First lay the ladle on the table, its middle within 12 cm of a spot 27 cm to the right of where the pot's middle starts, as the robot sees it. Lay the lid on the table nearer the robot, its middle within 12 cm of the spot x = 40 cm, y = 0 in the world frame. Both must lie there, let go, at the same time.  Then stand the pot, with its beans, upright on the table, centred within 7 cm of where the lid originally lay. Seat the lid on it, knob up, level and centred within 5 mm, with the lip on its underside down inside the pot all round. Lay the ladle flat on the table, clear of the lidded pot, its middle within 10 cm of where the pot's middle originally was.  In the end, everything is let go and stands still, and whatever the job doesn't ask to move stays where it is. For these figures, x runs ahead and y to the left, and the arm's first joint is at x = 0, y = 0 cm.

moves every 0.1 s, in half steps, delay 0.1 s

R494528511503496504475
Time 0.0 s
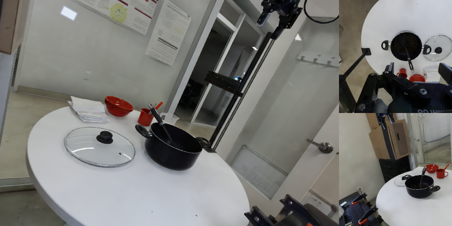C514 R556452394496598518415506448084e618379279

R489554521504492505475
R488558523504492505478
R485572528505490507487
R482578534506488510500
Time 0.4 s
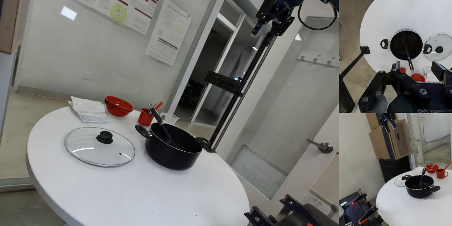C514 R554459396495598520416507446061e618378280

R480582535508486511500
R477586535507484513500
R475588535507484513500
R475586535505484512500
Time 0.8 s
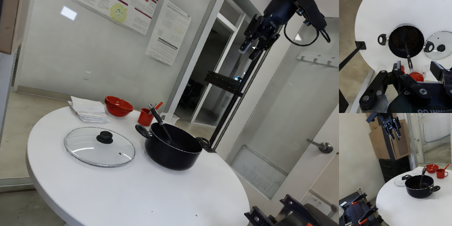C514 R552471401490597523419506442059e615378286

R476586537505484512500
R475586539507484513500
R477586540508486511500
R477588540508486511500
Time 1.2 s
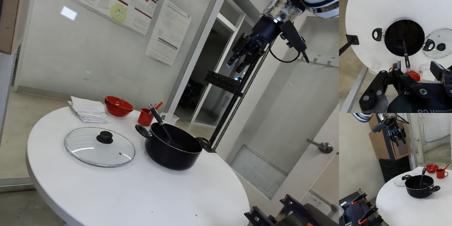C514 R549484406484595525422503437059e611378294

R477590540508486511500
R477588540509486509500
R478588543509486509500
R479588545510486507500
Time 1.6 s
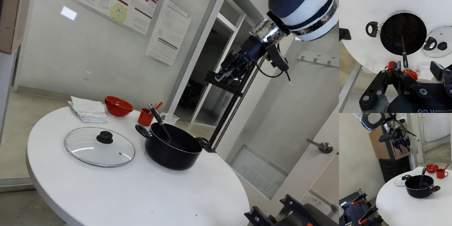C514 R546499411476593527427501432059e603380305

R478586547512486508500
R475584552512486508500
R469586556511486506500
R468586558511486506500
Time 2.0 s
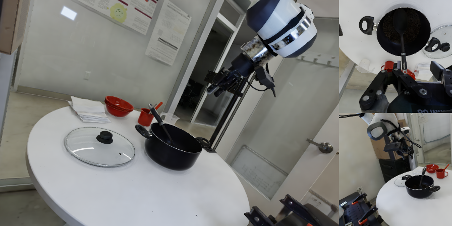C514 R544510414471591529430500429059e596383314

R469588560511488506500
R469588563508490506500
R469586563508490506500
R467586564508492506500
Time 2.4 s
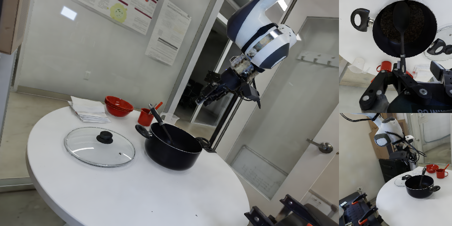C514 R540523418467590529434500425059e589390326

R463588562509494505500
R462588559509494505500
R461586558509496505500
R462580557507496504500
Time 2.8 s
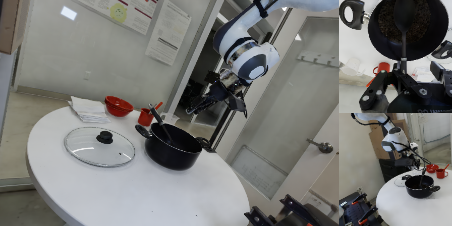C514 R536536423464588529437500422059e586399338

R465570554507498504500
R472558549506500501500
R479540541506500501500
R481530537506500501500
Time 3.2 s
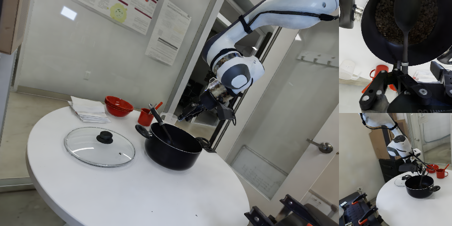C514 R532547427462588529438500421059e584408346

R482524534506500501500
R484518530506502501500
R488518528506502501500
R489516526
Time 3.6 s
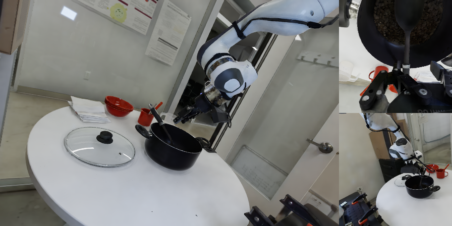C514 R529551430462588530438500421059e583413350

R489516526
R491516527
R492512523
R493508521
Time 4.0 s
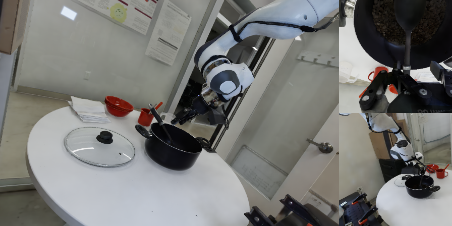C514 R528554431462588530438500421059e582415351

R497502519
R497498519
R498496517
R498496517
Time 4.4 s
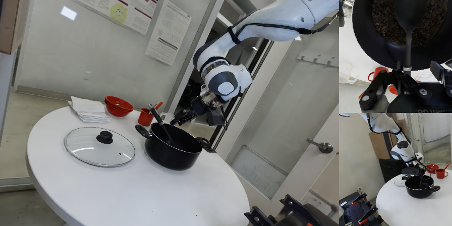C514 R528555431462587530438500421059e582416352

R498498512
R500500509
R500502504
hold
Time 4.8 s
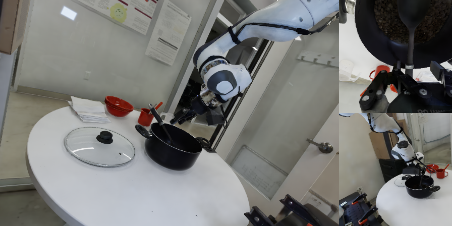C514 R528554433462587532438502422059e582417353

hold
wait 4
R489522508
R481540515
R478544516
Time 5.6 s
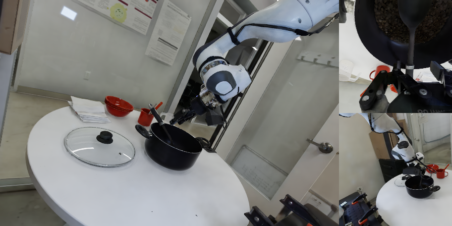C514 R527555434462587532438502422059e582418353

R477552518
R476550519
R476544519
R479538518
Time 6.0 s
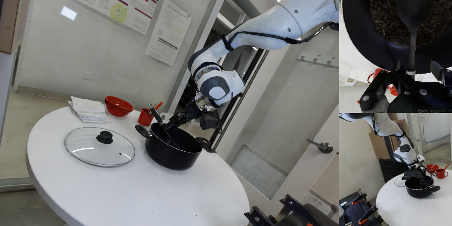C514 R525561435461587531437500422059e581424356

R482532518
R485524515
R488520514
R491520513
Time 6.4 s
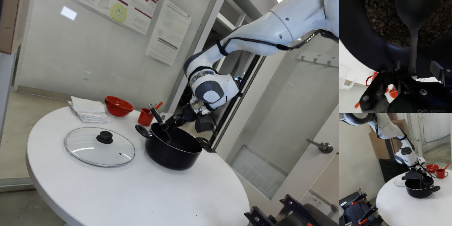C514 R522566437461586532437500422059e579429358

R492520512
R492522512
R493520510
R495514509502496496500
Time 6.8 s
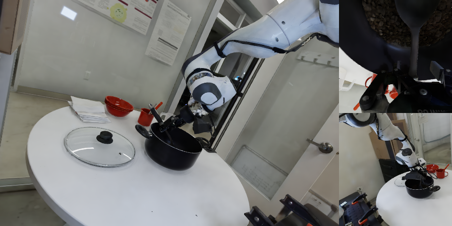C514 R521568437461586532437500422059e578431358

R496510507
R498506508
R499504506502496496500
R499504506502496496500
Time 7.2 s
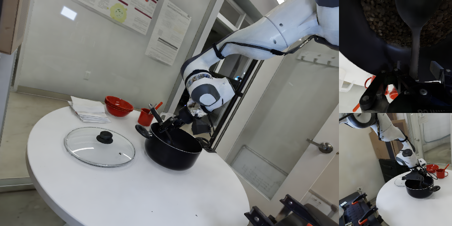C514 R521569438461586532437500422059e578432359

R498504504
R497504501
R496502498
hold
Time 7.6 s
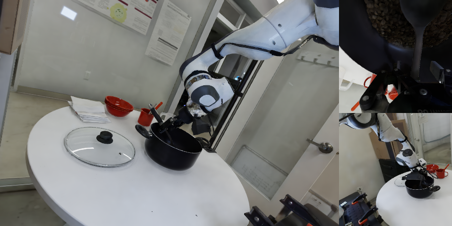C514 R521569439462587532439502421059e577433358

hold
hold
hold
hold
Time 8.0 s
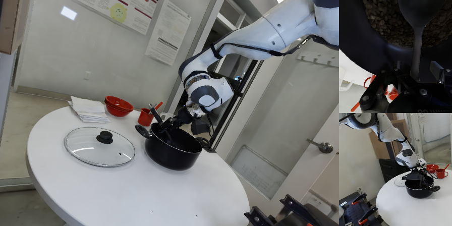C514 R521569439462587532438502421059e577433358

hold
hold
R500500500499498502460
R500500500499498502460
R500500500499498502460
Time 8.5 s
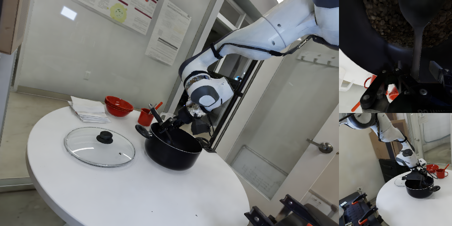C514 R521569439462587532438502421051e577433358

R500500500499500502460
R500498500500500500462
R500498500500500500471
R500498500500500500480
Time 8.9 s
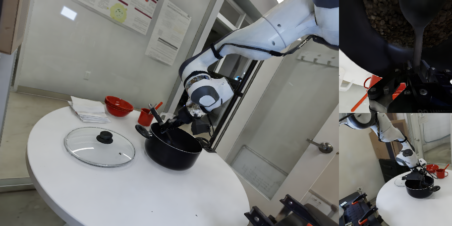C514 R521569439462587532438502421018e577433358

R500498500500500500484
R500498500500500500484
R500498500500500500484
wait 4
R498490499494500495490
R498486499493500492490
R497476496489500483490
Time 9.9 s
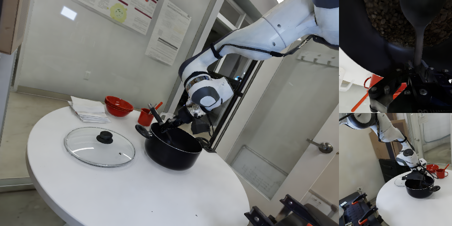C514 R520569440462587531438501421016e575433357

R493460487482500475490
R491446486476500465490
R491434486473502461490
R494428490474504459490
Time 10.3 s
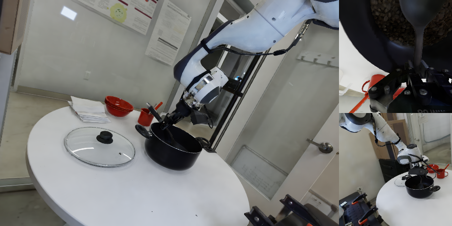C514 R519566441472594521440500420016e565430350

R494428499475504462490
R495434506474504464490
R494446512480502469490
R492460516483502476490
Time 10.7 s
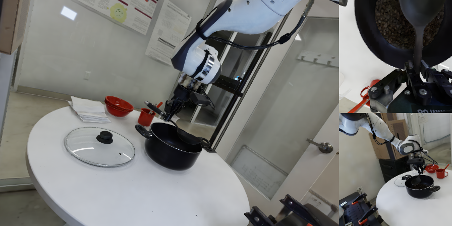C514 R519555439492599507439501420016e557428341

R489484517490500484490
R486502513496500491490
R486512511
R486514509
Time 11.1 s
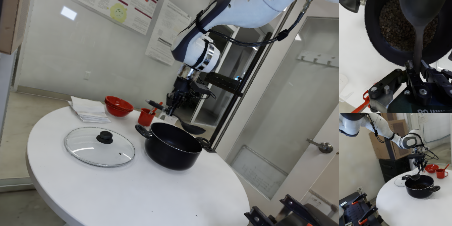C514 R519550440500600501438501421016e556429341

R487508507
R486504506
R486500506
R491500504
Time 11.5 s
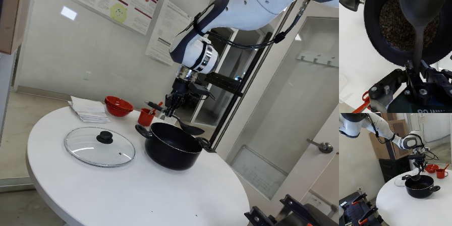C514 R518551440501600501439501421016e556431342

R495500502
hold
hold
hold
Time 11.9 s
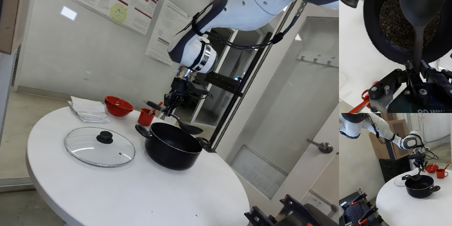C514 R517551441501600501439502421016e556432342

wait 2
R529500504500502500490
R559500508500506500490
R565500509500506500490
R581500508499508502490
R587498507500508504490
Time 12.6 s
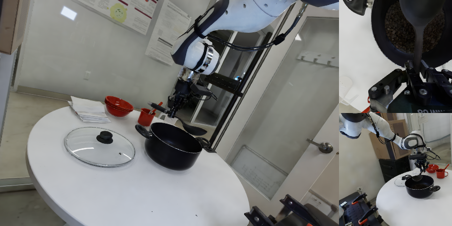C514 R524552443503600501437503423016e556432343

R594494506500508504490
R597490505501506507490
R597486505503506508490
R594486501503506508490
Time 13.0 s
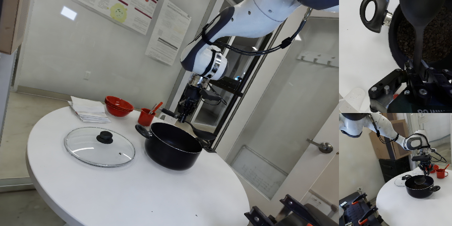C514 R538553446505600500432504427016e560431345

R592486501502506510490
R590486500502506510490
R590486500502506510490
R589488501503506511490
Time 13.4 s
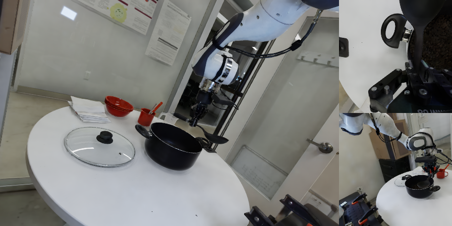C514 R553553449506600500428504430016e564428348

R589488501504506509490
R588488500504506509490
R587488502503506511490
R587488502503506511490
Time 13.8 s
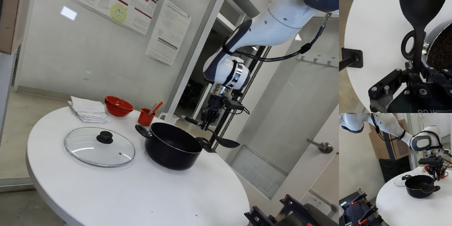C514 R568553451506600500425504434016e569426351

R586488504503506511490
R586488504504506509490
R586490504506506510490
R583490505506506510490
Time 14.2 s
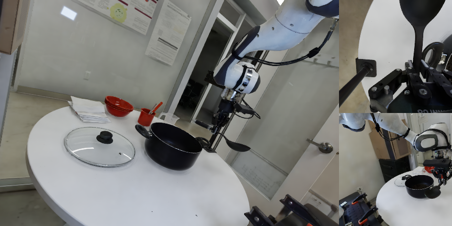C514 R583552454506600499421504438016e575426354

R579508505506506510490
R572526504504506509490
R563538504504504509490
R537566503506502510490
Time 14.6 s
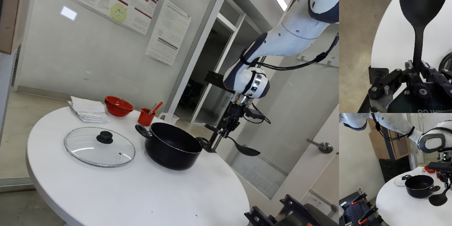C514 R596553455505600498418503443016e580426357

R515588506507498508490
R498602508507496508490
R492608512508496506490
R490606515508496506490
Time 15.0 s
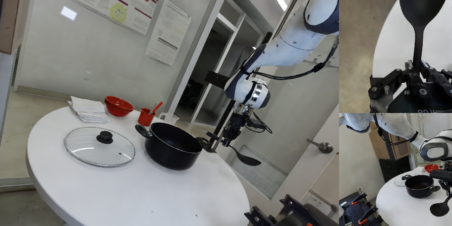C514 R601564453504600498417502444016e583431360

R493594519508496506490
R493576521508496506490
R493560521508498506490
R493548521507498508490
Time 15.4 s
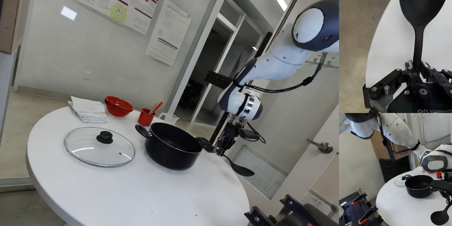C514 R601578453505600497418503443016e583441363

R492540520509498509490
R493534519509498509490
R493530517509498509490
R493528517507498508490
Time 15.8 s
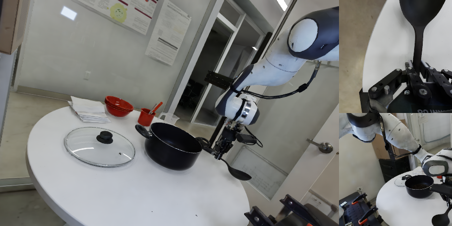C514 R601583453505600498418503443016e584445365

R492526516507498508490
R492526516508498506490
R493524514508498506490
R493520514508500506490
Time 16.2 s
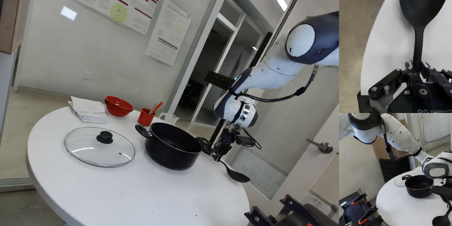C514 R601586454505600498418502443016e584448365

R493514514507500508490
R494508515507500508490
R494506512507500508490
R494506512507500508490
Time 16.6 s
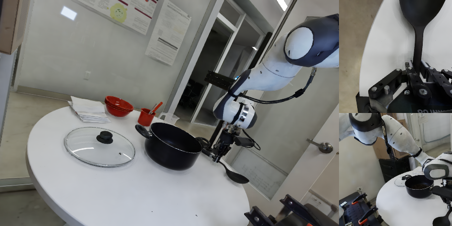C514 R601587454505600498418503443016e584449366

R493506510507500508490
R495506509506498505490
R497504505504498505490
R497504501
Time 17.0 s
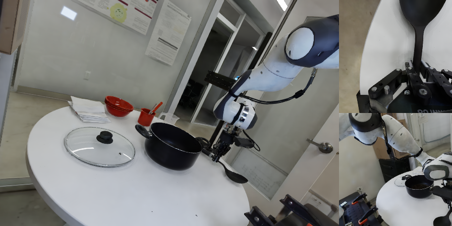C514 R600588455503600500418502443016e585449366

R496502498
R497502496
R498502495
R498502495
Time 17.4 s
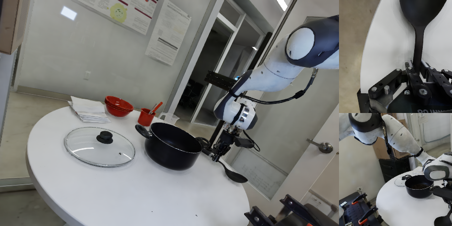C514 R600588456502600501418502443016e586449366

R498502495
R498502495
R498502495
R498502495
R498502495500500500540
R498502495500500500540
R498502495500500500540
R505498496501500498540
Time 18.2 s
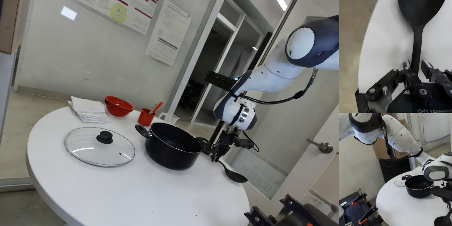C514 R599588456501600501418501442030e586449366

R507458499501500498540
R506420501499500497532
R505376498498500499523
R504340493496500498515
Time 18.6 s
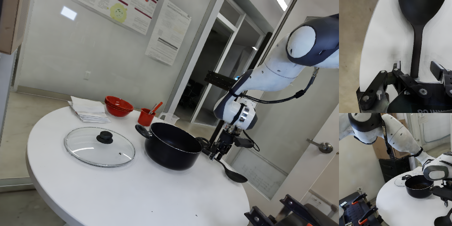C514 R599586457501600503418502443063e586447366

R498320478494500499507
R496360469492500498500
R492364460490500497500
R472402445489498494500
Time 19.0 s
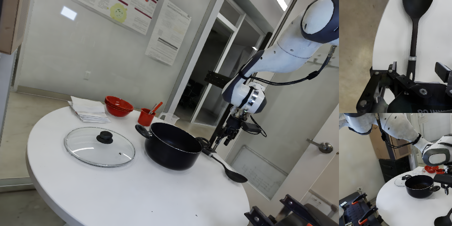C514 R599565460499600505418503442074e585433362

R452424437489496494500
R432442431491494495500
R421460430492496494500
R421470432492496494500
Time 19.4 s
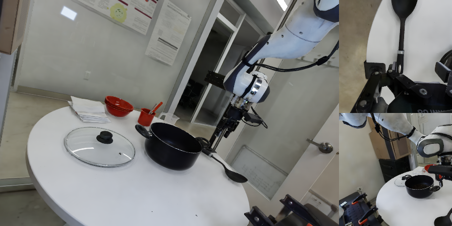C514 R590556455498600504421501439075e583424357

R422476437495496493500
R451480452496498491500
R449480455497498492500
R444480455498498495500
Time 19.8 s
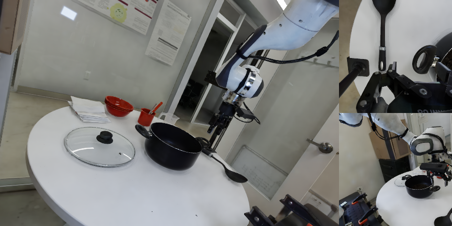C514 R577555448499600502424500435075e577421353

R435480452498498495500
R449480460
R444480460499500493500
R439480457501498494500
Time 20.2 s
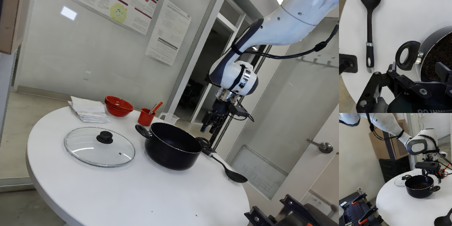C514 R567555443499600501426500433075e574419349

R429480454500498496500
R446480461
R444480460498498495500
R444480460499498493500
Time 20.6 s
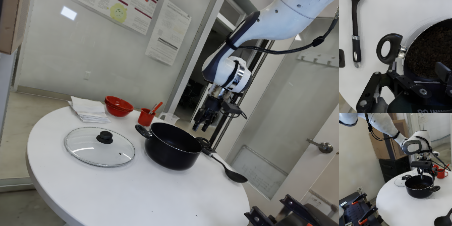C514 R556555438499600502428500430075e570418346

R433482456499496493500
R449482464501498494500
R443482462501498494500
R442482461501498494500
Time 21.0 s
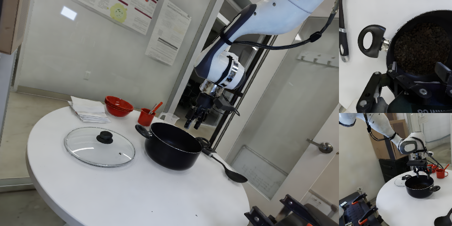C514 R546555434499600501431500427075e567417343

R433482456500498496500
R450482465
R446482465501500494500
R444482464501498494500
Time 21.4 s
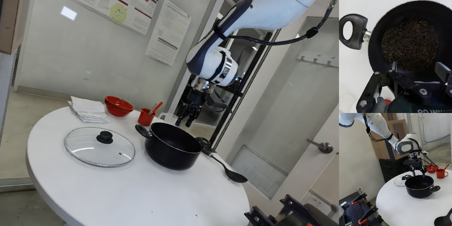C514 R535555428498600501434500425075e564417340

R433482460501496494500
R446482470501498494500
R443482470501498494500
R438482472501498494500
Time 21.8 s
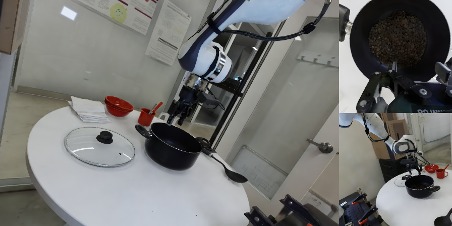C514 R525554423499600501437500423075e561417337

R427484471501498494500
R443484479
R440486478501498494500
R436490476501498494500
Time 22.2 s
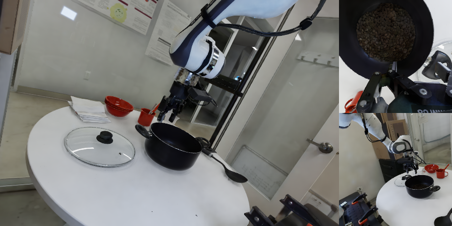C514 R514553417498600502440500420075e558417334

R427492471499496493500
R443494479500498491500
R440496478500498491500
R437500478498498490500
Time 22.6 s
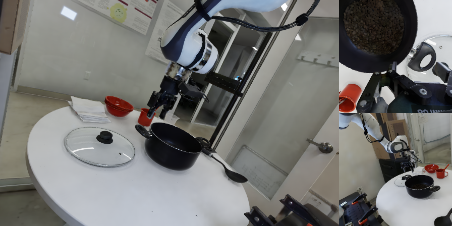C514 R504552413497600502442500418075e556417332

R426502473498498490500
R444502482498500490500
R440502480499498488500
R436502480499498488500
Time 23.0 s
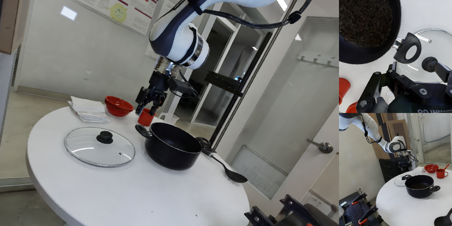C514 R494552408496600502445499417075e553419330

R424502476501496489500
R441502483500498491500
R439506482501498489500
R444508482501498489500
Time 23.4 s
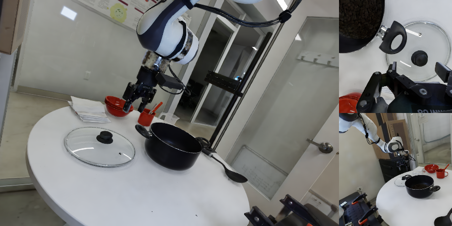C514 R483552403496600501448499414075e550422328

R443508484501498489500
R447508486501500489500
R462508491501500489500
R476516499501502489500
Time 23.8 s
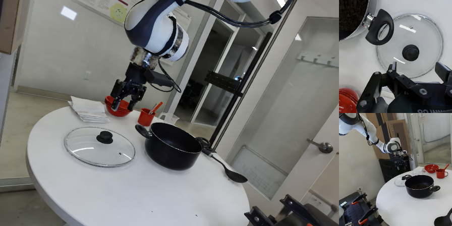C514 R474553399496600501451499413075e547426327

R487522504501502489500
R493526505501504489500
R495524506501504489500
R495522504501504489500
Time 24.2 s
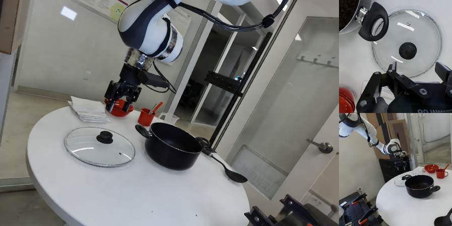C514 R471556398496600501452499412075e546429327

R495520504501504489500
R495518504503504490500
R495516504503504490500
R496510507503504490500
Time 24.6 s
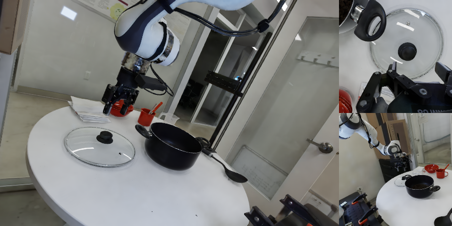C514 R470559398497600501452499412075e545431328

R498506508503504490500
R500502509503504490500
R501500507503504490500
R503500508503504490500
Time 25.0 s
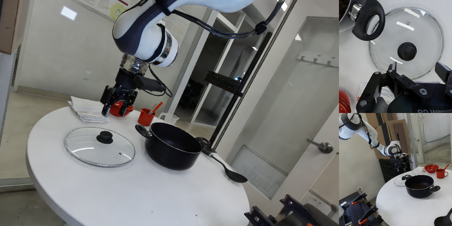C514 R470560398497600501452499412075e545433328

R503500506503504490500
R502500505502504492500
R503500504501504494500
R503500504
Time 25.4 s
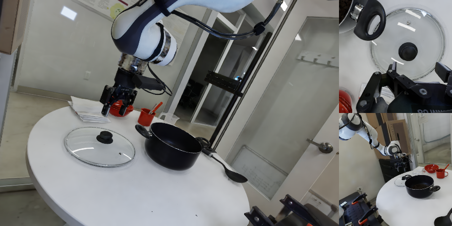C514 R470560398500600502451501413075e544433328

R503500504
R503500504
hold
hold
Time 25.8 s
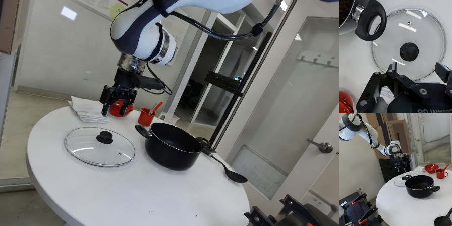C514 R470560399501600502450502413075e544434328

hold
hold
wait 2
R503530499
R503558499
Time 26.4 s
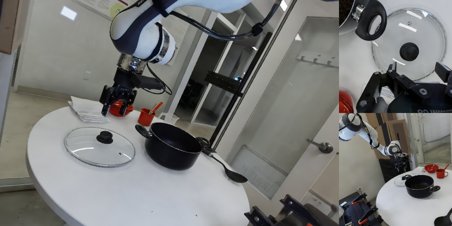C514 R470560399501600502450503413075e544435328

R503560499
R496568503
R487564507502500505500
R484558510501500507500
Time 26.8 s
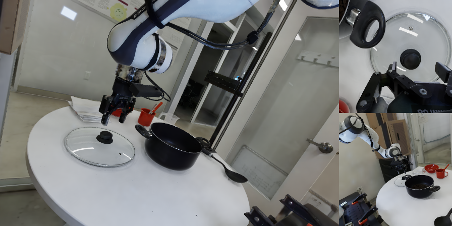C514 R472568398504600501451503413075e543439328

R482550509500502509500
R482542509500502509500
R482530509499502511500
R480526508499502511500
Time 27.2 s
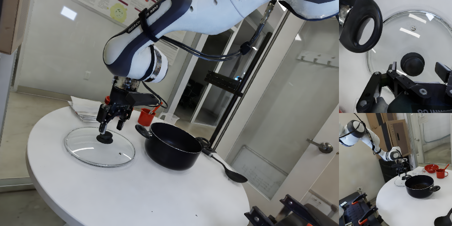C514 R473575398505600502451504413075e542445329

R480522508499502511500
R480522508500502509500
R481524506502502510500
R483524507500502509500
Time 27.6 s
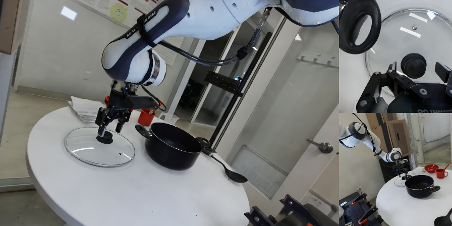C514 R472578398505600502451504413075e542447330

R484522505500502509500
R484514505499502511500
R483510507499502511500
R483504507499502511500
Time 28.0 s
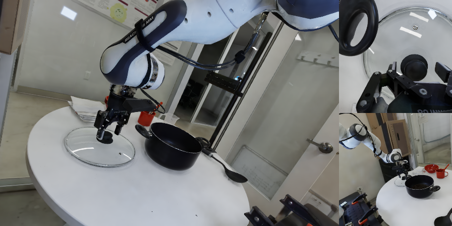C514 R472580398505600502451504413075e541449330

R483504507500502509500
R484504505500502509500
R485504503500502509500
R489504503500502509500
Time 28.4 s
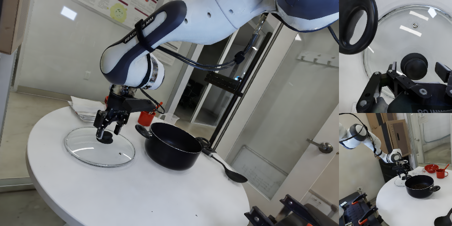C514 R471580398504600502451504413075e542450331

R494504503
hold
hold
R499498497
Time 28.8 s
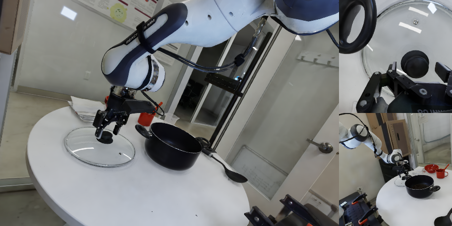C514 R470581399501600502450502414075e542450332

R500498496
R500498496
hold
hold
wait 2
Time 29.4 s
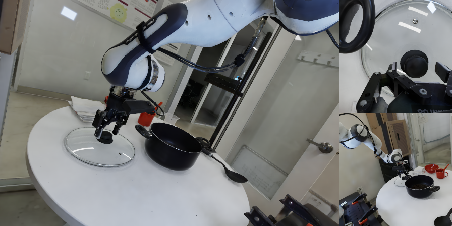C514 R470581399500600502450502413075e542450332

hold
R503498499501500498460
R503498499501500498460
R503498499501500498460
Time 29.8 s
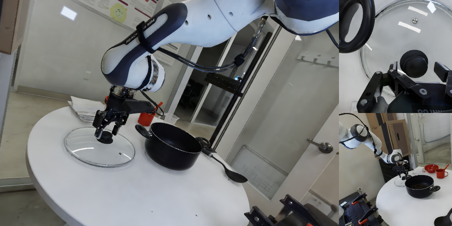C514 R470581399500600502450502413062e542450332

R504498500501500498460
R504498500501500498460
R504498500499500497460
R504498500499500497460
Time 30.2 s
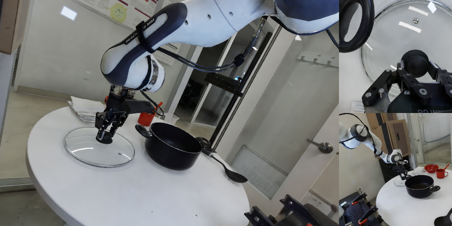C514 R470581399500600502450502413046e542450332

R504498500499500497460
R504498500
R504498500
R504498500
R504498500
R504484500
R503470499
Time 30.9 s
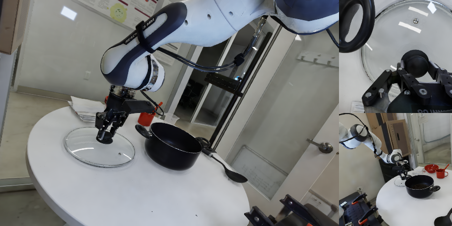C514 R470581399501600502451502413046e542450331

R500460500
R498450499
R495452497
R495458497
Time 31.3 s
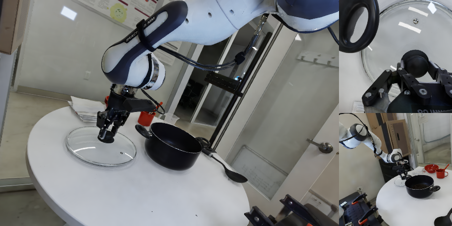C514 R471580399502600502451503413046e542449331

R496466495
R497472496
R497476496
R496476498
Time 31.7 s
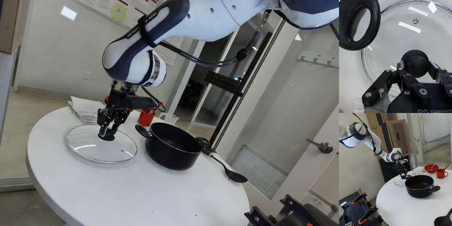C514 R471578399502600502450502413046e542447331

R496476498
R496482498
R499490497
hold
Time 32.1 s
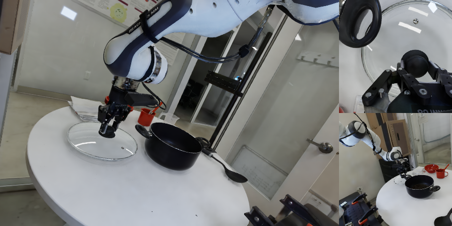C514 R470575399501600502450502413046e542445331

R501504498
R500506500
R497504501
R496504503
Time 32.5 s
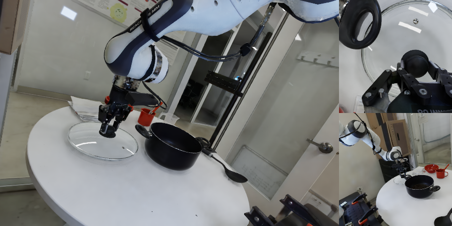C514 R471574398502600501450502413046e543444331

R496502503
R495502504
R497502505
R497502505
R497502505
R495502504
R495502504
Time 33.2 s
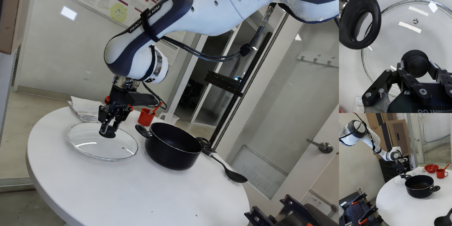C514 R471575398502600501451502413046e543444331

R494502503
R494500503
R495502502
R508500475502498501490
R521500446502496501490
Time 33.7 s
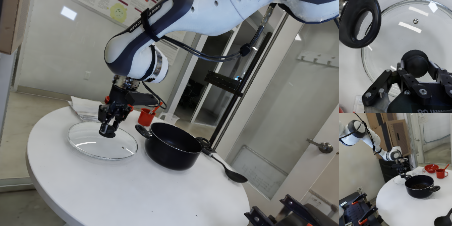C514 R470574398501600501451502413046e543444331

R529498436502494501490
R547494418500492500490
R560486410501490498490
R572480405501488498490
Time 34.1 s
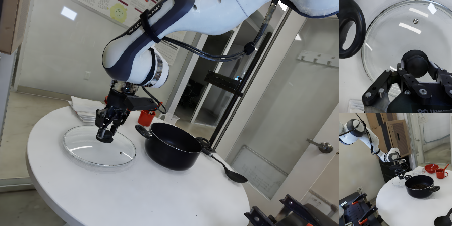C514 R472577391500600501452501412046e542441329

R565476423501490498490
R576476427501488498490
R585476432501488498490
R596478428501486498490
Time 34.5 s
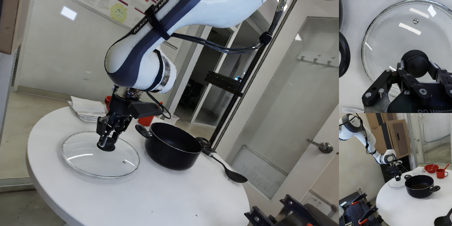C514 R477577381500600501455501411046e543433325

R582478441501488498490
R589478442501488498490
R594476445502488501490
R606478444502488501490
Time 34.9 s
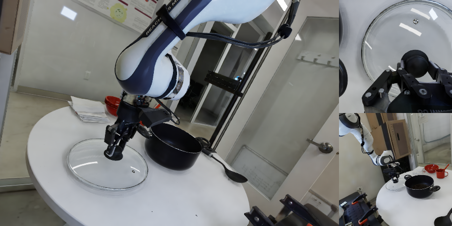C514 R486577373501600501458501409046e545426323

R591478455500490500490
R596476458500490500490
R600474464500490500490
R611476463501490503490
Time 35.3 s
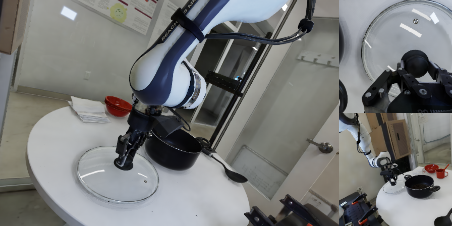C514 R497577367501600502462502408046e548421323

R594476470501492503490
R600476473500492500490
R603476475500490500490
R612476475502490501490
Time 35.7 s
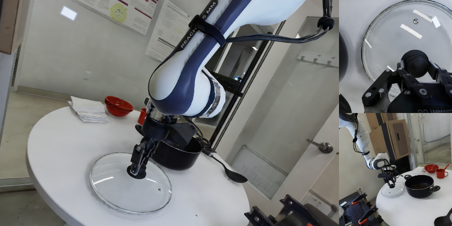C514 R509577363501600501465502406046e552416325

R594476479502492501490
R600476480502492501490
R604476482502492501490
R608476484502490501490
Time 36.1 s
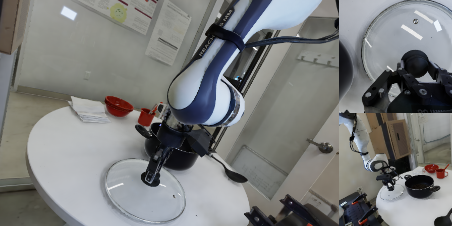C514 R519577361501600501467501406046e555414327

R595476486502492501490
R585484488502492501490
R573492490502494501490
R564498490502494501490
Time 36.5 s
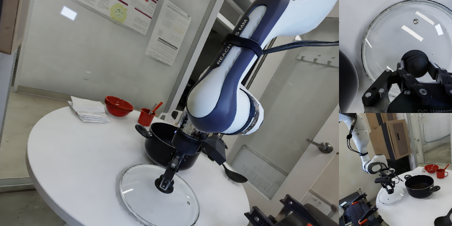C514 R530577360501600501469501405046e560412331

R558500492503494499490
R551502493503494499490
R543502495503494499490
R536506496503494499490
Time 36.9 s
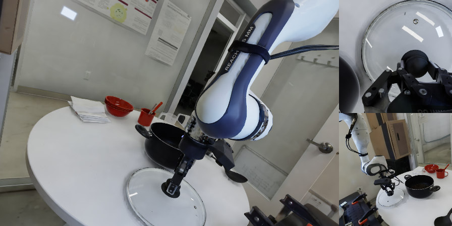C514 R535578359500600501470501405046e562412333

R530512498
R528516499
R526520498
R525518499
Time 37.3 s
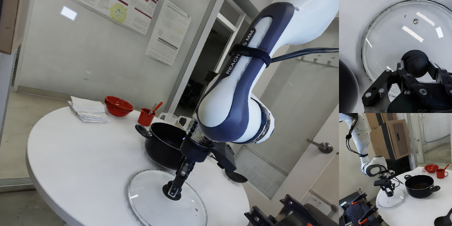C514 R536579358500600501471501404046e562413334

R521512502
R520508506
R519504507
R519504507
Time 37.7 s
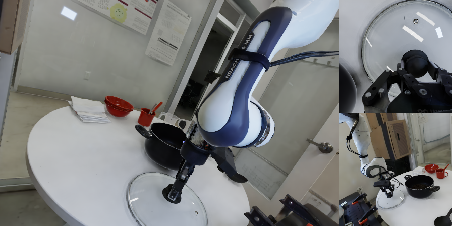C514 R537581358500600501471501404046e561414335

R519504507
R518504505
R517504502
R514502498
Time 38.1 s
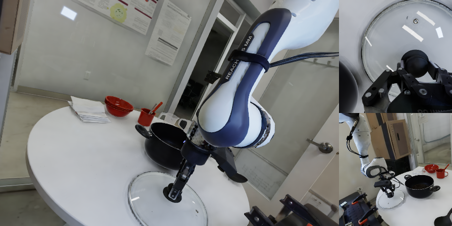C514 R537581359500600501472501404046e562414336

R512502495
R509502496
R506502497
R505502498
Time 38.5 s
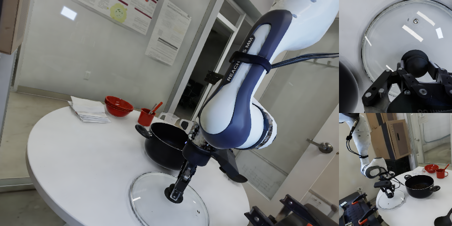C514 R538581359500600502473502404046e562414336

R503502499
hold
hold
R503500499500502500517
R501500498500500500517
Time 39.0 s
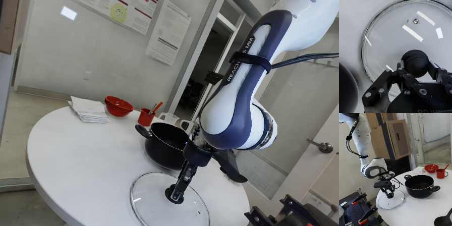C514 R539581359500600502472502404046e562414336

R500500500500500500517
R500500500500500500512
R497464501
R497430501
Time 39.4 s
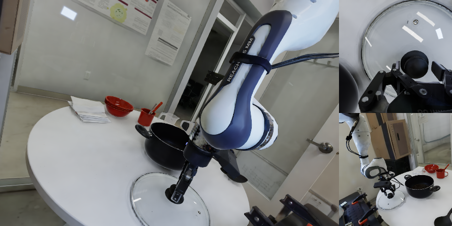C514 R539581359500600502472502404063e562413335

R495388509
R494354512
R484352539
R477362562
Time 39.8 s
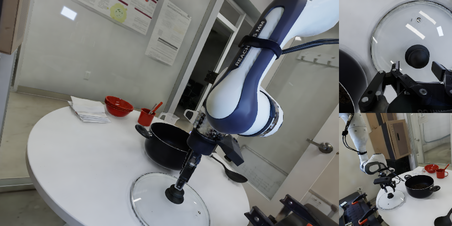C514 R538568363500600504472504404064e566405330

R474400577
R474440585
R472470589
R471490591496496495500
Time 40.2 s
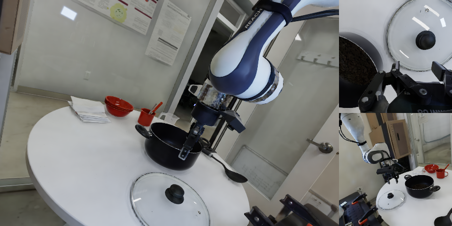C514 R534556374499600504471503404064e572397325

R472500589496496495500
R477506583496496495500
R482510574496498495500
R488510554496498495500
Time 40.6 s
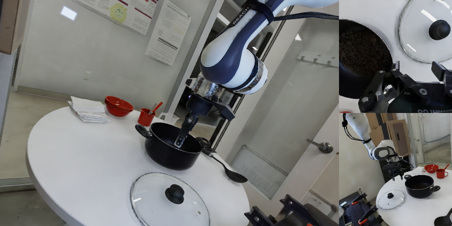C514 R530554385498600504471503404064e572399328

R488508545496498495500
R489506539497496494500
R490502536497496494500
R491502534497496494500
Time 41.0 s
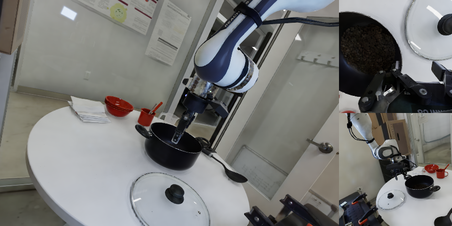C514 R528555391498600503471503404064e571402330

R495502531496498495500
R496502529496498495500
R498502530496498495500
R497502528497498496500
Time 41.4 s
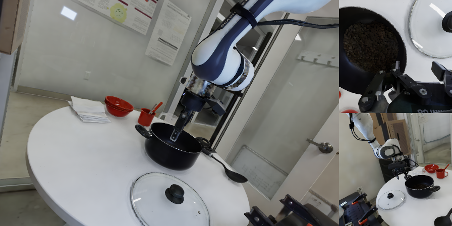C514 R527555394498600503471503404064e570403332

R498502521497496496500
R499502515496496495500
R501502512496496495500
R500500509496498495500
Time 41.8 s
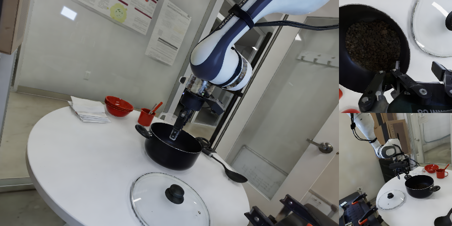C514 R527555396498600503471503404064e570404332

R500500509496498495500
R501500507496498495500
R501500507
R499502506
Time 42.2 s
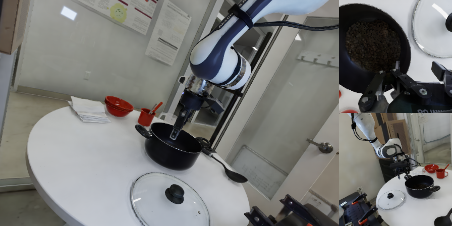C514 R527555397499600502473502404064e570404333

hold
R495502497
R496500495
R497500496
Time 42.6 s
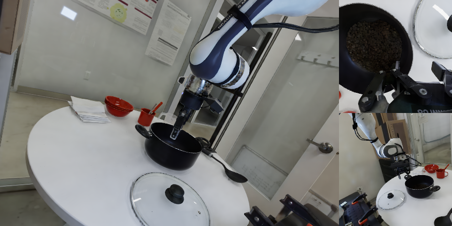C514 R527555398500600501473501404064e570405334

hold
hold
hold
hold
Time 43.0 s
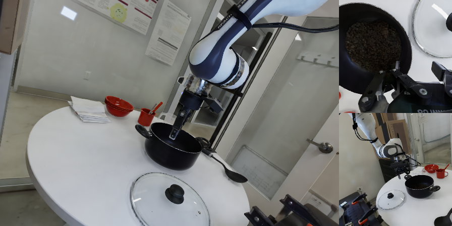C514 R527555397500600501472501404064e570405334

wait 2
R501526498
R501548498
R501552498
R498560504
R495558509
R492552512
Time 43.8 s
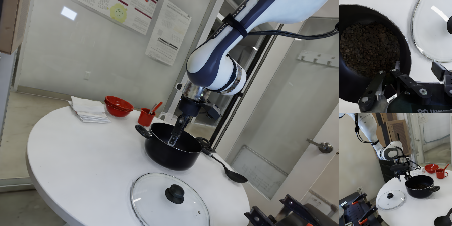C514 R528562396502600500472500404064e568408336

R492546512505500503500
R492540512505500503500
R492528512505500503500
R492524512
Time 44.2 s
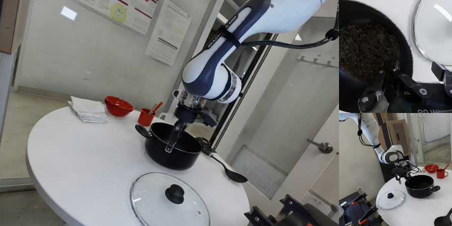C514 R528568396502600500472500404064e567412339

R492522512
R493522510
R493524510
R493524510
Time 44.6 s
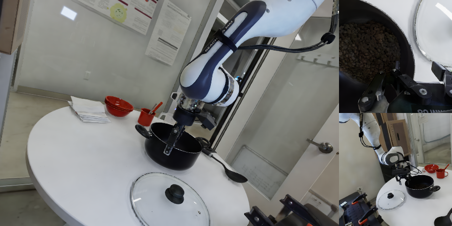C514 R528570396502600500472500404064e566415340

R494518511
R494512511
R494508511
R494504508
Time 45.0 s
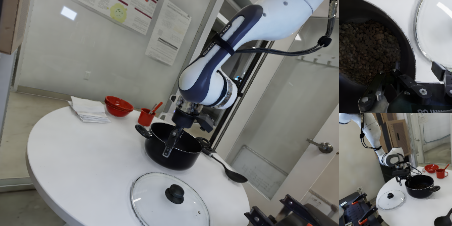C514 R528572396502600500472500404064e565416341

R494504508
R495504504
R498504504
hold
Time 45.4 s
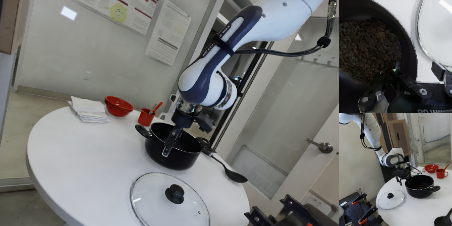C514 R527573397501600502472502404064e565417341

hold
hold
hold
hold
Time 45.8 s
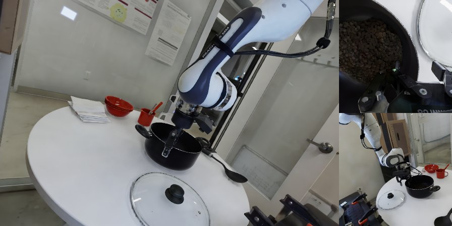C514 R527573397501600502472502404064e565417341

R498498499500498500460
R500500500500498500460
R500500500500498500460
R501500498500498500460
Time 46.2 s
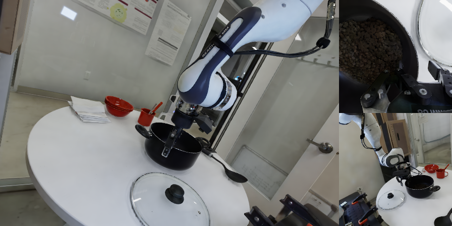C514 R527573397501600502471502404047e565417341

R501500498500498500460
R501500498500498500467
R500500500500498500475
R500500500500498500484
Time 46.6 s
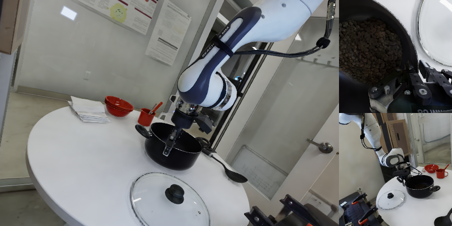C514 R527573397500600502472502404011e565417341

R501500498500500500493
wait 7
R501482498
R501462498
R501446498
R502430496
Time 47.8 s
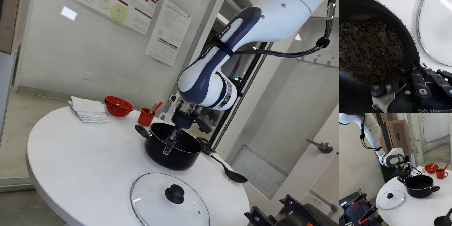C514 R527573397500600502472502404004e565417341

R502434496
R505440494
R505450494
R505454498
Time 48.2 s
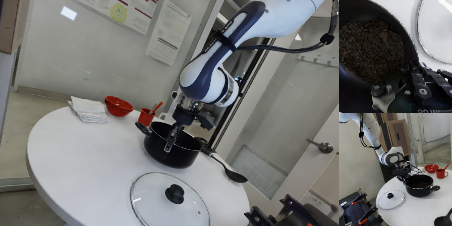C514 R527570397500600502472502404004e566414340

R505458498
R504458500
R504460502
R502464505
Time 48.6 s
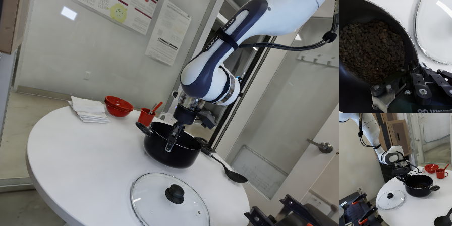C514 R527568396500600501472501404004e566413339

R501472507
R502486505
R503498504
R501508503
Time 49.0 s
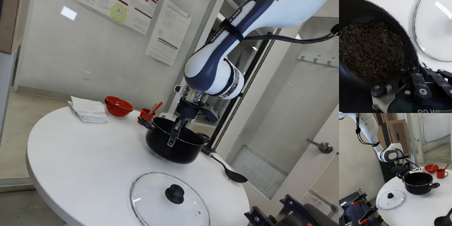C514 R527563397500600502472502404004e568410337

R501510503
R497510505
R496508507
R496508507
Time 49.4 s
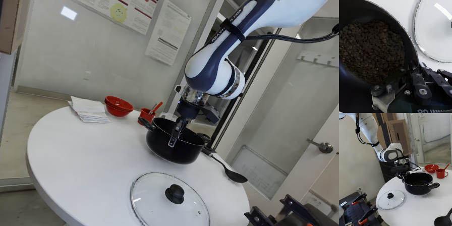C514 R528563396500600502472502404004e568409337

R496508507
R496508507
R496506507
R494506508
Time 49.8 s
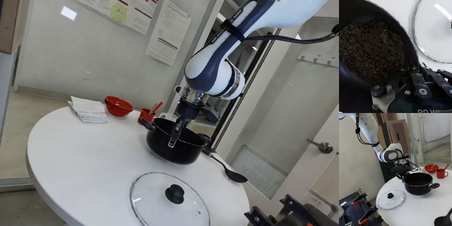C514 R528564396501600501472502404004e568410337

R494504508
R495502506
R498500504
hold
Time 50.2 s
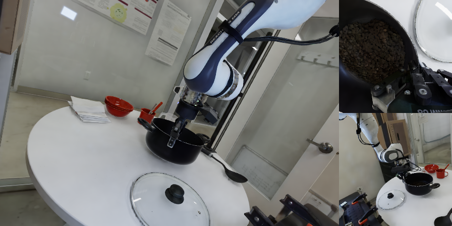C514 R527564397501600502472502404004e567410338

hold
hold
R475500487
R449500476
R423500462
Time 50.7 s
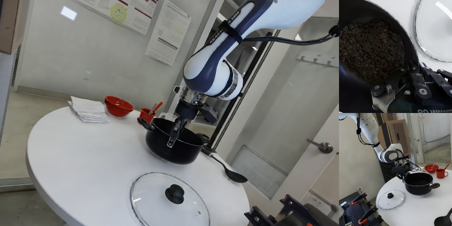C514 R526564397501600502472502404004e567411337

R407500454
R408502452
R411502454
R417504457
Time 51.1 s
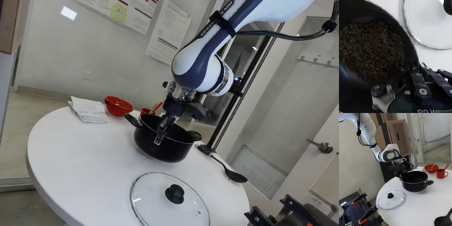C514 R513564391499600504472503404004e562412333

R420504458
R420504458
R418504458496500495496
R418504458496500495496
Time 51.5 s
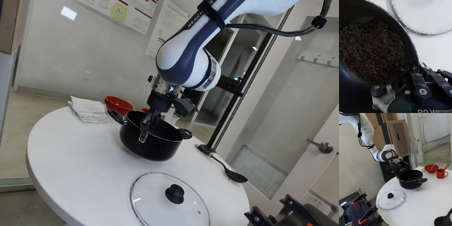C514 R500564384499600504472503404004e557414330

R417504457496500495496
R417504457
R418504458
R417506457
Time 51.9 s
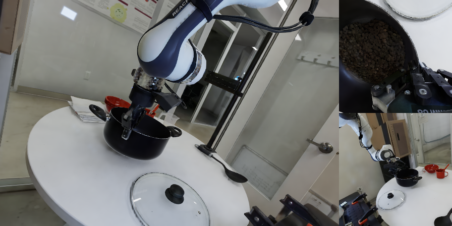C514 R485563377498600503472503404004e551417325

R417506457
R418506458496500495496
R445508471496500495496
R452516475496500495496
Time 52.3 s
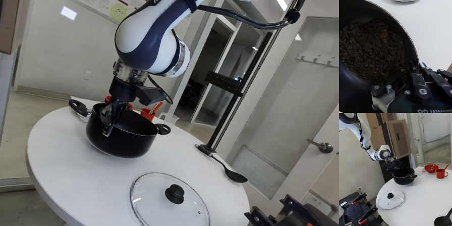C514 R474563372498600503472503404004e548420323

R461522480497500494496
R464526479497500494496
R468524479497500494496
R478528482497500494496
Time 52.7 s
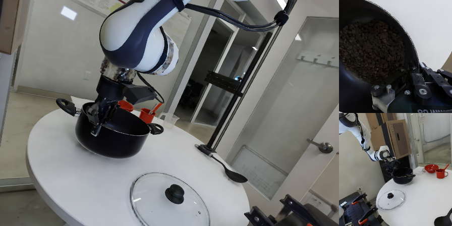C514 R468565369498600503472503404004e545424321

R489528487497500494496
R497528492497500494496
R501528494496498495496
R503520495496498495496
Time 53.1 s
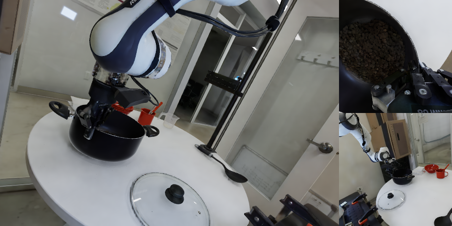C514 R465569368498600504472503404004e543428321

R503520495
R500518496
R503524495
R504524493
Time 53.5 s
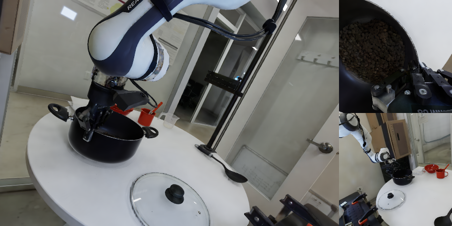C514 R465570368499600504472503404004e542429321

R505522494
R506522492496500495496
R506522492496500495496
R506520492496500495496
R507520490496500495496
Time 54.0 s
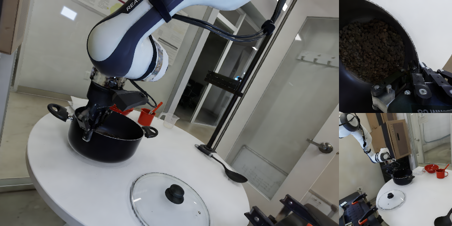C514 R464570368499600504472503404004e542430321

R509520491496500495496
R509518491496500495496
R509512491
R505508494
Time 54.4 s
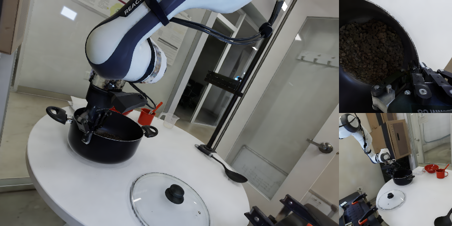C514 R465572368500600503473503404004e542431321

R503502495
hold
hold
hold
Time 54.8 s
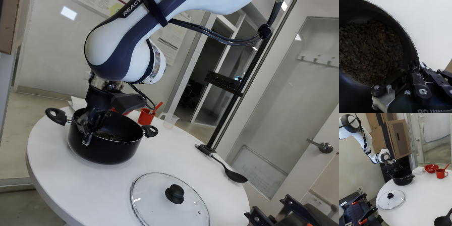C514 R465573367501600503472503404004e542432322

hold
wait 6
R502500496500500500540
R502500496500500500540
R501498498499500502540
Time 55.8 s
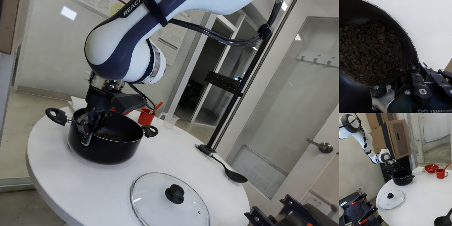C514 R465573367501600502472502404011e542432322

R501496503499500502540
R504462505500500500540
R506426505502500501540
R532412499500500500534
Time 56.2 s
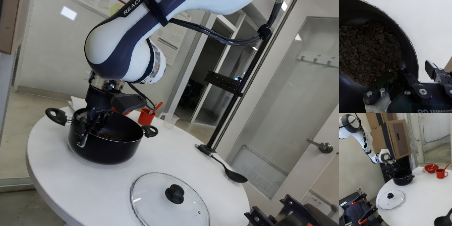C514 R465572367501600502472502404044e542431322

R560410493500500500525
R585422488501500498517
R605446485501498498509
R612466484
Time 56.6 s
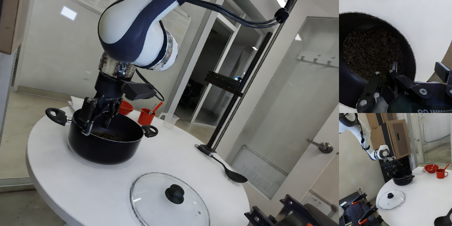C514 R471561366501600500470501405074e547421321

R616480486504494502500
R589486490504494502500
R586486491504494505500
R586484491504496505500
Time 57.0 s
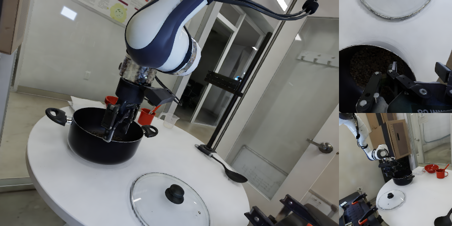C514 R484561365502600500470501405074e551414321

R596484489504496505500
R576482492504496505500
R579480491504496505500
R583480491503494506500
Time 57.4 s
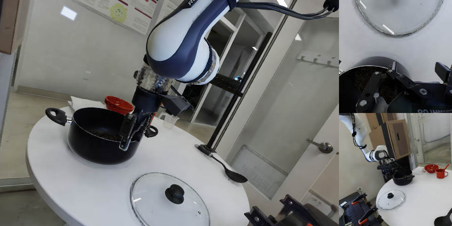C514 R496562363503600500470501405074e555409321

R593482490503494506500
R575482494503496506500
R578480493503496506500
R579480491503496506500
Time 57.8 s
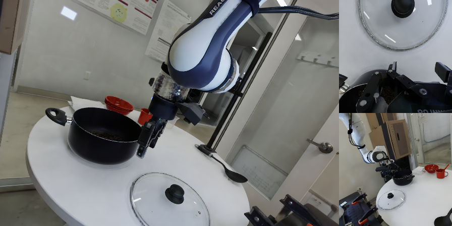C514 R508562362503600500471501404074e560405322

R589482490503496506500
R572482492504496505500
R575480494504496505500
R573480495504496505500
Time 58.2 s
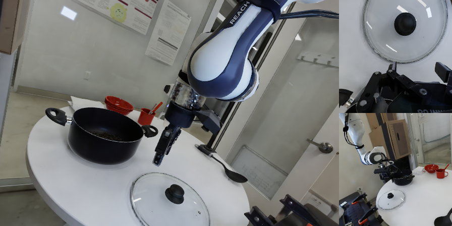C514 R519562360503600500471501404074e564402323

R573480495503496506500
R567482497503496506500
R550482499503496506500
R540482501506496505500
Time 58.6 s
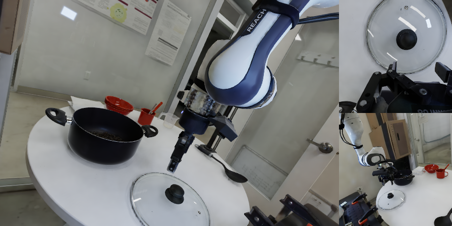C514 R529562359503600499471500404074e568399324

R531482500506496505500
R529482501506496505500
R526482502504496505500
R524482506504498505500
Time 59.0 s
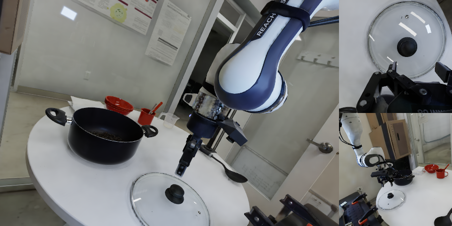C514 R534562358503600500471500404074e570398324

R523482508504498505500
R521484507506496505500
R521484507506496505500
R515484506506496505500
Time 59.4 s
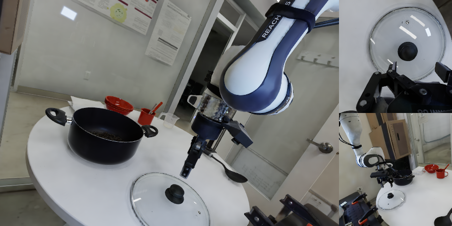C514 R538562358503600499471500404074e571398325

R510484507506496505500
R504484509506496505500
R502484510504496505500
R502484510504496505500
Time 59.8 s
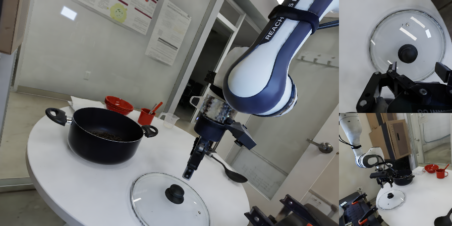C514 R539562357502600500471500404074e572397325

R502484510504496505500
R503486508504498505500
R503490504
R502494501
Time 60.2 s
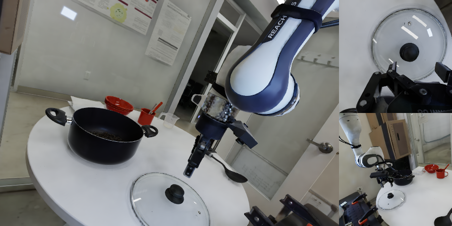C514 R539560359500600502472502404074e573396324

hold
hold
hold
hold
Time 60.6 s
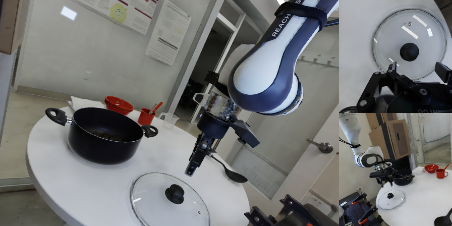C514 R539559358500600502472502404074e573396324

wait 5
R498534499
R498562499
R499566497
R500578500
R495578504
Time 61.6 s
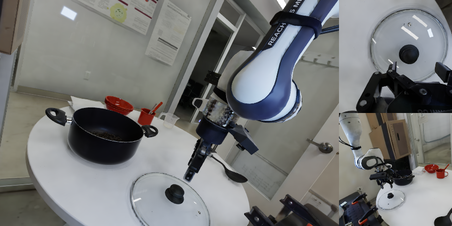C514 R540564357500600502472502404074e571399327

R491574509
R490568511
R491560509
R491546509
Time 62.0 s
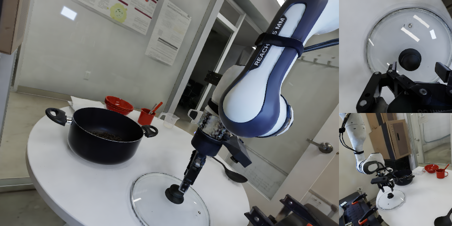C514 R540572357500600502472502404074e567405332

R491540509
R492534507
R492534507
R492534507
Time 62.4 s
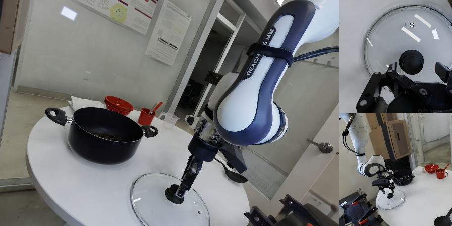C514 R540576357500600502472502404074e565409334

R493536505
R493532505
R493526505
R493520505
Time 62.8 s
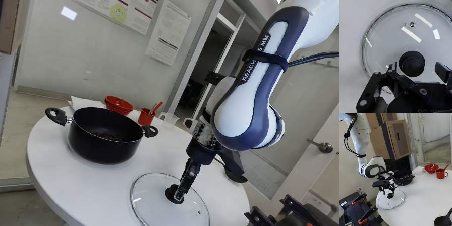C514 R540578357500600502472502404074e564412335

R495516506
R495514506
R495514504
R496512503
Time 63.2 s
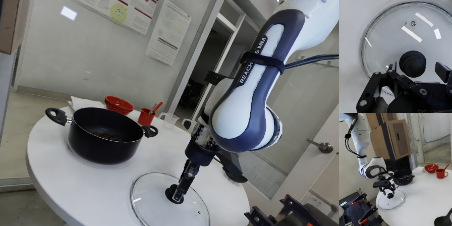C514 R540580358500600502472502404074e563413336

R497508501
hold
hold
hold
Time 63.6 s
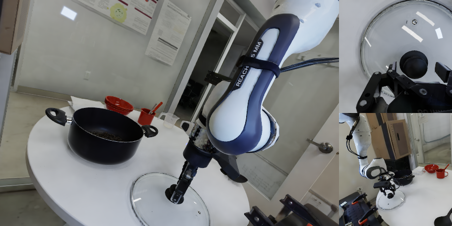C514 R539581358500600502472502404074e562414337

R500496500
R500496500
R500496500
R500496500
R502496501
R502496501
R502496501
R502496501
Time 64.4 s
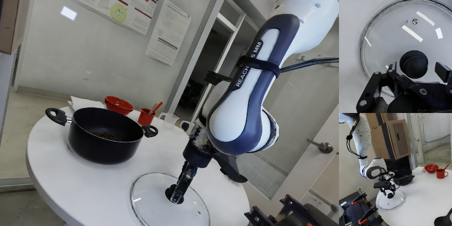C514 R539581358500600502472502404074e562415337

R501496498
R501496498
R501496498500500500460
R501496498500500500460
R501496498500500500460
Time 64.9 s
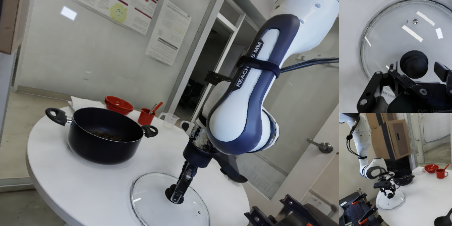C514 R539581358500600502472502404067e562415337

R501496498500500500460
R501496498500500500460
R504498497500500500460
R504498497500500500460
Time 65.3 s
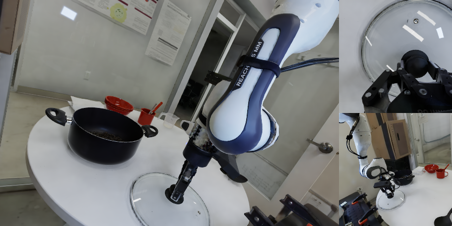C514 R539581359500600502472502404046e563414337

R504498497500500500460
R504498497
R504498497
hold
hold
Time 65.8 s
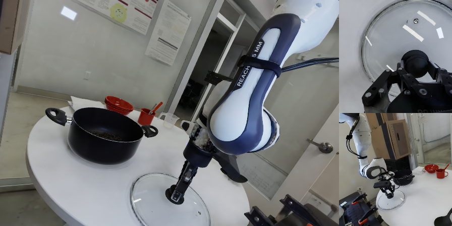C514 R539581358500600502473502404046e563414337

R491468504
R483438511
R471400517
R466368518
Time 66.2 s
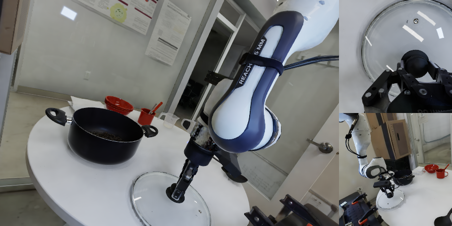C514 R539579359499600502473502404046e564412335

R461348518
R462338516
R469354511
R475374505
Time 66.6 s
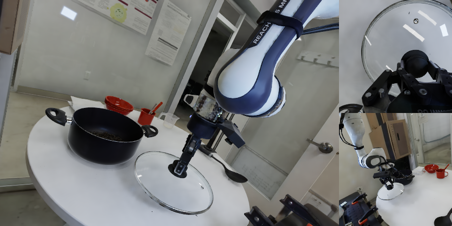C514 R533561363499600502474502404046e571399327

R485416499
R491452495
R496478495
R495490497
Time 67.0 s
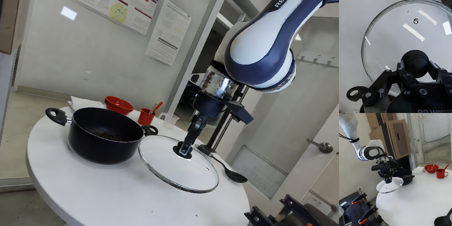C514 R531549363499600502474502404046e578391319

R493492501
R489490503
R487490502
R487490504
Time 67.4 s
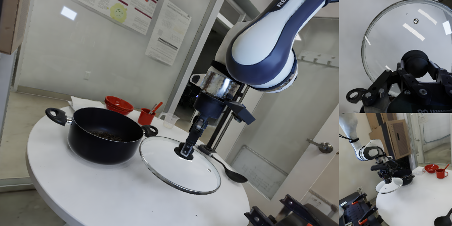C514 R532549362500600502473502404046e578391318

R488492505
R495496506
R500500504
R501502503
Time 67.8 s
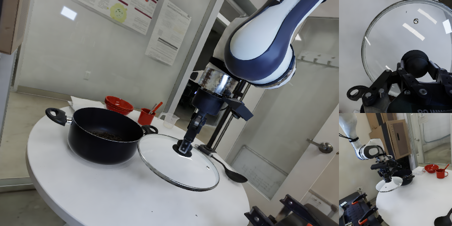C514 R530547363500600502472502404046e578390317

hold
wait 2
R475502514
R449502530
R446502530
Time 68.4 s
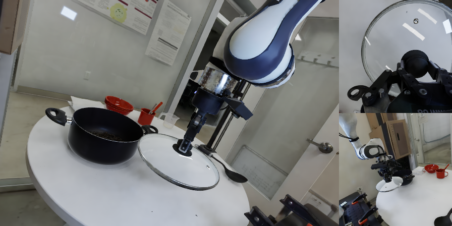C514 R530547364500600502472502404046e578390318

R431508538
R422516541
R419520543
R412522549
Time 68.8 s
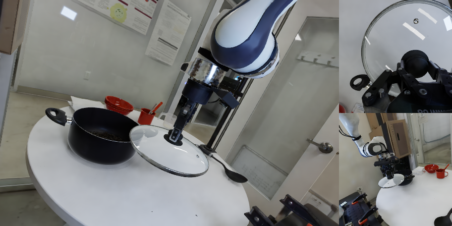C514 R519544370499600502473502404046e575393319

R408524551
R410524548
R407524549
R404524549
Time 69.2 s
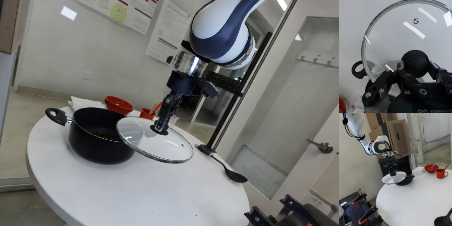C514 R509544376499600503473502404046e570397322

R408524547
R404526549
R403528549
R405528548
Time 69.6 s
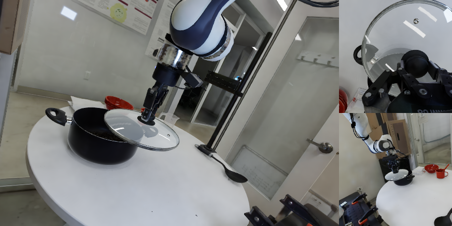C514 R497543383500600503473503404046e565402325

R406530546
R411530542
R418530536
R428530530
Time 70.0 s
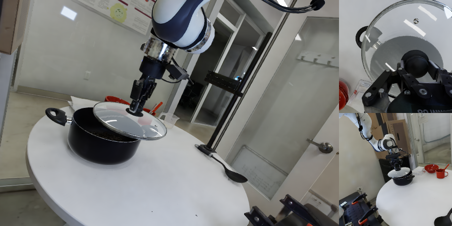C514 R486543390500600503473503404046e560409328

R443532522
R453532516
R460530513
R461528509
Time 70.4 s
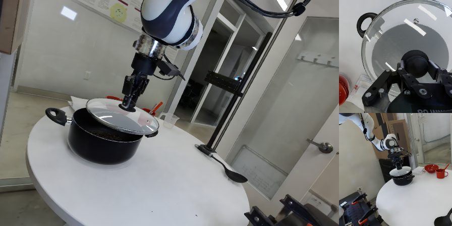C514 R480544394500600503473503404046e557414330

R464528508
R465528507
R466528505
R467528503
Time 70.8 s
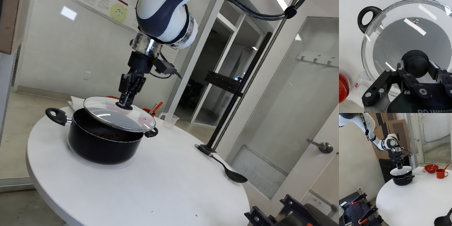C514 R477544396500600503473503404046e556417331

R472528501
R478528500
R481528497
R485528494
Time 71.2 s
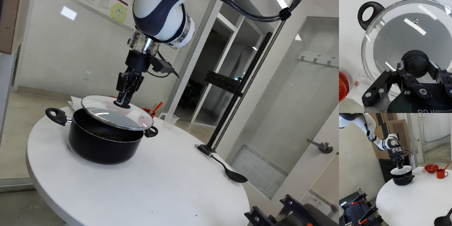C514 R474544397500600503473503404046e555419331

R488528494
R488526494
R489524494
R490518497
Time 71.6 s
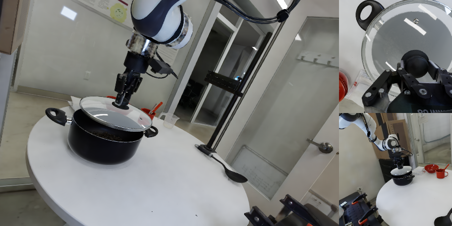C514 R474545396500600503473503404046e554420332

R495510502
R498500504
R500496504
R502494501
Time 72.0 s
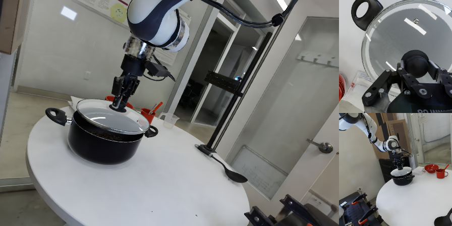C514 R472548396500600502472502404046e553422333

R503496499
R502496496
R503498495
R503498495
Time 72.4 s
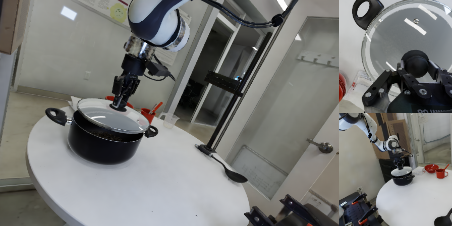C514 R472547397500600502472502404046e553422333

R504498497
R504498497
R504498497
R498500499
R493504501503500504490
R489510503504500505490
R486516506507500508490
R486522506509500509490
R491530504509500509490
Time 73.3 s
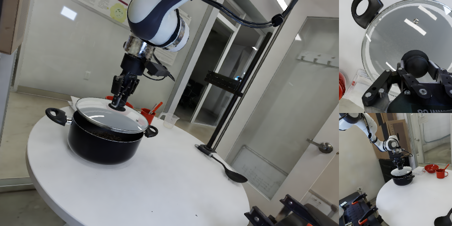C514 R471548397498600503472503404046e553422333

R495534502507500508490
R497534501506500505490
R497528501504500505490
R496524503
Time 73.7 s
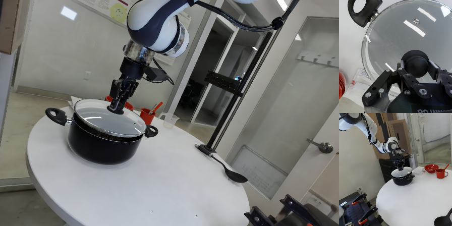C514 R471551397496600505472503404046e553423333

R496518503
R497514501
R501512498
R505510496
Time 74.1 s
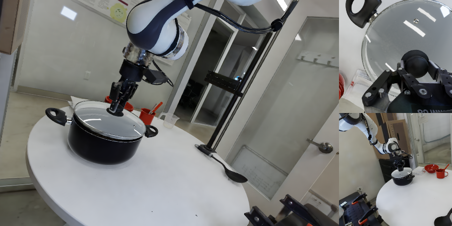C514 R471552396496600505472504404046e553423333

R505510494
R507506495
R505506496502500501490
R505504496
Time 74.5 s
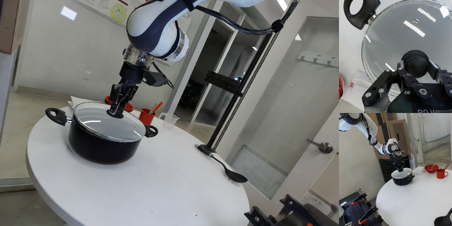C514 R472553396496600505472504404046e553423333

R503504499501500498490
R501506498499500497490
R500510500497500496490
R499512502497500494490
R496514503495500493490
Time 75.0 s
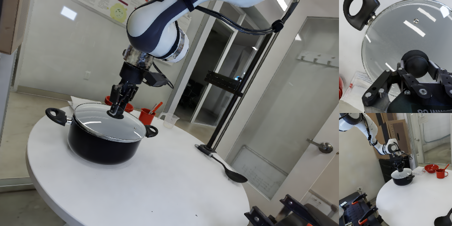C514 R473554395497600504472503404046e553424333

R492516507497500494490
R487520511
R486522513
R487522511
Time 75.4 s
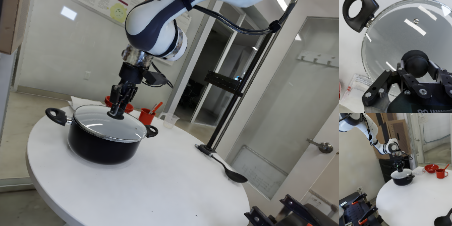C514 R473554395499600502473502404046e552425334

R488520510
R490516511
R491516509
R494516508
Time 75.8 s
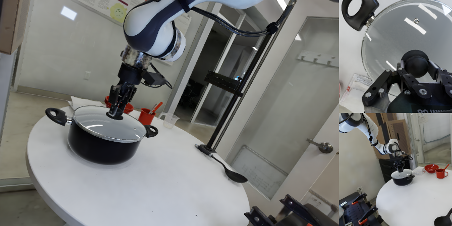C514 R472555395499600502473502404046e552426334

R494516508
R494516508
R496514507
R497512505
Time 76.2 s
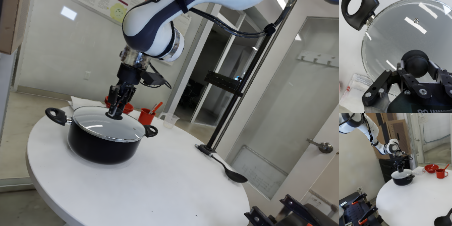C514 R472555396500600502473502404046e551427334

R498512504
R501512503
R502512501
R503512499
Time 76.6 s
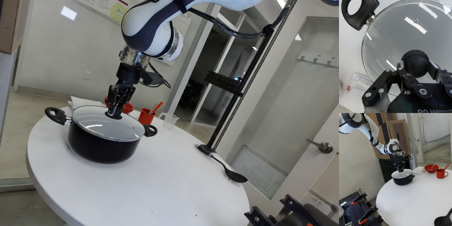C514 R471555396500600502473502404046e551428334

R503512499
R503512499
R503512499
R503512499
R503512499
R503490499
R503466499
R503450499
R503434499
R503434499
R506438497
R510444494
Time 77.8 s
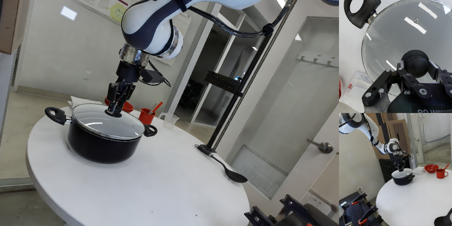C514 R470554397500600503472503404046e551427334

R512450490
R511456492
R510462494
R508472493
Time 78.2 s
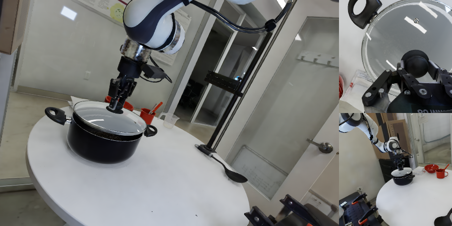C514 R470550397500600502472502404046e552425334

R507484495
R504494497
R500502500
R496506503
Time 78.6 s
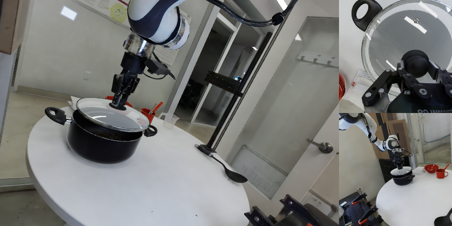C514 R472546396501600502472502404046e553422333

R494506503
R491504504
R491504504
R491504504
R491504504
R491504504
R491504504
R493504505
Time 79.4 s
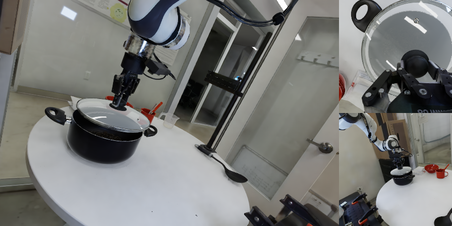C514 R472546396501600502472502404046e553421333

R494504503
R495504504
R495504504
R496504503
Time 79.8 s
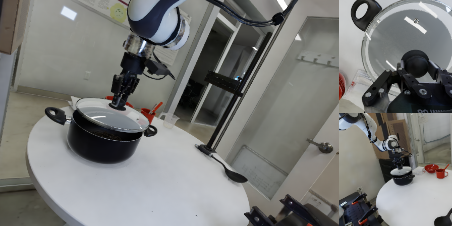C514 R472547396500600502472502404046e553422333

R498502504
R493504505
R488508510503500504490
R485512512503500506490
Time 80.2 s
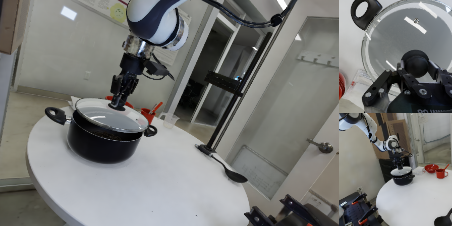C514 R471547396500600503472502404046e553423333

R485516512505500507490
R490520506505500507490
R495522502505500507490
R499522497
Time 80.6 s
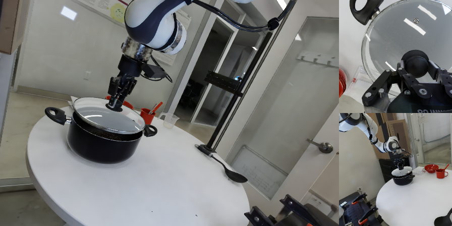C514 R469550398496600505472504404046e552425333

R505520496
R508516493
R508510493
R511506492
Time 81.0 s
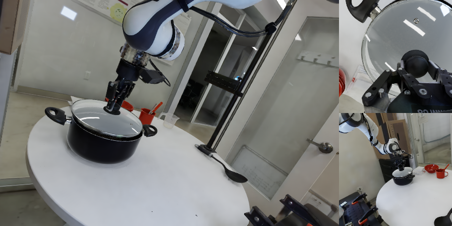C514 R468553399495600507472505404046e551426334

R512502490
R515500488
R519498485
R521498482
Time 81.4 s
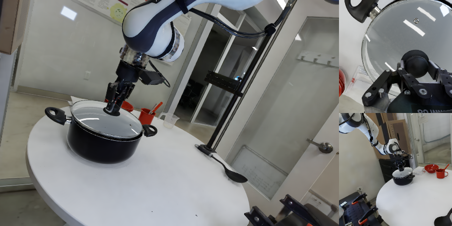C514 R468554399495600507472505404046e551427334

R524496481
R521496482496500498490
R520494483
R517494484494500495490
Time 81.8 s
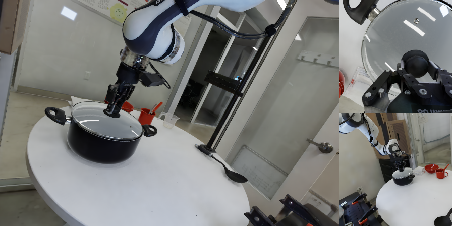C514 R469555398495600507472505404046e551427334

R517496484494500495490
R516500486493500492490
R515502485491500491490
R513504489489500490490
R507508490489500490490
R505508491491500491490
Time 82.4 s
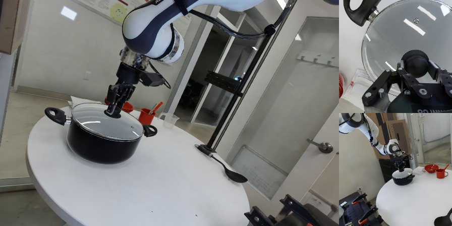C514 R470555398497600505472504404046e551428334

R501510494492500494490
R500508496494500495490
R502510496496500495490
R503510495
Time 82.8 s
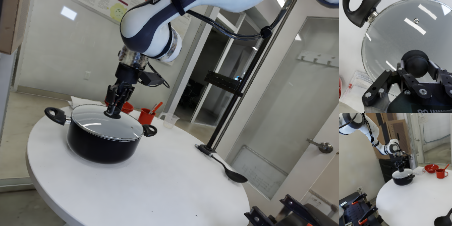C514 R469556398499600504473503404046e551429334

R503508495
R503508495
R503508495
R503508495
R503508495
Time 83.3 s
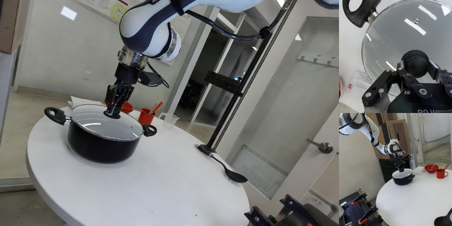C514 R469556398499600503473503404046e550429335

R503508495
R503508495
R503508495
R503508495
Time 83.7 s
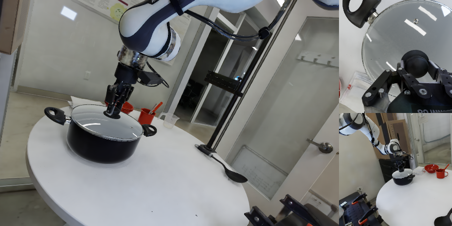C514 R469556398500600503473503404046e550430335

R503508495
R503508495
R503508495
R503506495498502499514
R503506495498502499513
R503506495498502499513
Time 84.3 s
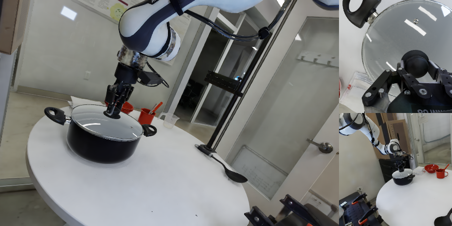C514 R470556397501600502473502404052e550430335

R501502498499502502507
R499456506
R500418509
R532400521501506503500
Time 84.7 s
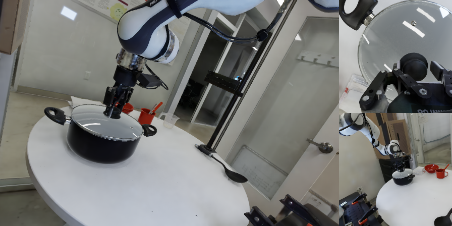C514 R470557397501600502472502404059e550430335

R570390530500512500500
R600414534498516499500
R619444530498516499500
R623470523498516499500
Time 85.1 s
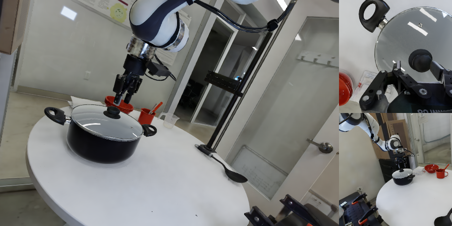C514 R477546404500600502466502406059e555423336

R619484519498516499500
R612486520501516503500
R606484521503516504500
R603482522502516505500
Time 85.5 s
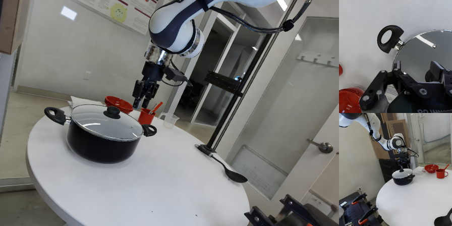C514 R492547410503600501459502409059e560419338

R603480522502516505500
R602478524502516505500
R602478524502516505500
R602480524501516507500
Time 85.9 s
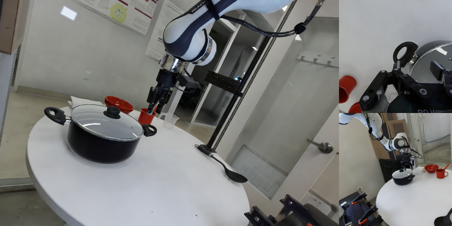C514 R504548415504600501452503412059e564416340

R601480523503516508500
R600482525503514508500
R602482524503512506500
R600482525502512505500
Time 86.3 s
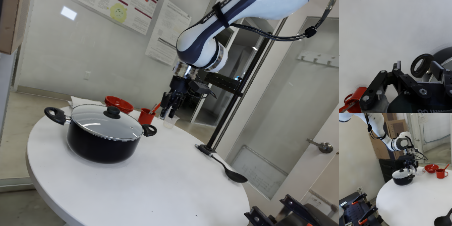C514 R518549421504600501444503417059e569414343

R600482525503512506500
R598484524503512506500
R598486524503512506500
R598488524503510506500
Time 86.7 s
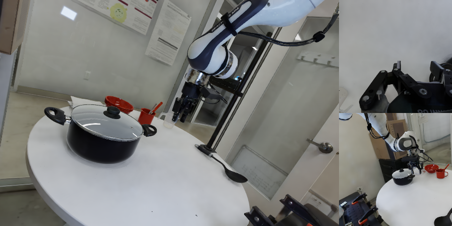C514 R531550427504600500437503422059e574413345

R597488526503510506500
R597490526503510506500
R596492527503510506500
R595496529503510506500
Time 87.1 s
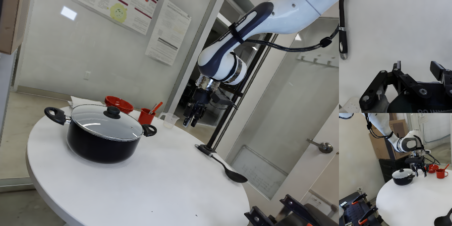C514 R545552432504600500432502427059e578413348

R594500531503508506500
R593504533504508505500
R593510533504508505500
R590514535506508505500
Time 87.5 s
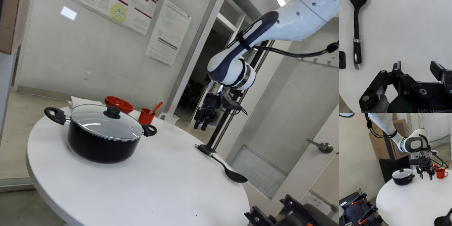C514 R559553437504600499428502431059e583414351

R590514540506508505500
R590514544506506505500
R589514546506506505500
R589514551506506505500
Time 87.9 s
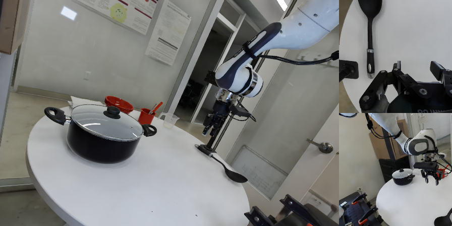C514 R574556442503600499424501435059e589416355

R589516551505508503500
R588516552505508503500
R584518551505508503500
R577518547504506505500
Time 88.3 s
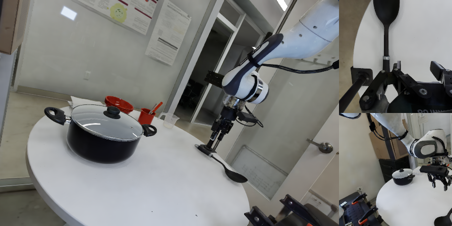C514 R585559447503600499421502439059e593420358

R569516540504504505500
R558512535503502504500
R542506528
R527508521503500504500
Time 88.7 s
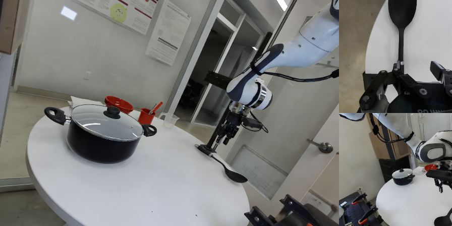C514 R596563453503600500418502443059e598424362

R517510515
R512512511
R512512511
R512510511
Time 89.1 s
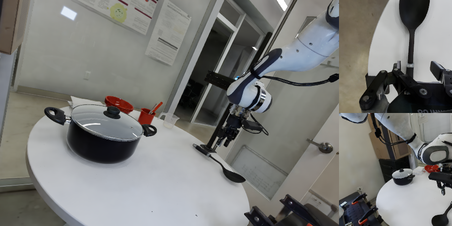C514 R598566454503600500418502443059e598427363

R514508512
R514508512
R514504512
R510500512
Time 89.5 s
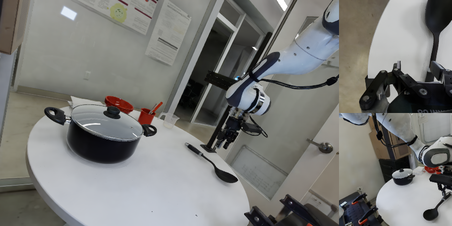C514 R599568454503600499418502443059e599429364

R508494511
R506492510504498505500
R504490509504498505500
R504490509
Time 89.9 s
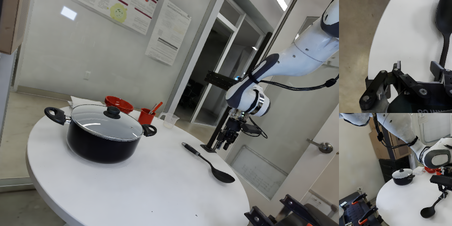C514 R599569454503600499418502443059e599430364

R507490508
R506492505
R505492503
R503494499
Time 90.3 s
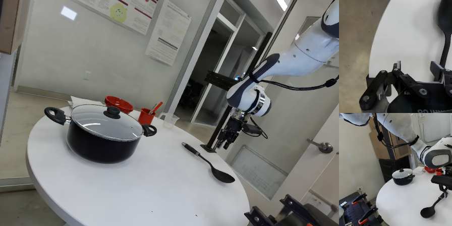C514 R600569455501600501418501443059e600430364

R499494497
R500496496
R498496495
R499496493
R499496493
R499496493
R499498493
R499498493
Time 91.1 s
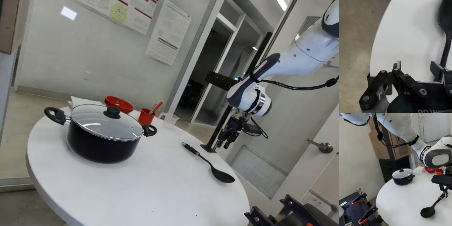C514 R600568456501600501418501442059e600430364

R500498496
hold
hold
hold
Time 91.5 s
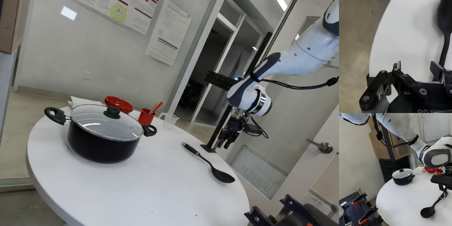C514 R600568455501600501418501442059e599429364

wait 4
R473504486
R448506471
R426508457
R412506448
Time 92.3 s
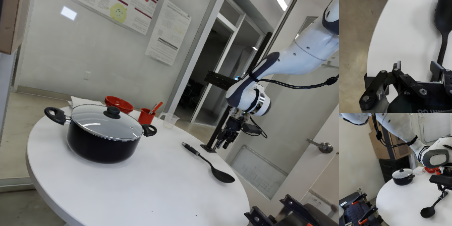C514 R597569453501600501419502441059e598429363

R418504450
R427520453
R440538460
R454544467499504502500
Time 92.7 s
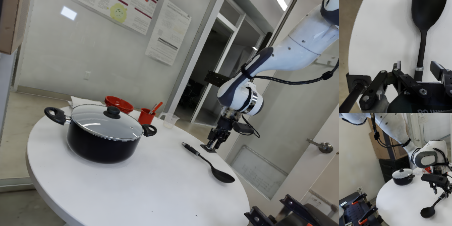C514 R584571446502600501420502441059e592427361

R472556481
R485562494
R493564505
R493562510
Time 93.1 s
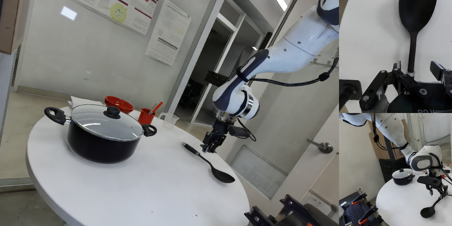C514 R581576442502600501420502440059e589429361

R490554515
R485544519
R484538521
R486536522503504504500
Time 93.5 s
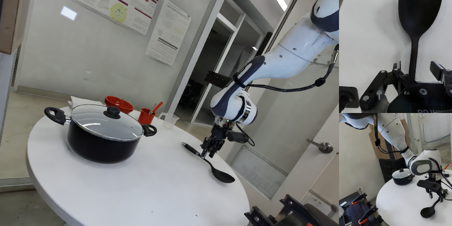C514 R581582441503600501420503440059e589432363

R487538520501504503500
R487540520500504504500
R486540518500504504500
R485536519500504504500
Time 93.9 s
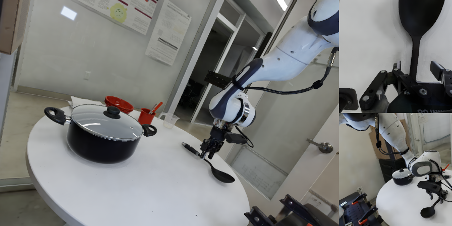C514 R581584441503600501420503440059e588434363

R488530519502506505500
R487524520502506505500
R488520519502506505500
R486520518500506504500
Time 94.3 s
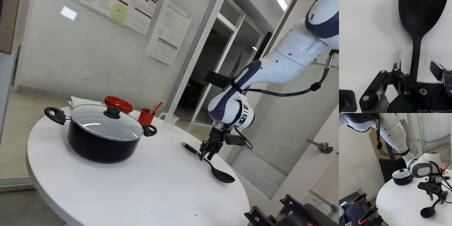C514 R581585441503600501420503440059e588436364

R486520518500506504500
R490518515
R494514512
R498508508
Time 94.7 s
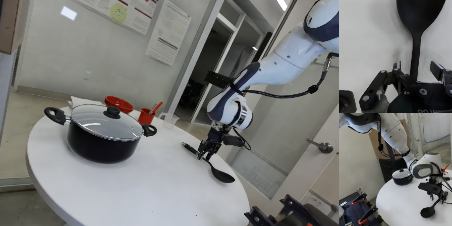C514 R580587443502600501419502442059e589438365

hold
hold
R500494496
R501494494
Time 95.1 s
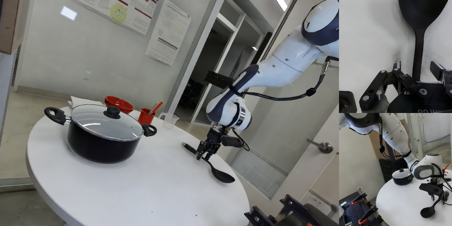C514 R580589444501600502418502443059e590440365

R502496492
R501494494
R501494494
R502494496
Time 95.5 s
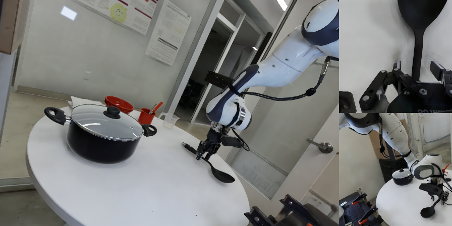C514 R579589444501600501418502442059e590440365

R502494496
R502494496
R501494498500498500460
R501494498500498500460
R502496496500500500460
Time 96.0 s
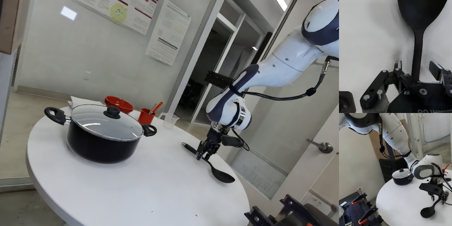C514 R579588444501600501419502442051e590439365

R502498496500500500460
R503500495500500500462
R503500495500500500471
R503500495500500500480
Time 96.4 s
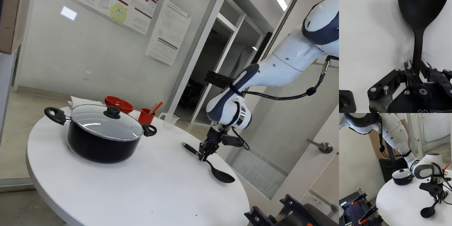C514 R579588444501600501419502442018e590439365

R502500496500500500484
R502500496500500500484
R501500498500500500484
hold
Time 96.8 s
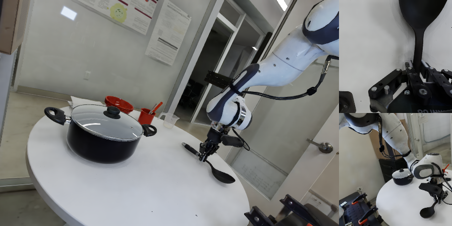C514 R580588443501600501419501442016e590439365

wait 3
R501476503
R501454503500498500490
R501438503
R500430500500496500490
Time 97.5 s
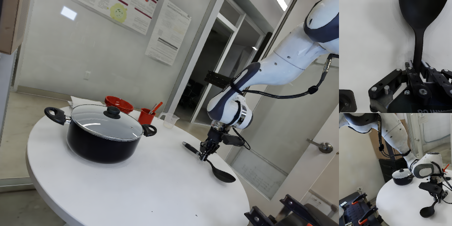C514 R579586444501600501419502442016e590437365

R503446495
R504468493
R505486491
R505498494
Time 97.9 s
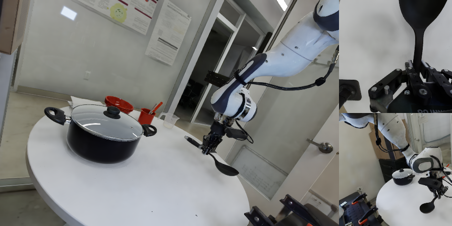C514 R579578444501600502419502441016e590431363

R505500496
hold
hold
hold
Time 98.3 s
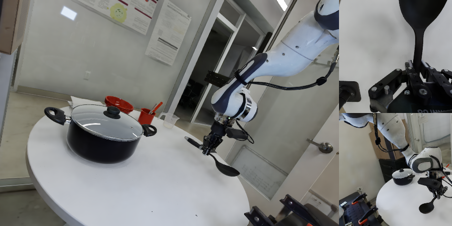C514 R579578443501600501419501441016e590431363

R501498503
hold
hold
hold
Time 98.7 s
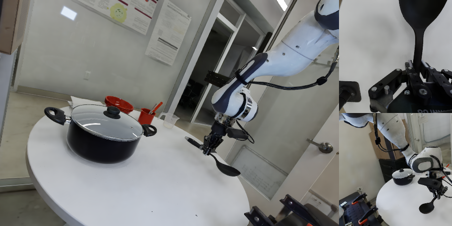C514 R580578443501600501420501441016e590430363

hold
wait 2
R471502496
R441502487
R437502487
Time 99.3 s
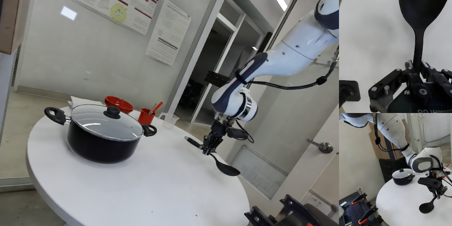C514 R578578443501600501420501440016e590430362

R422502482501506498490
R418500480501508498490
R414502478500510500490
R410502478500510500490
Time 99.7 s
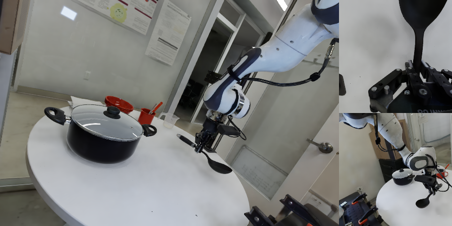C514 R565578439501600501421502438016e583430360

R410502478500510500490
R411502481500510500490
R411508481500510500490
R416514483500510500490
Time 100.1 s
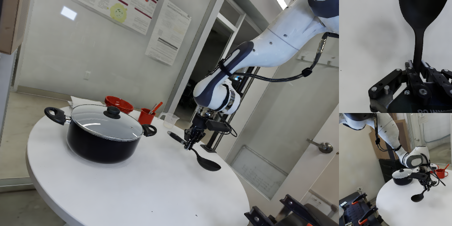C514 R551577435501600501421501439016e577430357

R426520486501510498490
R443524493503510499490
R463538501503508499490
R480548508503508499490
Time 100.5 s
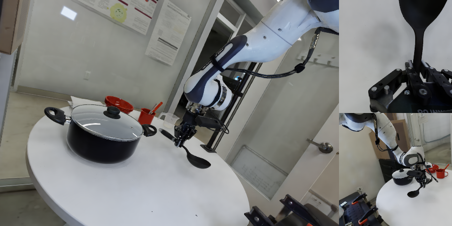C514 R541577432501600500420501440016e573431355

R492552512502508501490
R493552514502508501490
R491546513502508501490
R490542515504508502490
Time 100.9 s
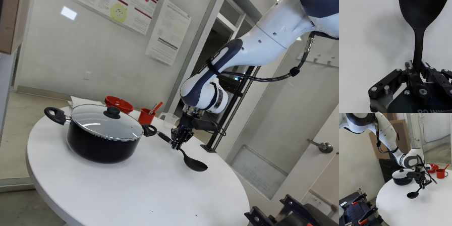C514 R540581431502600500420502440016e571434356

R491540513504508502490
R491540513504508502490
R491540513504508502490
R491534513504508502490
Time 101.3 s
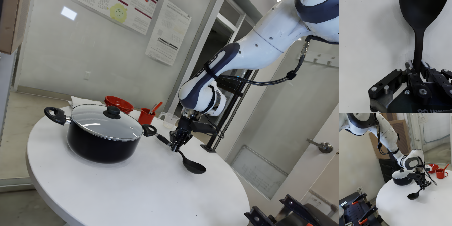C514 R540584431503600499420502440016e571437356

R491528513504508502490
R491524513504508502490
R492520512504508502490
R492520512504508502490
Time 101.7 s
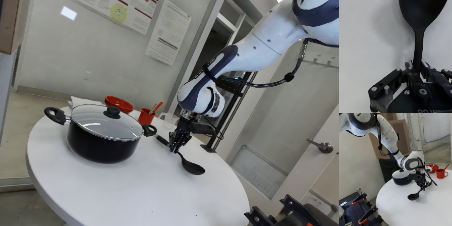C514 R540586431503600499420502440016e570438357

R493520510504508502490
R494520508504506502490
R495516506504504502490
R495510506
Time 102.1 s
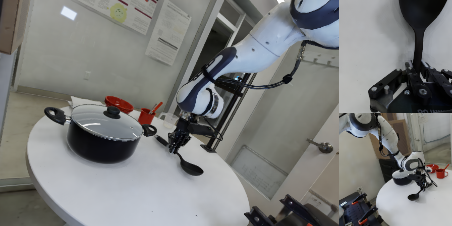C514 R539587432503600500419502442016e570440357

R495502504
hold
hold
hold
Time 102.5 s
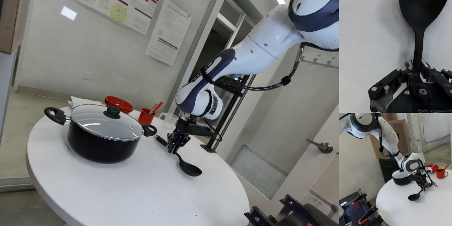C514 R539588433502600501418503443016e570441357

R499500497499500502540
R499500497499500502540
R500500496499500502540
R502498496499500502540
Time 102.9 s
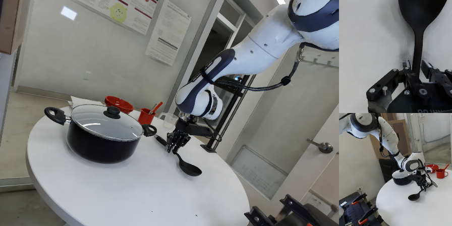C514 R539588433502600501418502443030e570441357

R503460499499500502540
R503424499499500502540
R505378494499500502534
R510342485498500499525
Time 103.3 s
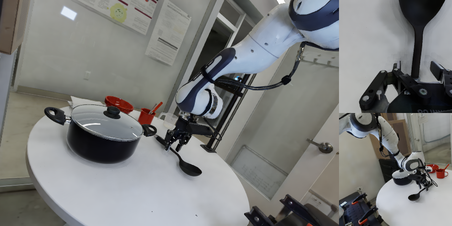C514 R537584435501600504418502443068e571437356

R524322463495500497517
R528362454491500495508
R539362442492498494500
R544382437492498494500
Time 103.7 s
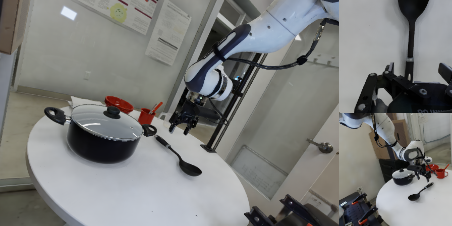C514 R537566436498600504417501444084e573425353

R546388434493498492500
R542416441493496492500
R535442450495496493500
R530466459496496491500
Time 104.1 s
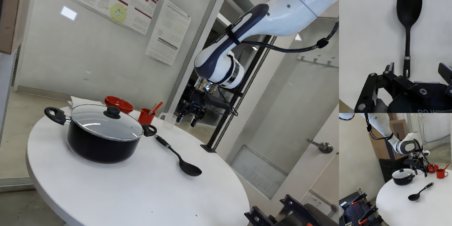C514 R539553432498600503417500444084e576414348

R527480465496496491500
R525486470496496491500
R522486475496496491500
R517484480497498494500
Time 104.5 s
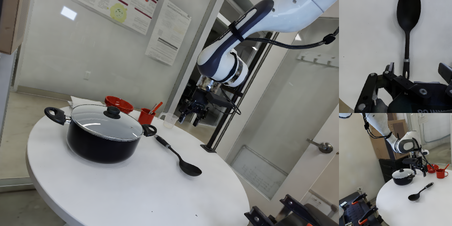C514 R541551429500600502418501443084e577411345

R512484486
R506488492
R502494496
hold
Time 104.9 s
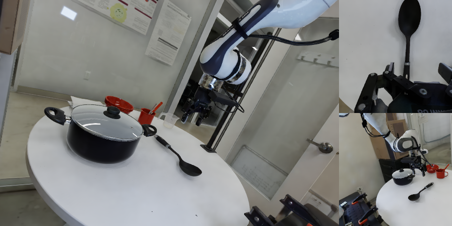C514 R543549428502600501418502443084e577409344

R499504502
R498506504
R498506504
R497504505
R497504505
R497504505
R497504505
R497504505
R497504505
R497504505
R497504505
R497504505
R497504505
R497502505
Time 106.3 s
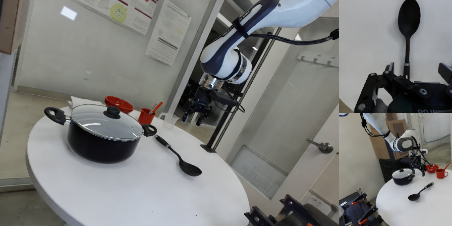C514 R543549427502600501418502443084e577409344

R498502504
hold
hold
hold
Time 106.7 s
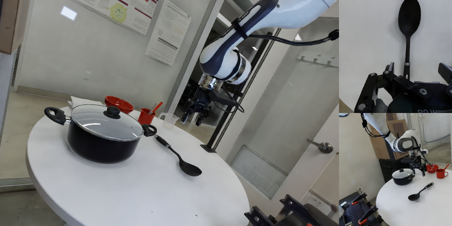C514 R543549428502600501418502443084e577410344

done
